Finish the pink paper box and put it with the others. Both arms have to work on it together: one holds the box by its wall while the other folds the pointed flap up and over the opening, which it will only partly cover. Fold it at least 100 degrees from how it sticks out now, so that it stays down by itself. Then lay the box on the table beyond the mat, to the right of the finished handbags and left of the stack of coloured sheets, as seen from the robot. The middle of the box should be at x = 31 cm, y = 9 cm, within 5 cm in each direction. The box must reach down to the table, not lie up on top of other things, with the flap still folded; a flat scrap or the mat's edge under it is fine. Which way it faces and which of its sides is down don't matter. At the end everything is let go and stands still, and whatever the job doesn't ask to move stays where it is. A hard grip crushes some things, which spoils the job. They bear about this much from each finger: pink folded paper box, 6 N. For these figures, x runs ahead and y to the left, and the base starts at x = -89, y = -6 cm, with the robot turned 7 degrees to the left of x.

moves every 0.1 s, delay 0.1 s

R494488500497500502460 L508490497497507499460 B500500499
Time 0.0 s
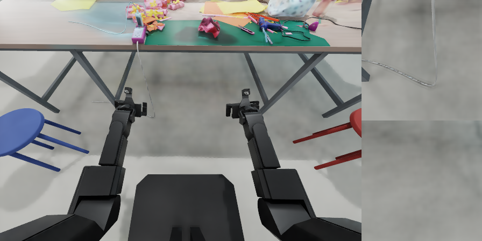C559 R575628352511554584598482499099e580604234 L438628354493555584599515498099e430604237

R486477499494499505460 L516479495494514498460
R481461504497498507460 L515465497495516499460
R480454507499498507460 L515463499496516499463
R479457505498498507460 L519461502497517499478
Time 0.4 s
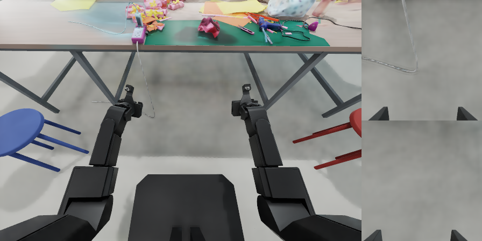C559 R572623350508564577599487500042e580604237 L444624350510565575597510479042e424602238

R479460503497498507467 L519460502496516499492
R479460503498498507487 L518462501496516499500
R479460503498498508500 L519463501496517498500
R479461502497499508500 L518465500496517499500
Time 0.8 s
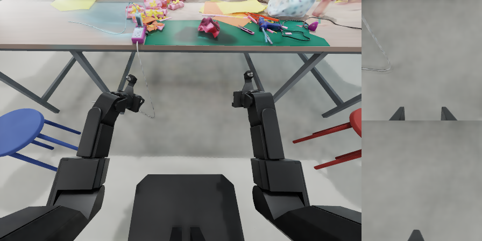C559 R566610350502571570600495503000e578603243 L453613348530572563589502455026e418598245

R480461503497499507500 L516465500496516499500
R479461503497498507500 L518466499495516498500
R480462503497498507500 L518467499495516499500
R480462503497498508500 L518468500495516499500e477472533
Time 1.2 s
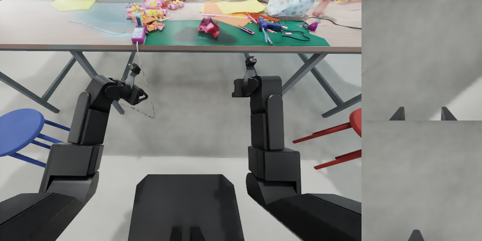C559 R560598350496577563600503503000e577601253 L461601345546577545576493435026e413592254

R479462502497498508500 L518470499494516498500e474467534
R480462502497498507500e594442547 L511475498493516502500
R489465499496495498500e605423552 L515475499492515499500
R495465499496497497500 L519474499493516498500e489467535
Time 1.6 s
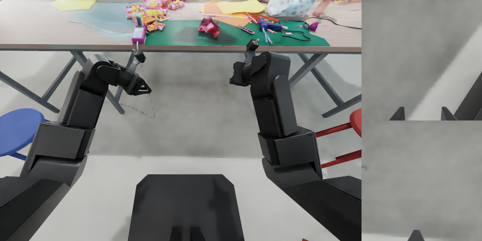C559 R553585350484581557598519501000e590589267 L468590342556579525558484420026e406582267

R481465499496495502500 L520473499493516498500e481455537
R476469497495494504500e521442537 L512475498493516502500
R486469498495497502500e518443532 L510475500493514501500
R490466500496498502500 L516476499492515500500e492448535
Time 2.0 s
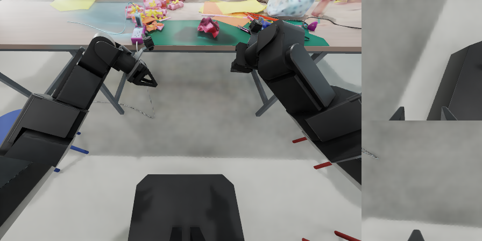C559 R547572350478584549597525501000e608564284 L477579339563578501535472411026e402567280

R484468498495497504500 L515477498492515501500e494443535
R483470497494498505500e502456521 L511476501493514502500
R486469499495498504500 L513476500492515500500
R489468501495499503500 L516477499491515500500e512443531
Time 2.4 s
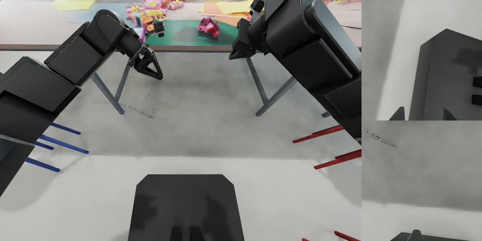C559 R541559350470586541595532501000e610546293 L484569336562574476511461409026e401548293

R486472499493499505500e497463514 L517477500493515501500
R486470502494499504500 L518475500493515501500
R487470502494499504500 L519477499492515501500e534433528
R489484501496499503500 L510489504497507503500
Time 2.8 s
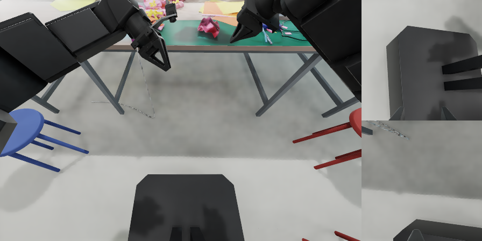C559 R536546349464587533592539499000e609533298 L491558332556567451487449415026e408528304

R493496502 L501498507501500504500
R497504501 L497503503
R497505500 L497503503
R497505500 L498502503
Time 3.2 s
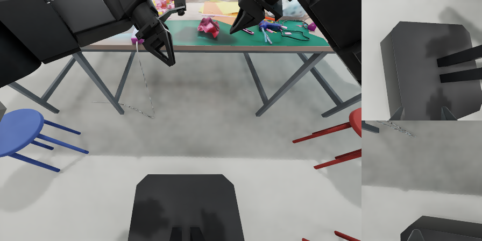C559 R535542349462587533591540499000e608528299 L494555333552568449483449415026e413517308

R497505499 L498502502
R497505499 L498502501
R498503499 L499502501
hold
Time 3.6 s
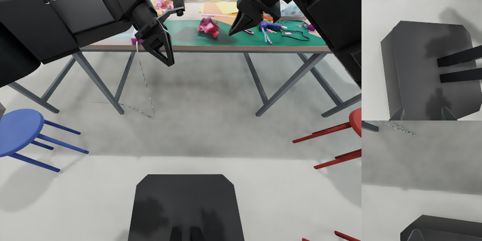C559 R534543349462587532592540499000e608529300 L493556333552568449484449415026e413518308

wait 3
B505501498
B510503496
B514504494
B518505494
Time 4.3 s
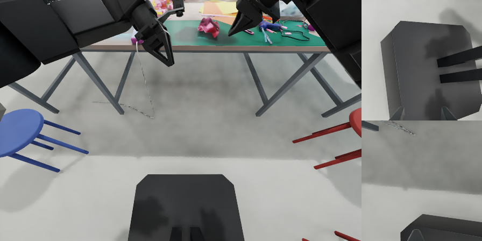C559 R534543350462587532591540499000e608529300 L493556334552568449485449416026e413518308

B520506493
B520506493
B520506493
B520506493
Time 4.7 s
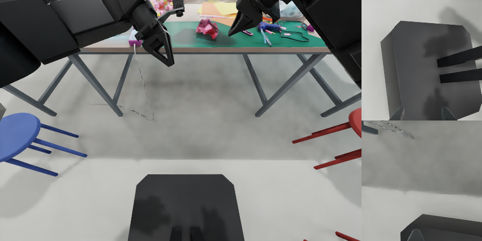C561 R537545345462587532591540499000e610531295 L495559329552568449484449416026e415520304

B520506493
B520506493
B520506493
B520506493
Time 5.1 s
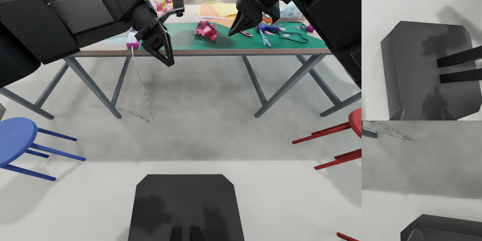C561 R537542346462587531592540500000e611528297 L496555330553568449485449415026e416517304

B520506494
B520506494
B520506493
B520506493
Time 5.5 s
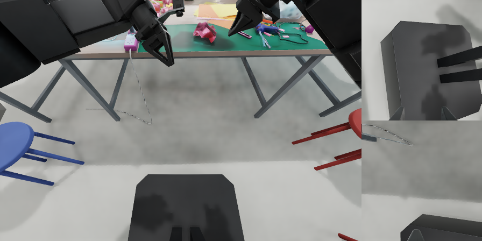C560 R531543347462587531592540500000e605529298 L490556331553568449485449415026e410517304

B520506493
B520506493
B520506493
B519506493
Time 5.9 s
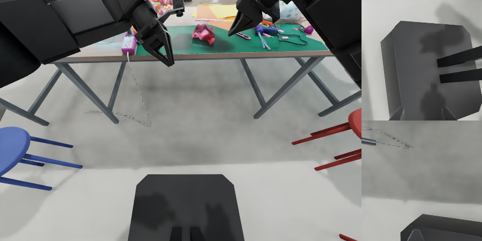C560 R534545349462587531591540500000e608531300 L492558332553568450486449415026e413520306

B519506493
B519506493
B520506493
B520506494
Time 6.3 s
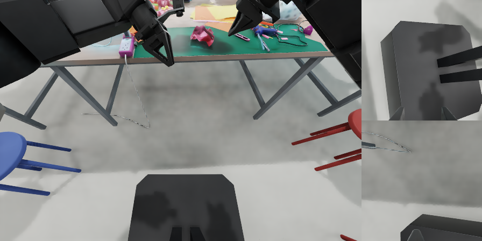C561 R531543347462587531592540500000e605529297 L490556331553568449485449416026e410518304

B520506493
B520506493
B520506493
B520506493
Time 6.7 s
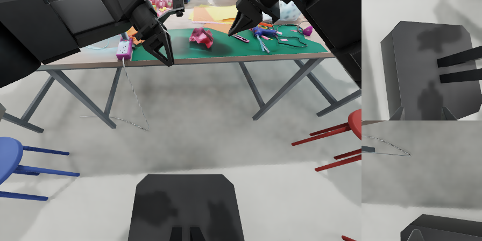C561 R534545347462587531591540499000e608530297 L493558331552568449485449416026e413519305

B520506493
B520506493
B520506493
B520506493
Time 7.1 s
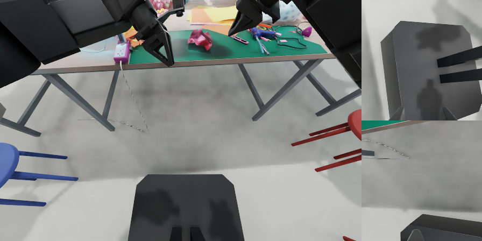C560 R534545347462587532591540499000e608531297 L493558331552568449484449416026e413520306

B520506494
B519506493
B519506493
B519506493
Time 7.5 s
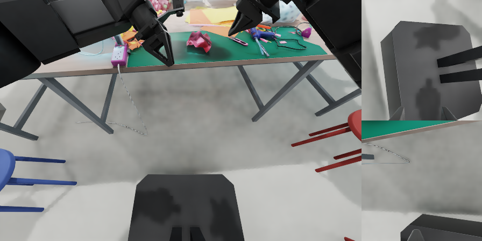C560 R536545349462587532591540499000e610531299 L495558333552568449485449416026e415520307

B519506493
B520506493
B520506494
B520506493
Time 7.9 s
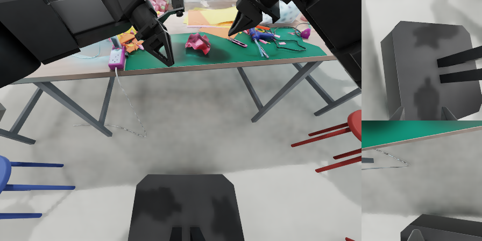C561 R535543348462587531591540499000e609529298 L494556332552568449485449416026e414518306

B520506493
B520506493
B520506493
B520506493
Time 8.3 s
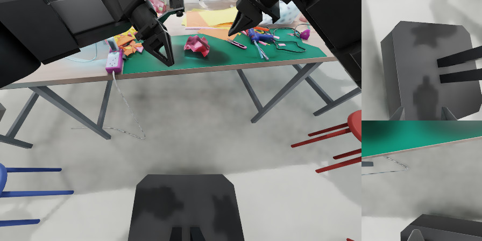C560 R537542351462587531591540500000e611528302 L496556335553568450486449415026e416517308

B520506493
B520506493
B519506493
B519506494
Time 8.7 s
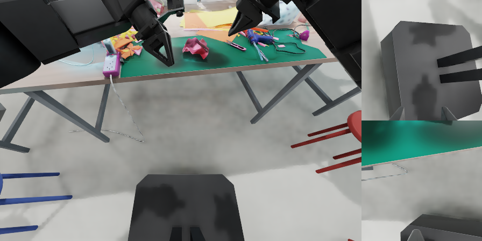C560 R533546346462587532591540499000e606532297 L491560331552568449485449416026e411521305

B519506494
B519506493
B520506493
B520506493
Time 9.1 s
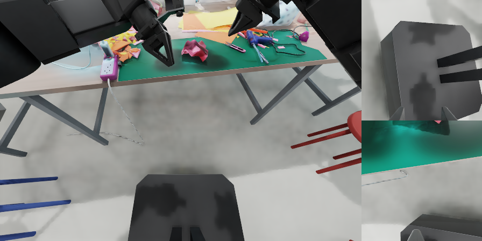C560 R532548346462587532591540499000e606533296 L491561330552568449484449416026e411522304

B520506493
B520506493
B520506493
B520506493
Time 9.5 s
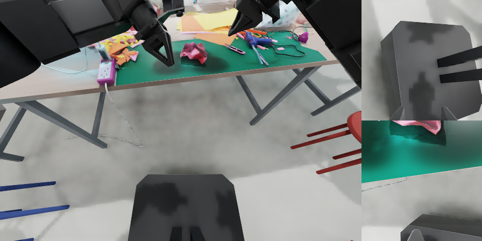C560 R534545348462587531591540500000e608531299 L493558332553568449485449415026e413520306

B520506493
B520506493
B519506493
B519506493
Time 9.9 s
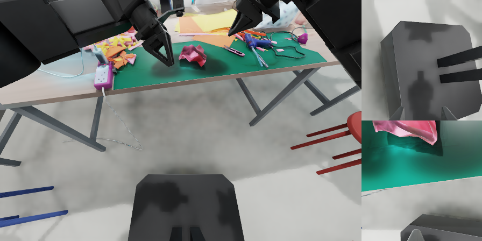C561 R536547343462587532591540499000e610533293 L495560327552568449485449416026e415522301

B519506493
B519506493
B520506493
B520506493
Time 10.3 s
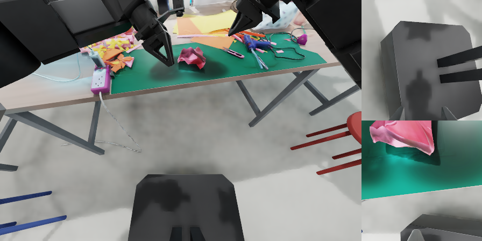C560 R538543345462587532591540499000e611529296 L496556330552568449485449416026e416518304

B520507493
B520507493
B520507494
B520506494
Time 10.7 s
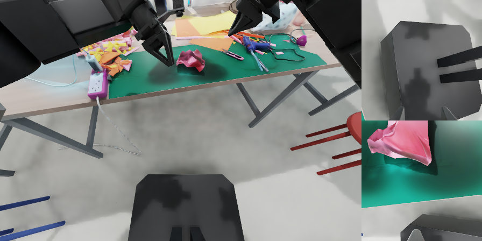C561 R535546347462587531591540500000e609532298 L493559331553568449485449415026e414521305

B520506493
B519506493
B519506493
B519506493
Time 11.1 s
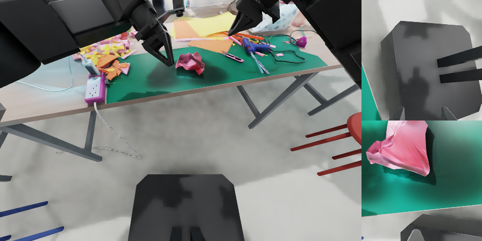C561 R540544346462587531591540499000e614530296 L499557330552568449485449416026e419519304

B519506493
B520506493
B520506493
B520506493
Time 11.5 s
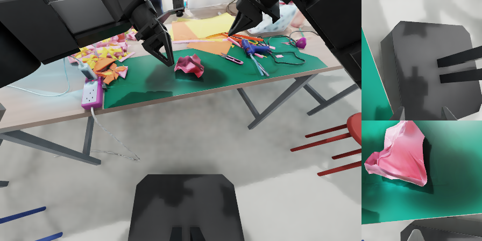C560 R535545347462587532591540499000e609531297 L494558331552568449485449416026e414520305

B520506493
B520506493
B519506493
B519506493
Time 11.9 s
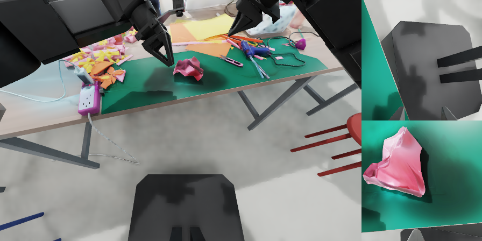C560 R534544347462587532591540499000e608530297 L493557331552568449485449416026e413519306

B519506493
B520506493
B520506493
B520506493
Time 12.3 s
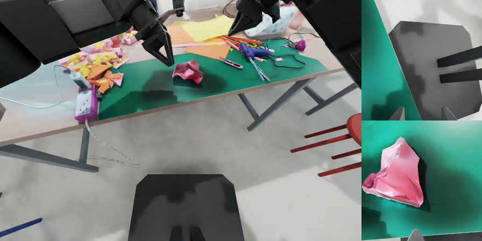C560 R533546348462587531591540500000e607532300 L492559332553568450486449415026e412520305

B520505494
B520505494
B520505493
B520505493
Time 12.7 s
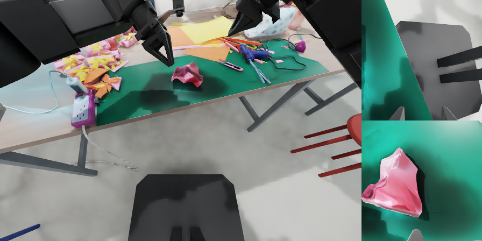C560 R534546348462587531591540500000e608532298 L493559332553568449485449416026e413521305

B520505493
B520504493
B520504493
B520504493
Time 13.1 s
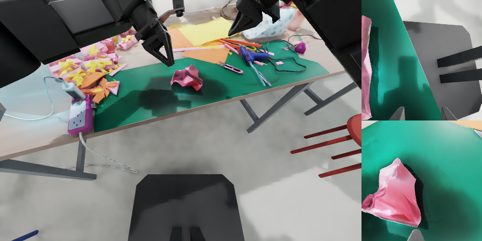C560 R536546348462587532591540499000e609532298 L494559332552568449485449416026e414521306

B520504493
B520504493
B520504493
B520504494
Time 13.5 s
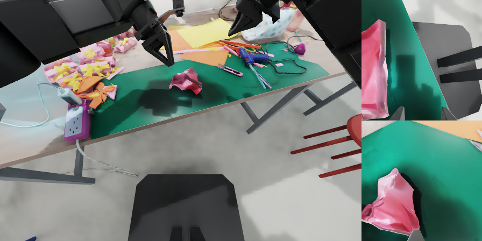C561 R535544347462587532591540499000e609530297 L494557331552568449485449416026e414519305

B520504494
B515503495
B511502497
B506501499
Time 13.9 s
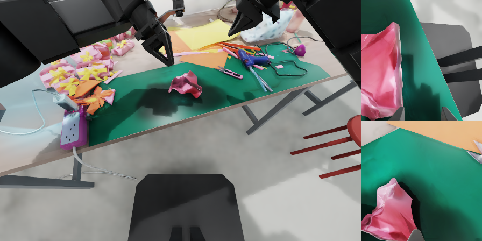C561 R536545347462587531591540500000e610530298 L494558331553568449485449415026e415519304

hold
hold
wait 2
L510511501
L520522502500499500500
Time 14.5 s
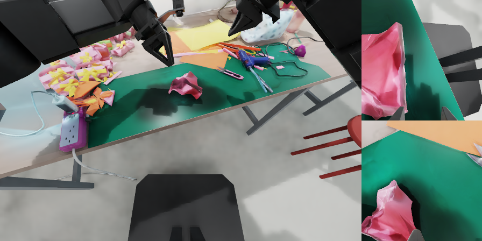C561 R535545346462587531591540500000e610530297 L495558331553568450486449415026e415520304

L522524500
L519520493e515498507
L513516491e508492504
L507515491501501503500
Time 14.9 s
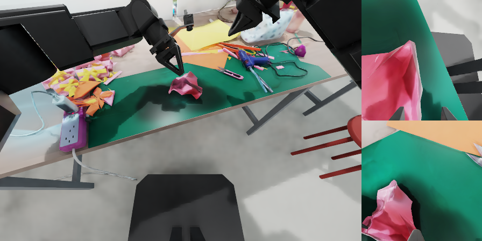C561 R535545346462587531591540500000e610530297 L502568330555567450487447416026e420523306

L509502492
L510503491
L510504491e506494503
L509505490e506494503
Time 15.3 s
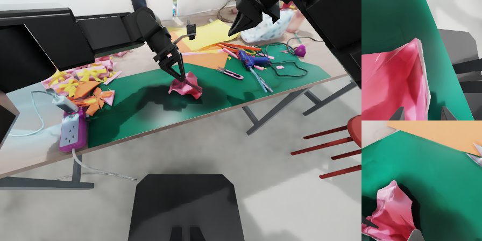C561 R535545346462587531591540500000e610530297 L504571328555567451488448416026e421522307

L505506490501502502500
L506500494
L505497495
L505498496
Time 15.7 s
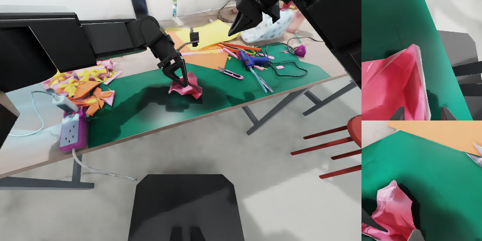C561 R535545346462587531591540500000e610530297 L506574326555567450488447416026e422522307

L506500495
L506500494
L505498495500502500489
L504498495500502500489
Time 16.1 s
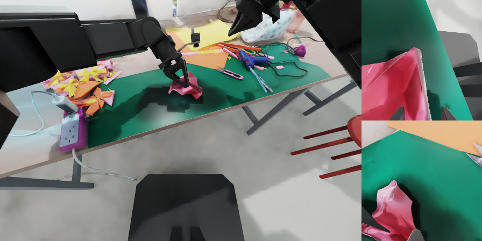C561 R535545346462587531591540500000e610530297 L507574325555568451489448416024e422522307

L503498496500502500494
L503498496
L503498496
L503498496
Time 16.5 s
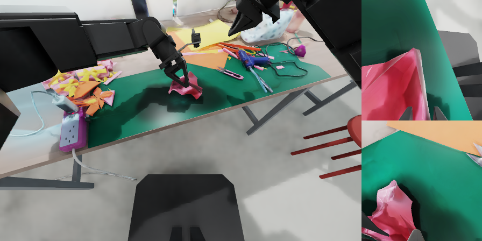C561 R535545346462587531591540500000e610530297 L507574325555568451489448416015e422522307

L502498497
L501499498
hold
hold
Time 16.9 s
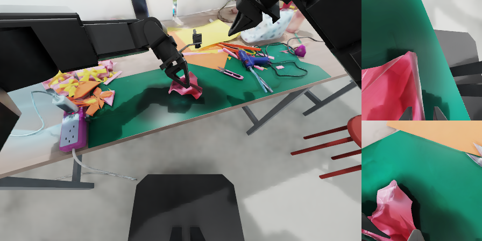C561 R535545346462587531591540500000e610530297 L508574324554568450488447416015e423523307

hold
hold
L500500500501500500492
L500500500501500500492
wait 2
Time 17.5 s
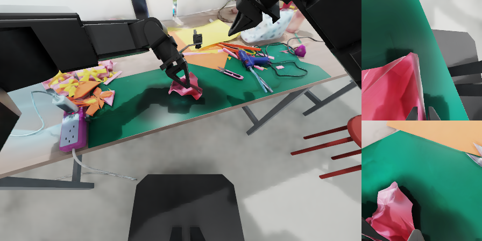C561 R535545346462587531591540500000e610530297 L508574324554567449487447416007e423523307

hold
hold
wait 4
R494504503502494505500 L499492502505501498500
R489507505503488510500 L497484502511501496500
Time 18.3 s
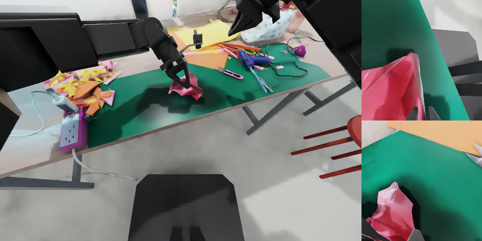C561 R535544347461586532591541503000e610532297 L508574324554568450487449415007e422522307

R487513504501486514500 L495482501513501494500
R488512506502487514500e506525488 L493481501513502493500
R489510507502488514500e507516489 L495487501513502494500
R495511509503488512500 L497489500513502494500
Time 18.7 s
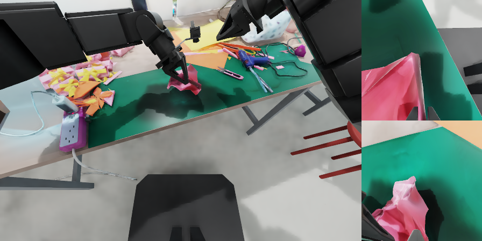C561 R527548348439576524579556525000e610544294 L506570325557574463483467407006e417520305

R498513510502489513500 L497491499513502493500
R497516510501490513500e502516491 L495494499512501493500
R499509507500495507500e504502496 L497497497505501495500
R501509508500496504500 L497502496504501497500
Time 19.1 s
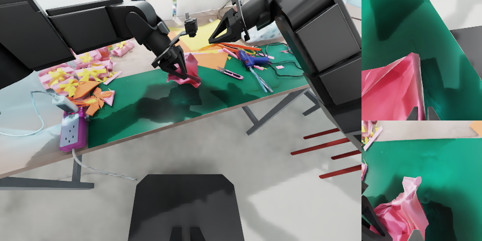C561 R523552350423562514562567542000e610550291 L505567327561575476479487403006e411521302

R497506506502492507500 L499502498507501496500
R497508507500493508500 L497500496506501495500
R498509504499497505500e500501500 L497501497502500497500
R497506503499497504500e501497501 L498502498502500498500
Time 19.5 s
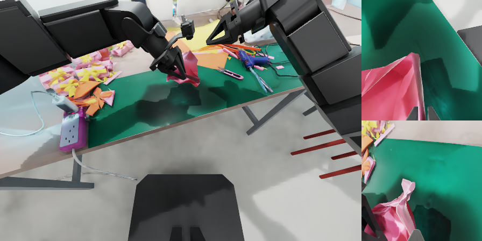C561 R521553352417555508552570549000e609552291 L504567327564575483477497403006e408523300

R498507502501495503500 L498502498504500497500
R501505506501495505500 L497502497504501497500
R499506505500495505500 L496502497504501497500
R495505505500496505500 L498501498503500497500e494512495
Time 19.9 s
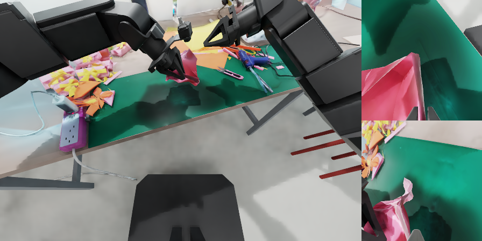C561 R520555352414551503543571555000e608552291 L504567327565575488476505403006e407524299

R497504502499498503500e498498502 L499502497
R501502502e502495501 L499504497
R503503501 L498503499
R505499503 L498502499
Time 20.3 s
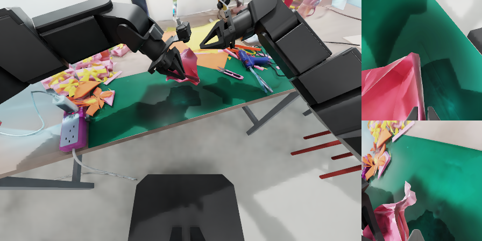C561 R517556352412547499538574556000e606553292 L504566326567573489476508403006e406527298

R505499502 L498502499
R505499502 L498502499
R505500502
R504500501
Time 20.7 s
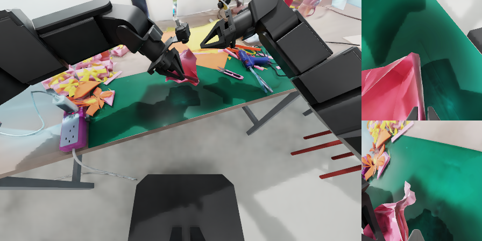C561 R518556353412547499539573556000e607553292 L503567326567573489476507403006e405527297

hold
hold
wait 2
R489509499
R477517499
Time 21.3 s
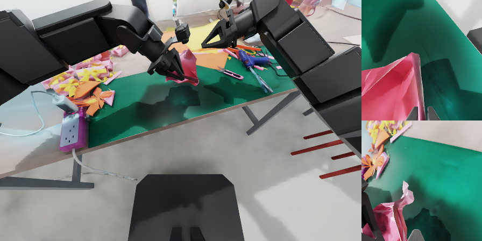C561 R518556353412547500539573556000e607552292 L503567326567573489476507403006e405527297

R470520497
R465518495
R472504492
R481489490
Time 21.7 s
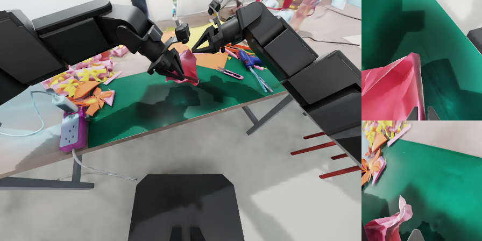C561 R510561353412547500539573555000e603554294 L503567326567573489476507403006e405527297

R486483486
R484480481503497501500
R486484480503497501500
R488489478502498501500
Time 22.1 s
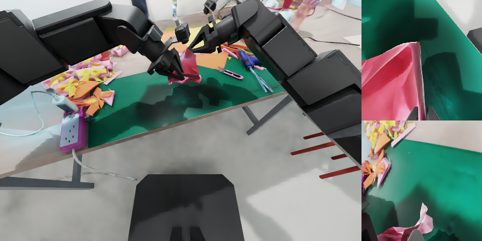C561 R506558350412548501541574554000e602554295 L503567326567573489476507403006e405527297

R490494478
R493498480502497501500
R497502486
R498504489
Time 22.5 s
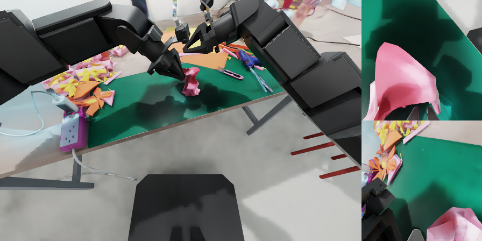C561 R503555344412547500539573556000e602555294 L503567326567573489476507403005e405527297

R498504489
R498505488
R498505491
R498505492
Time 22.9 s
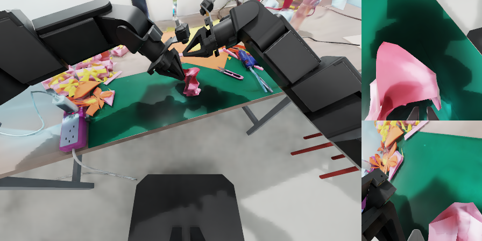C561 R503557341412547500539573556000e603556293 L503567326567573489476507403005e405527297

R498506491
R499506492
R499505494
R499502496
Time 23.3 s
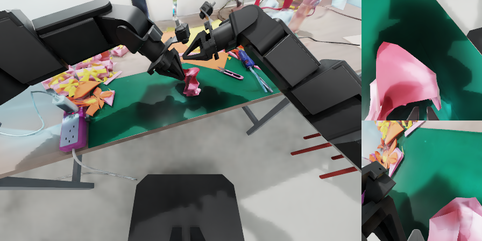C561 R503558340412547500539574556000e603557292 L503567326567573489476507403005e405527297

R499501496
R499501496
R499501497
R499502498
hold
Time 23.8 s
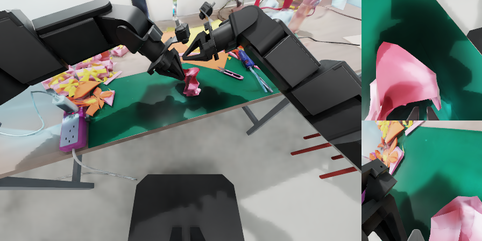C561 R502558339412547500539573556000e604557292 L503567326567573489476507403005e405527297

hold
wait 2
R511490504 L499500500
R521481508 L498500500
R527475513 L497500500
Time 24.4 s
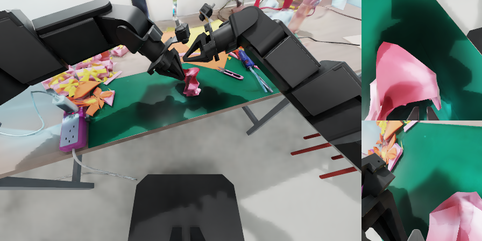C561 R504558339412548498539573556000e604557292 L503567326567573489476507403005e405527297

R531473517 L496500500
R533478517 L496501500
R538485519499503501500 L497500500
R526489516499503501500 L498501500
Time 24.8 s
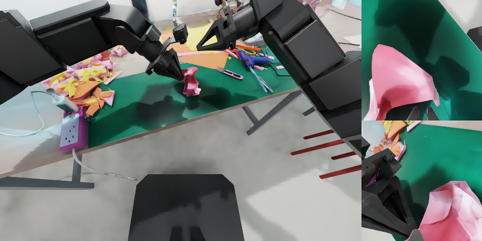C561 R515551341412548498538572557000e610552290 L502567326567573489476507403005e404527297

R525488515 L497500500
R525488512 L496500500
R530488516 L496500500
R528489515499503501500e514482496 L497500500
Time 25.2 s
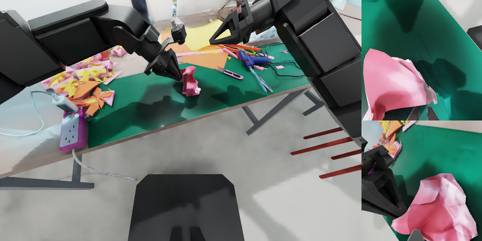C561 R524548345413548498539572557000e614550288 L501567326567573489476507403005e404527296

R517492510e510483498
R515496510 L498500500
R512497507 L498500500
R512497508 L498500500
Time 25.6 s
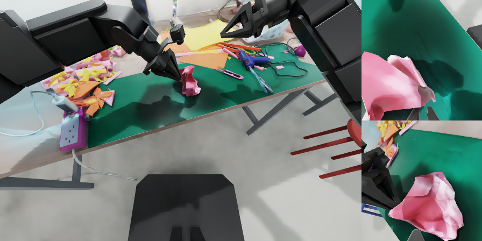C561 R531546348412548499539573557000e618545287 L500567326567573489476507403005e403527296

R512495507 L498500500
R511494508e506489499
R510494507e506488499 L498500500
R512496508
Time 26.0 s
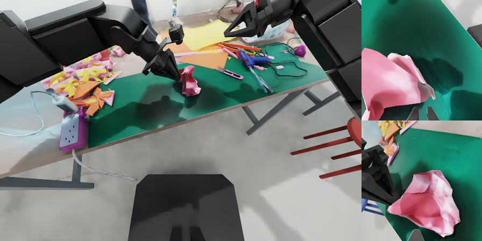C561 R533546349412548498538573557000e619544286 L500567326567573489476507403005e403527296

R510496506 L498501500
R507496505
R505496504
R503496504
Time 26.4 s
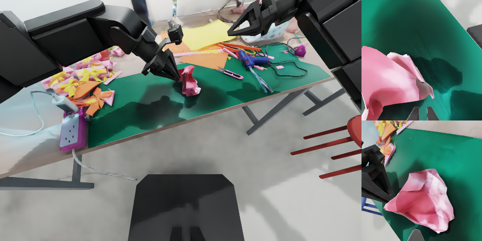C561 R536546350412548499539573556000e620542286 L499567326567573489476507403005e403527295

R503496504
R503496504
R503495504
R502497503
R501498501
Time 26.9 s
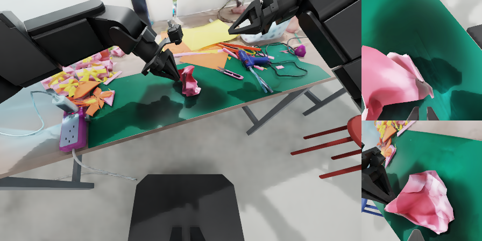C561 R536545350412547499539573556000e620542286 L499567326567573489476507403005e402527295

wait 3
L498500499
L496500499
L494501498
L493502498
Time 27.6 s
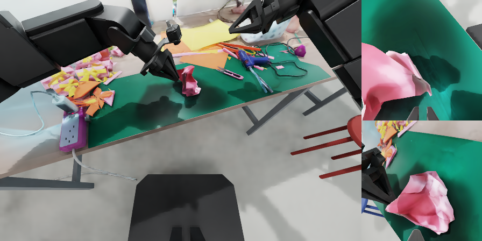C561 R536544351412547499539573556000e620542286 L498567326567573489476507403005e402527295

L496501499
L499501500
hold
hold
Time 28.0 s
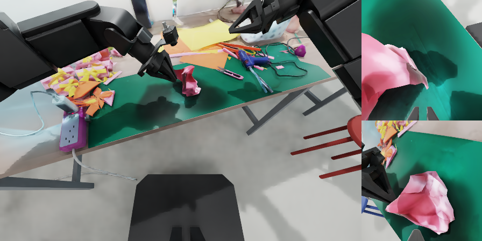C561 R536544351412547499539573556000e620542286 L497568325567573489476507403005e400527294

L500501498500495496522
L499502496499490491522
L496505491498488489513
L496505491499488490500
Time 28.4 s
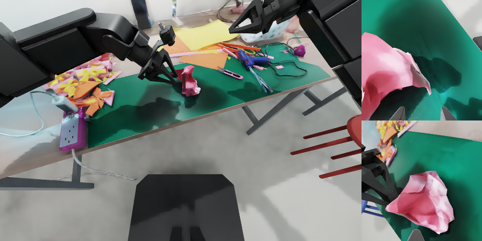C561 R537544351412547499539573556000e620542286 L497568325574567496487508401026e397531290

L499502490499489489500
L501502490499489489500
L501503490498489489500
L502503490498490489500
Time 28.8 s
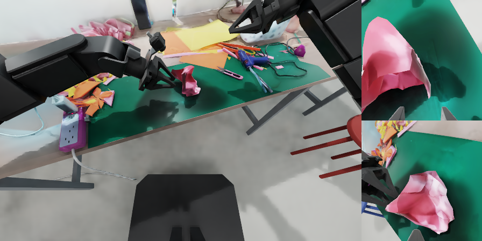C561 R537544351412547499539573556000e620542286 L496569324583555510507507400026e390538281

L502503492499489490500
L503503492499488490500
L504502490498489489500
L505502490498490489500
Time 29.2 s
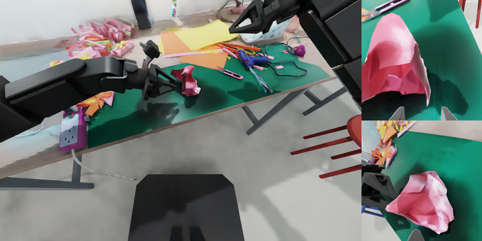C561 R537544351412547499539573556000e620542286 L497570323587542525526503404026e387545275

L503502493499494494500
L502501494e500508495
L500498499
hold
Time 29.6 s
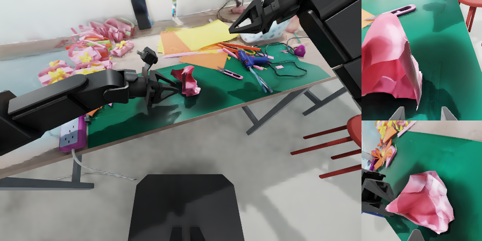C561 R537544351412547499539573556000e620542286 L498571321588535532534500406026e386549271

hold
hold
L509506504497500499500
L516509507495499498500
L519511509494499497500
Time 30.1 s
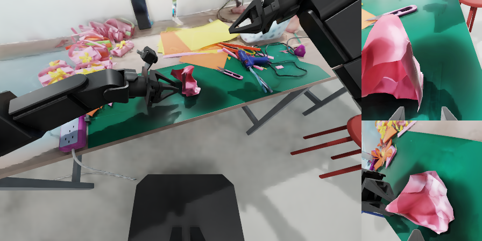C561 R536544351412547499539573556000e620542286 L499571321588535532534499406026e387550271

L511509506495499499500
L507510506497499500500
L508507505
L511508505
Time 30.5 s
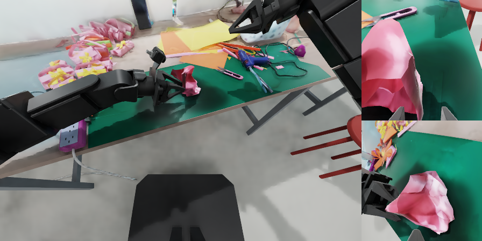C561 R537544351412547499539573556000e620542286 L503573323589534531534495406026e391553275

L510507504
L508507505
L505506504
L505506504
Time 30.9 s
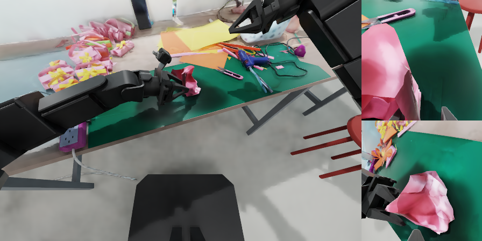C561 R537544351412547499539573556000e620542286 L507574324589534530534494406026e393555277

L506506505
L506506504
L504504503499499501489
L501504503499499501489
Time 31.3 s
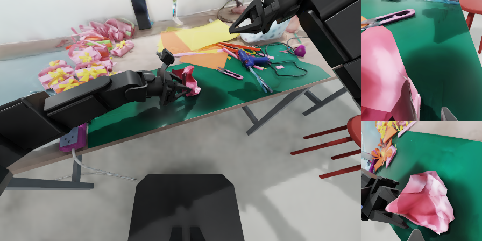C561 R537544351412547499539573556000e620542286 L508575325589534531534494406024e395556278

L502503501500500500494
L502502501
L501503501
L501503501
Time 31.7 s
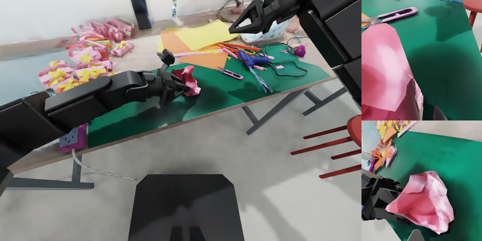C561 R537544351412547499539573556000e620542286 L508575325589535531535494407015e395556278

L500502502
hold
hold
hold
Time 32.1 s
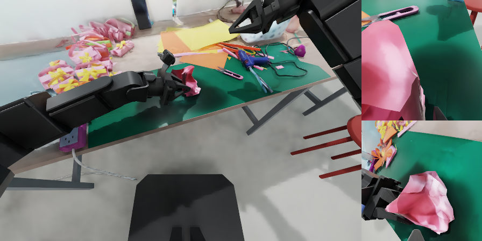C561 R537544351412547499539573556000e620542286 L508576325588535531535494407015e395556278

hold
L500500500500500500493
L500500500500500500493
hold
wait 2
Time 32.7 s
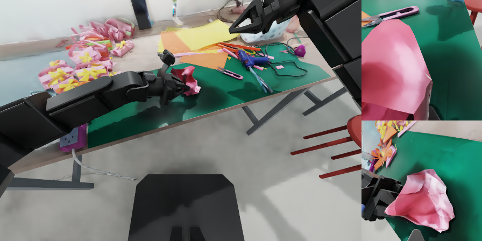C561 R537544351412547499539573556000e620542286 L508576325588535531535494407006e395556278

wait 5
L500500500496499499509
L500500500493497498509
L500499500495498498506
L501499498
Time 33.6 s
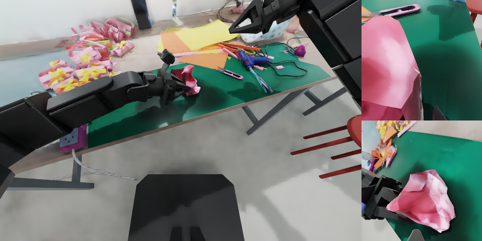C561 R537544351412547499539573556000e620542286 L508576326588535531537489408014e395557278

L501497499
L501498499
L501498499
L500498499
L500498499
L500498500
hold
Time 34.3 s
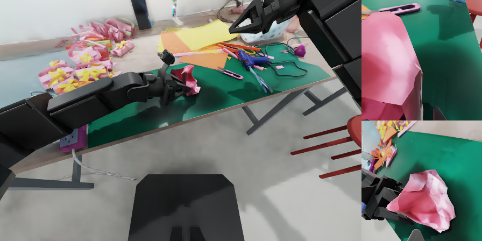C561 R537544351412547499539573556000e620542286 L508576325588535531537487408014e396557278

hold
hold
L500500500500500500492
L500500500500500500492
hold
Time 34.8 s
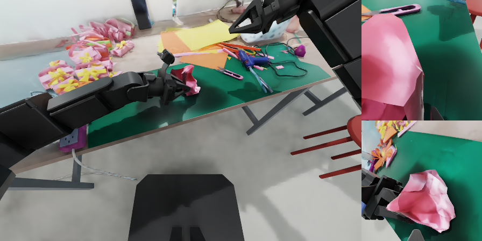C561 R537544351412547499539573556000e620542286 L508576326588535531538487408008e396557278

hold
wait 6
L500496500499501502500
L500492500499501504500
L500489500499503508500
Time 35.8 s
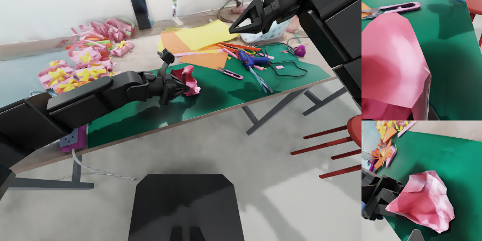C561 R537544351412547499539573556000e620542286 L508576325588537530538486408006e396556278

L501486499499505510500
L502485500499507512500
L503487499497508514500
L502487502498507516500
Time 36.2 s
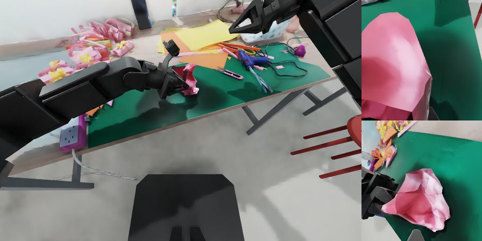C561 R537544351412547499539573556000e620542286 L507574324582552522534486407006e397551283

L501488503498506516500
L499490505497506515500
L499491505497506515500
L499492507497505516500
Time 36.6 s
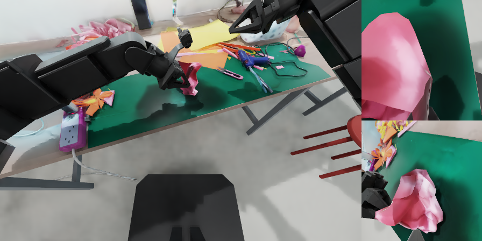C561 R537544351412547499539573556000e620542286 L507570323570571509527486405006e401542291

L500491506497506516500
L500492506497506516500
L499493507497505516500e520474518
L498494507497505516500
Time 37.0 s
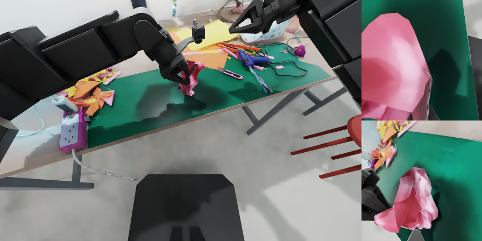C561 R537544351412547499539573556000e620542286 L507568323553585497521484404006e408534298

L498495507497505517500
L499495507497505517500e524461516
L500495506497506516500e525457515
L496495509498506518500
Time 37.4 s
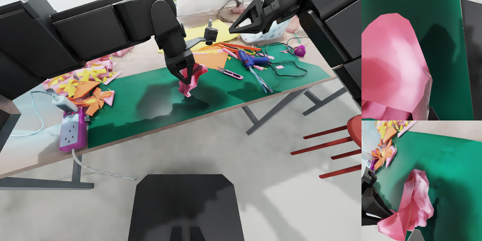C561 R537544351412547499539573556000e620542286 L507567322532594486515480403006e416524304

L497498508496504517500
L498501506496504516500e530466510
L498499506497505516500e534450508
L494496511499505519500
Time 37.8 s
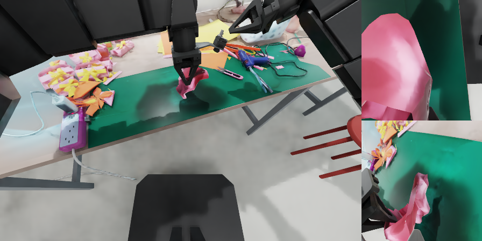C561 R537544351412547499539573556000e620542286 L506568321508597475510475404006e428512309

L496498510499505518500
L496502508498505518500
L494501508498505518500e557452495
L494500512500505519500e559460493
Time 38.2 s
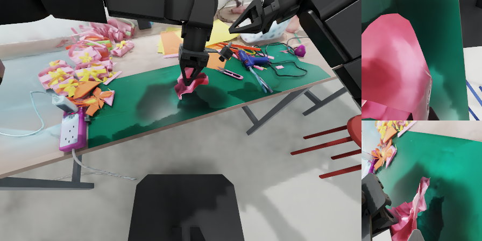C561 R537544351412547499539573556000e620542286 L506568320484593468506469405006e445496310

L493501513500505519500
L495504510498505518500
L493521511502505517500
L494517512505502511500
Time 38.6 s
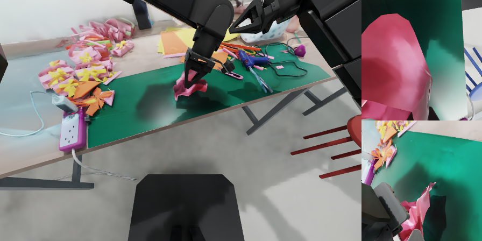C561 R537544351412547499539573556000e620542286 L506571321460585466504464407006e468485308

Re499508497 L494511505501499503500
Re499508497 L491505506
L493502505
R497503499 L493502505
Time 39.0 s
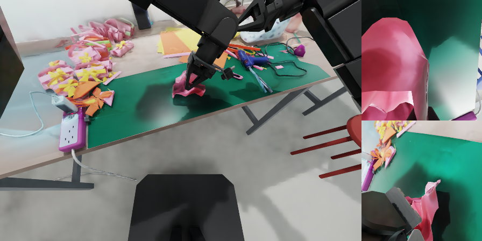C561 R538543351412548500539573556000e620542286 L506574322455583468504466406006e475486307

R498503499 L494501505
R499502499 L495501504
L498501502
L499500501
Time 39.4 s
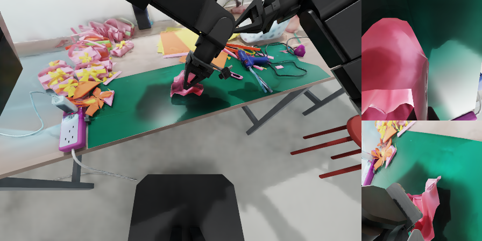C561 R537544351412547499539573556000e619543286 L504574323455583468505467406006e474487307

hold
hold
hold
hold
L499500501500500500522
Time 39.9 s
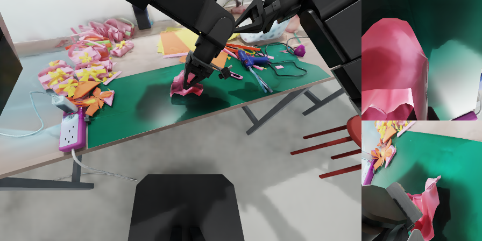C561 R537544351412547500539573556000e619543286 L504574323455583468505467406006e474487307

L500500500500500500522
L500500500500500500514
hold
hold
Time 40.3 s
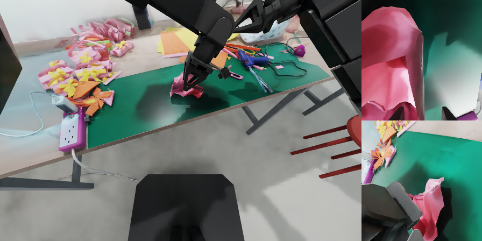C561 R537544351412547500539573556000e619543286 L504574323455583468505467406026e473487307

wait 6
L501494502500498493500
L501489505499495486500
L498486506499494483500e449503507
L499488503500494483500e445509507
L505495494497494480500
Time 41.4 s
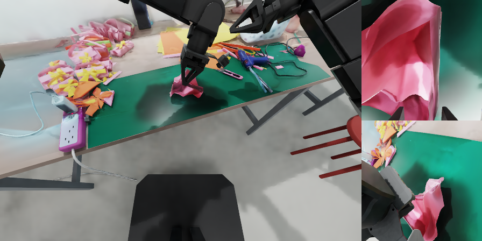C561 R537544351412547500539573556000e619543286 L504571327472590467506468406026e462486309

L503500492497496482500
L502498494498496483500
L501498495498496483500e461515500
L500499495498496483500e460519500
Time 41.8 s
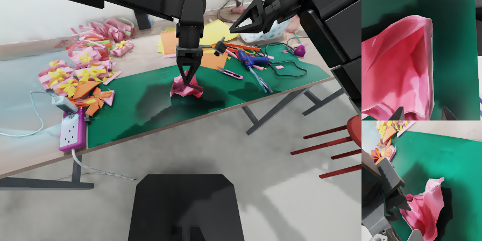C561 R537544351412547500539573556000e619543286 L505570327498594465506465406026e447490309

L504501492497495481500
L502499494498496483500
L503497494499496482500
L502500495499495483500
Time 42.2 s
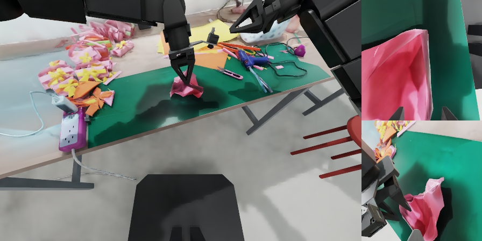C561 R537544351412547500539573556000e619543286 L506571326525590465504463407026e434497309

L501500493498496483500e468524494
L502501493498496483500e470527494
L503501492497495481500
L502504492499496484500
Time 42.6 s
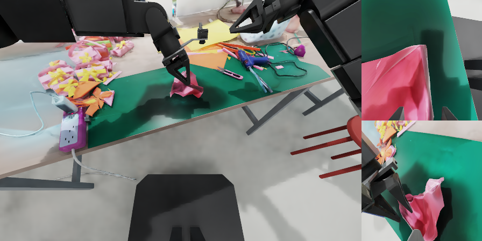C561 R537544351412547500539573556000e619543286 L507572326549581467503461408026e422506306

L502503492499497486500
L503503491499498489500
L504502493499499494500
L505502493
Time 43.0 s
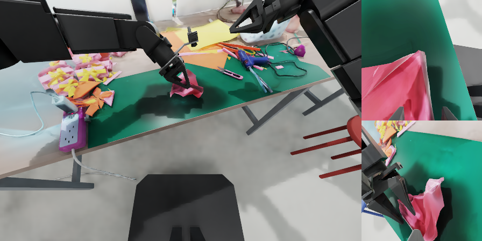C561 R537544351412547500539573556000e619543286 L508574325564571470501460408026e416513304

L506500494
L505500493500502499489
L504499494500502499489
L504498495500502499493
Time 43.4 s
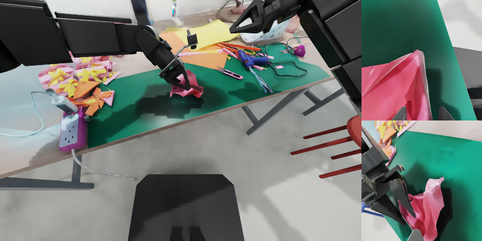C561 R537544351412547500539573556000e619543286 L508575324565570470501460408019e415514304

L504497495
L504497496
L504498496
L503498496
L503499497
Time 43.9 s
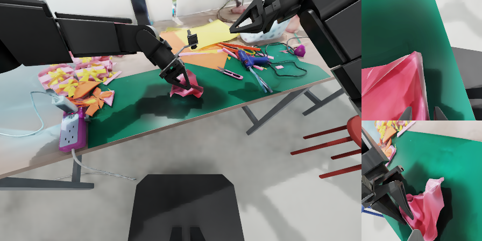C561 R537544351412547500539573556000e619543286 L508575324565570470500460408015e416514304

L502499498
hold
hold
hold
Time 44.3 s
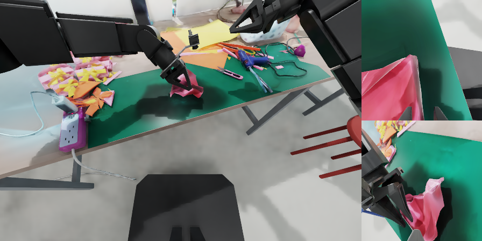C561 R537544351412547500539573556000e619543286 L509574323565570469499460408015e416514304

L500500500500500500491
L500500500500500500491
hold
hold
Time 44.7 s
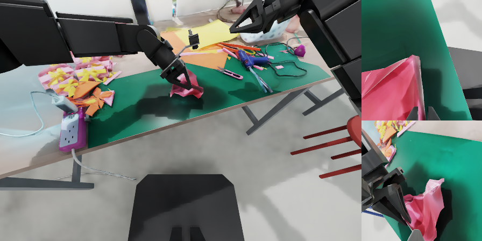C561 R537544351412547500539573556000e619543286 L509574323565570469499460408006e416514304

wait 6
L500500500500500500509
L500500500500500500509
L500500500500500500507
hold
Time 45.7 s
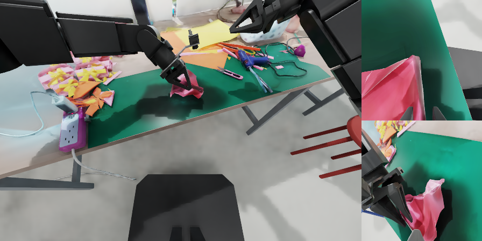C561 R537544351412547500539573556000e619543286 L509574323565570469499460408014e416514304

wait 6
L500500500500500500493
L500500500500500500493
hold
hold
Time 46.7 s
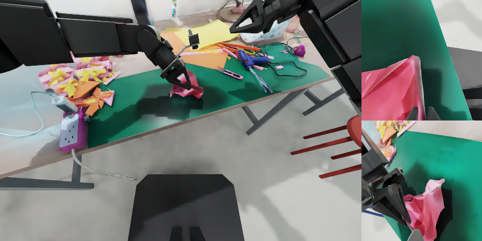C561 R537544351412547500539573556000e619543286 L509574323565570469499460408007e416514304

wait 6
L500500500500500500509
L500500500500500500509
L500500500500500500506
hold
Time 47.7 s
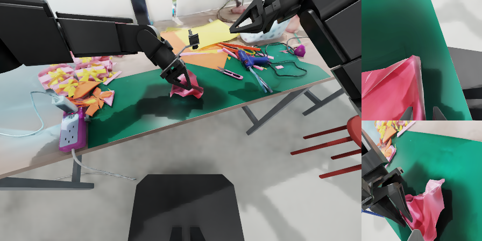C561 R537544351412547500539573556000e619543286 L509574323565570469499460408014e416514304

hold
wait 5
L500500500500500500492
L500500500500500500492
hold
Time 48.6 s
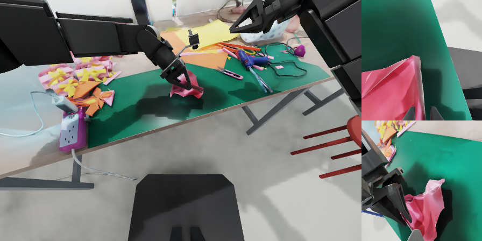C561 R537544351412547500539573556000e619543286 L509574323565570469499460408008e416514304

hold
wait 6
R491506501 L497490501507503499500
R482512502 L495481502513506498500
R475516500 L493478503516507497500
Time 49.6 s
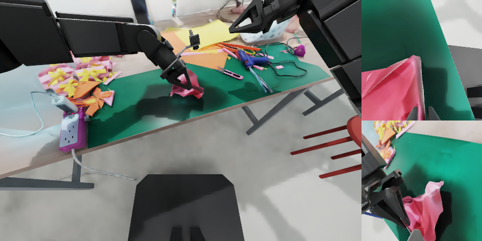C561 R536545351412547501539573556000e619544287 L509574322564571471496465406006e415514304

R474518499 L490478507518506495500
R478517500 L490484506516505495500
R481514500500498500500e492500507 L492490504513504497500
R485512500e494498506 L495492503510504497500
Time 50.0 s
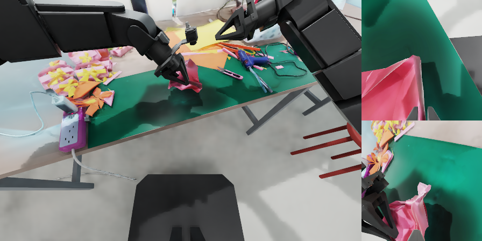C561 R527550352412547500539573557000e614546289 L507569324565574481485487402006e411512302

R493508500 L496493502506502498500
R494503502 L495494504505500498500
R493502502 L494496504506501499500
R491504502 L494497503505501499500
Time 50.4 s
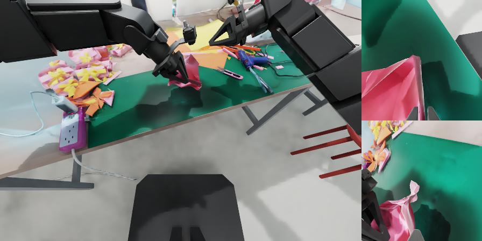C561 R523554351412547499538573557000e613547290 L506568324566574485480498402006e409512300

R492506501 L495498502505501498500e492507496
R493506502 L495498502505501498500e492508495
R494506502 L495499501504501498500
R495505502 L495498502503501499500
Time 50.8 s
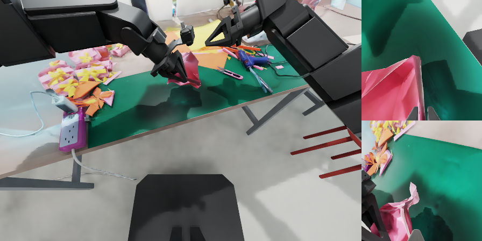C561 R520554352411546499538573557000e611547292 L505568325566574489478505403006e408513300

R497504502 L496497502
R499504502e500495502 L496499502
R500504502e501495501 L496499503
R502503501 L496499503
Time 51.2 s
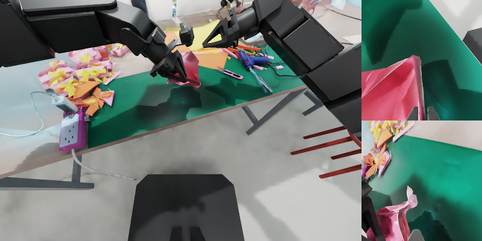C561 R519556352412547499538573557000e610547292 L505567324567574489476507403006e407514299

R503498503 L497499502
R503497503
R502498502
hold
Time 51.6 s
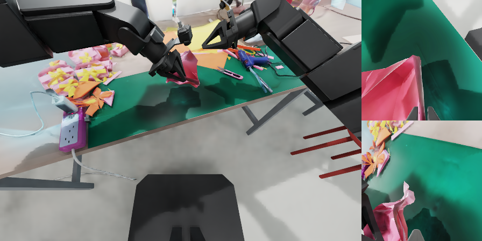C561 R519556352412547499538573557000e610547292 L504567325567574489477507403006e407514299

hold
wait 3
R490510500
R482518499
R483519498
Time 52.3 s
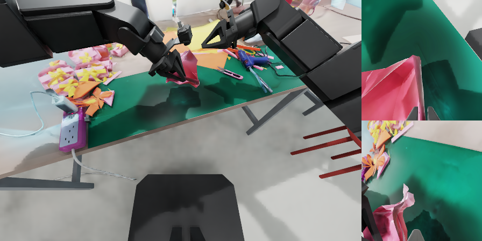C561 R518557353411547500538573557000e610547293 L504567325567574490477507403006e406514299

R478515495
R479513497
R479511497
R485510497
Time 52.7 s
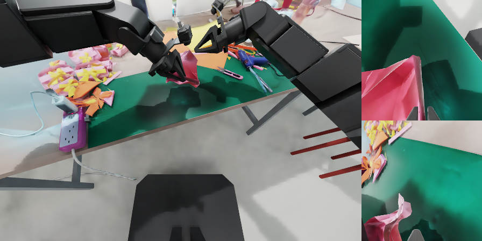C561 R512560352411546500538573557000e607549294 L504567325567574490477507403006e406514299

R487499493
R487489491
R488488490
R489490490502497501500
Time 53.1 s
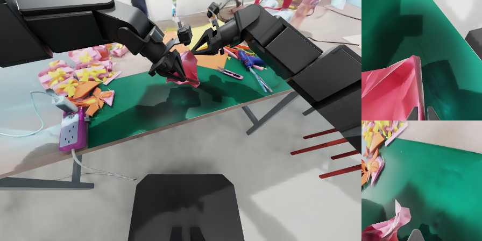C561 R510561352412548500540574554000e605549295 L504567325567574490477507403006e406514299

R492494494
R493496495
R493496495
R493496495
R493497495
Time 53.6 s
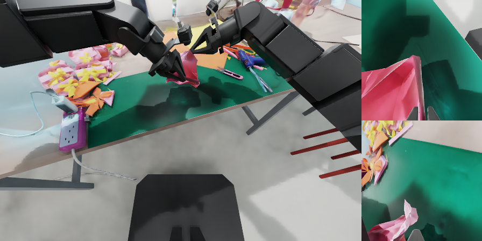C561 R508560351412548500540573555000e605549295 L504567325567574490477507403006e406514299

R496499497
hold
hold
hold
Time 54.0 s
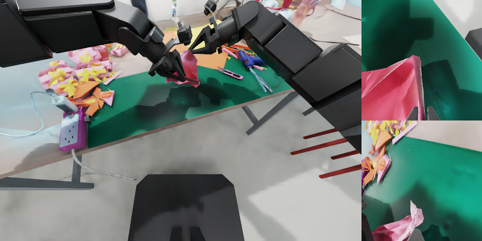C561 R507559350412547499539573556000e604549296 L504567325567574490477507403006e406514299

R496496494
R493491488
R491490482
R494492481
R497497483
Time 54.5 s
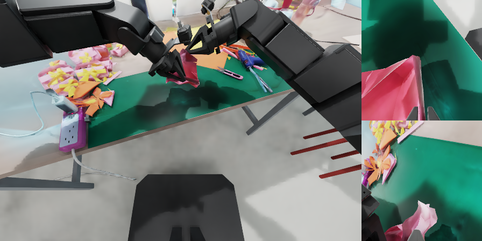C561 R504557346412547499539573556000e604549296 L504567325567574490477507403006e406514299

R499501485
R503504491
R506507494
R507507496
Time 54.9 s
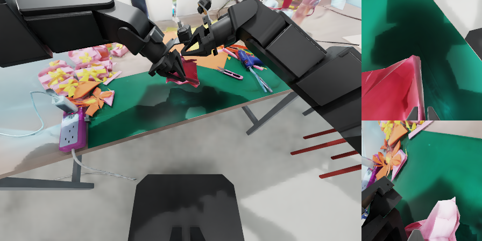C561 R501555341411546498537573557000e605550295 L504567325567574490477507403006e406514299

R507508495
R506507496
R506507497
R507508497
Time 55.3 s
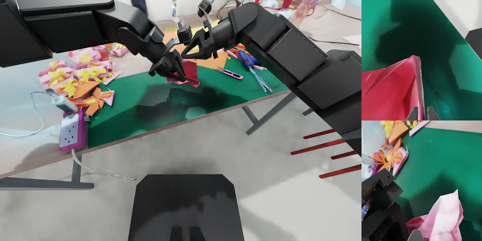C561 R501556339411546498537573557000e606551294 L504567325567574490477507403006e406514299

R507509498
R507508500
R506506501
R506505502
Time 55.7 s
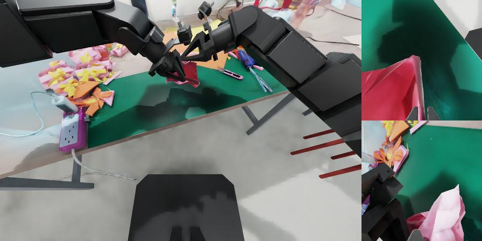C561 R501557338411546498537574557000e606552293 L504567325567574490477507403006e406514299

R506505502
R507506502
R506505502
R506505502
R503503501
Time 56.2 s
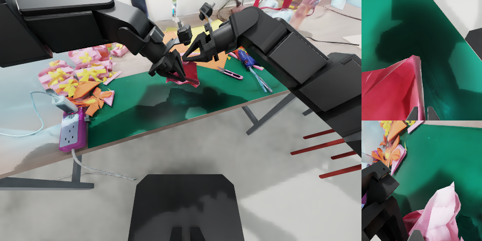C561 R502558338411546499537574556000e607551293 L504567325567574490477507403006e406514299

R502502501
hold
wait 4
R500503498
R500505497
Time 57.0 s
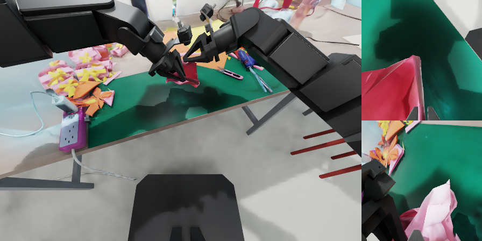C561 R503559338412547499538573556000e607552293 L504567325567574490477507403006e406514299

R500506495
R499502495
R498499497
R498498498
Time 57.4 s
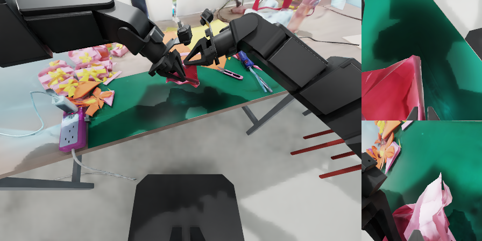C561 R503561338412547499539574555000e608552292 L504567325567574490477507403006e406514299

R498498498
R498498498
R498498498
R499498499
R499498499
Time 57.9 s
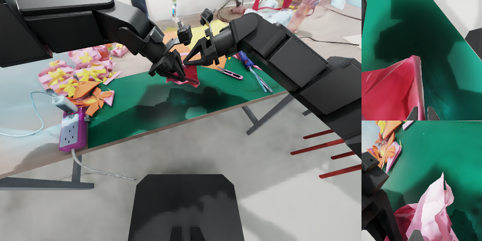C561 R503561337412547499539573556000e608552291 L504567325567574490477507403006e406514299

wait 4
R512491501
R524482501
R528481503
R530477506 L491500508496496500500
R530478502 L482500516492492500500
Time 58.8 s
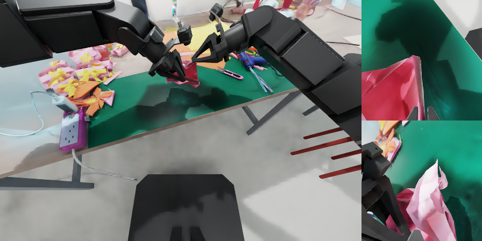C561 R511557337412548498539573555000e613550289 L504567325567573489477506403006e406514299

R531480502 L477501523492489501500
R530481503 L470502528492487502500
R526481502e511498489 L469500528490487501500
R518486502e506502493 L475499525494490501500
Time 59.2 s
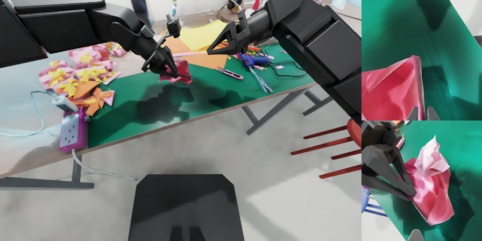C561 R522551337412548498539573556000e619546285 L497567330569571487489493401006e404513297

R508491503 L474498527494489502500
R503501500 L473497526491488501500
R502502500 L475498524495490502500
R502501500 L472498526494489502500
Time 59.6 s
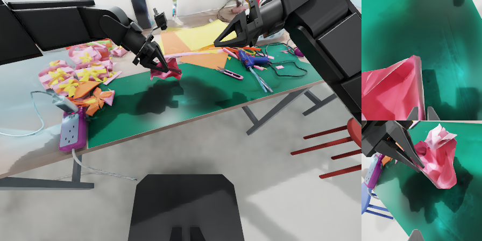C561 R524547338411547499538573557000e620546284 L489568338570570487502481402006e403512296

R502501500 L471497526491488501500e498500498
R502501500 L476498525495490501500e498501499
R502501500 L475499525494489500500
R502501500 L472502524490488500500
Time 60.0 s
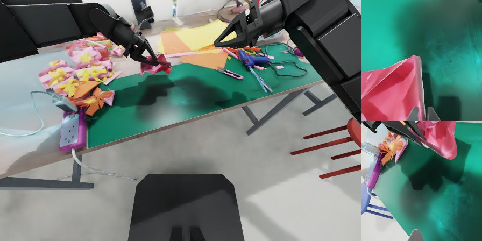C561 R525547338412547499538573557000e620546284 L480567346571569489514470405006e403512296

L475505522493490502500
L475508522492490502500
L476507521490490501500
L478509522493490502500
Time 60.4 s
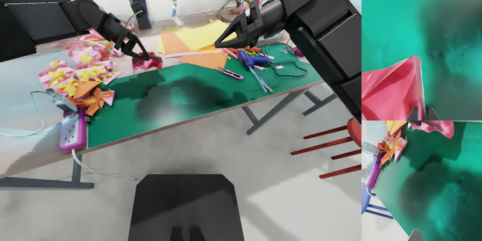C561 R525547338412547499538573556000e620546284 L471567353572568489526459412006e403513296

L483509517494492501500e502514502
L487508513494494501500e501516501
L491505513495493498500
L492502512497495499500
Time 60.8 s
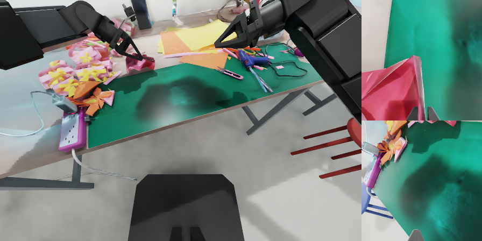C561 R525547338412547499538573556000e620546284 L464571358572569490535452419006e404517297

L494500510498496499500
L495502509498496500500e501511501
L496503506497497500500e500514500
L499502505
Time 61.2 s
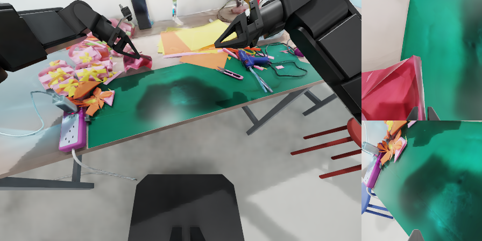C561 R525547338412547499538573556000e620546284 L461572361572569491539449423006e404519297

L501504504
L502504502
L501505501
L501503501
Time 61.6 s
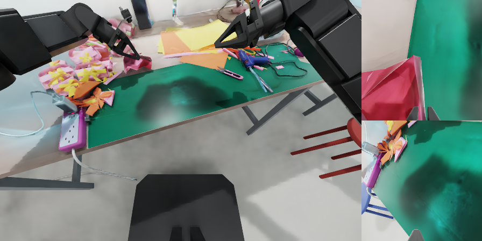C561 R525547338412547499538573556000e620546284 L460574362572569491540448424006e404522297

L501501502e500507500
L501501502e500506499
L503500501
L502500501
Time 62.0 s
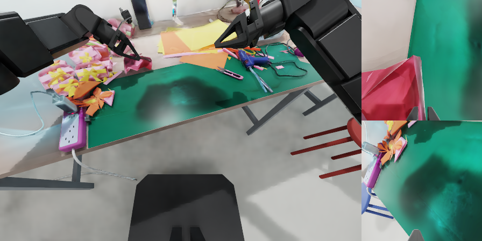C561 R525547338412547499538573556000e620546284 L460574362573568491539448424006e404523297

hold
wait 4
L500499501500500500515
L500499501500500500515
L500499500500500500510
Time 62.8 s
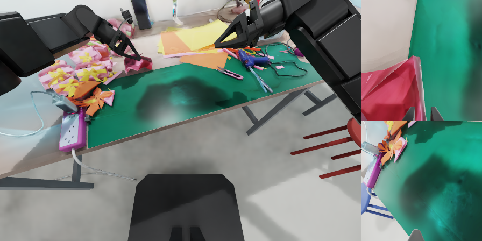C561 R525547338412547499538573556000e620546284 L461574362573568491539448424015e405523297

hold
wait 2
L489490501
L479481502
L471473505
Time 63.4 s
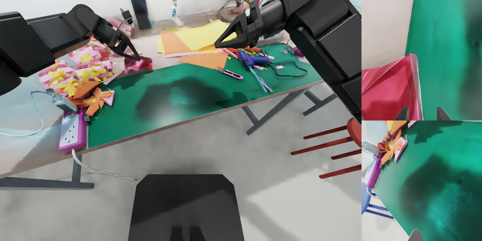C561 R525547338412547499538573556000e620546284 L460573361572568488538446425020e404523297

L465467505502497499500
L469470500503497499500e481493486
L476477495502498500500e480496484
L489487494
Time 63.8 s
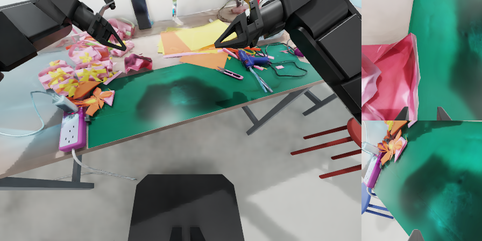C561 R525547338412547499538573556000e620546284 L449563361573568491539447425020e400520294

L499495496
L502498498
L502498499
L502499499
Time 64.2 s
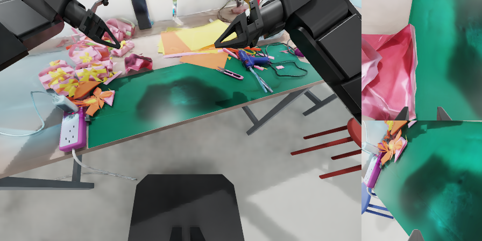C561 R525547338412547499538573556000e620546284 L446561360573568491540448425020e397520292

L502499499
L501499499
hold
hold
hold
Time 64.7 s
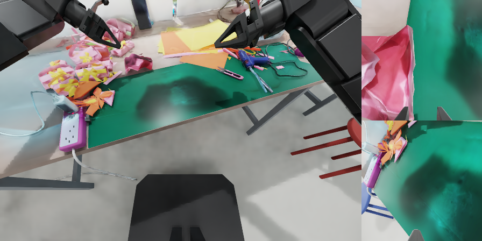C561 R525547338412547499538573556000e620546284 L447561360573568491539448424020e397520292

hold
hold
hold
hold
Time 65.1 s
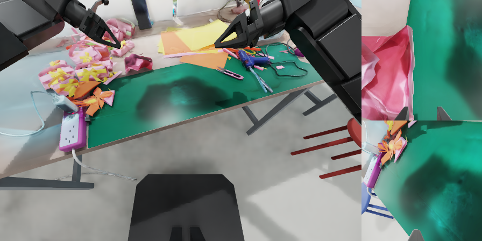C561 R525547338412547499538573556000e620546284 L447561360573568491539448424020e397520292

hold
hold
hold
hold
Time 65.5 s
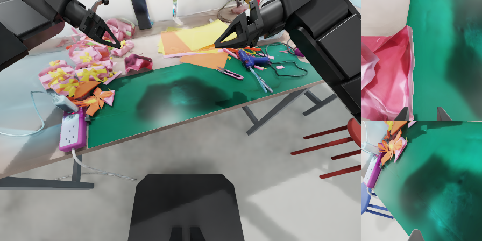C561 R525547338412547499538573556000e620546284 L447561360573568491539448424020e397520292

hold
hold
hold
hold
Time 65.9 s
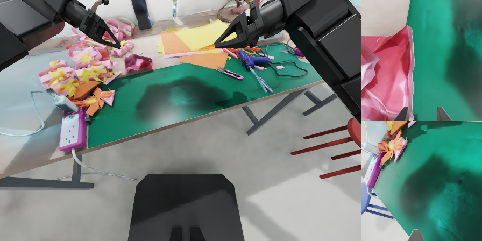C561 R525547338412547499538573556000e620546284 L447561360573568491539448424020e397520292

done
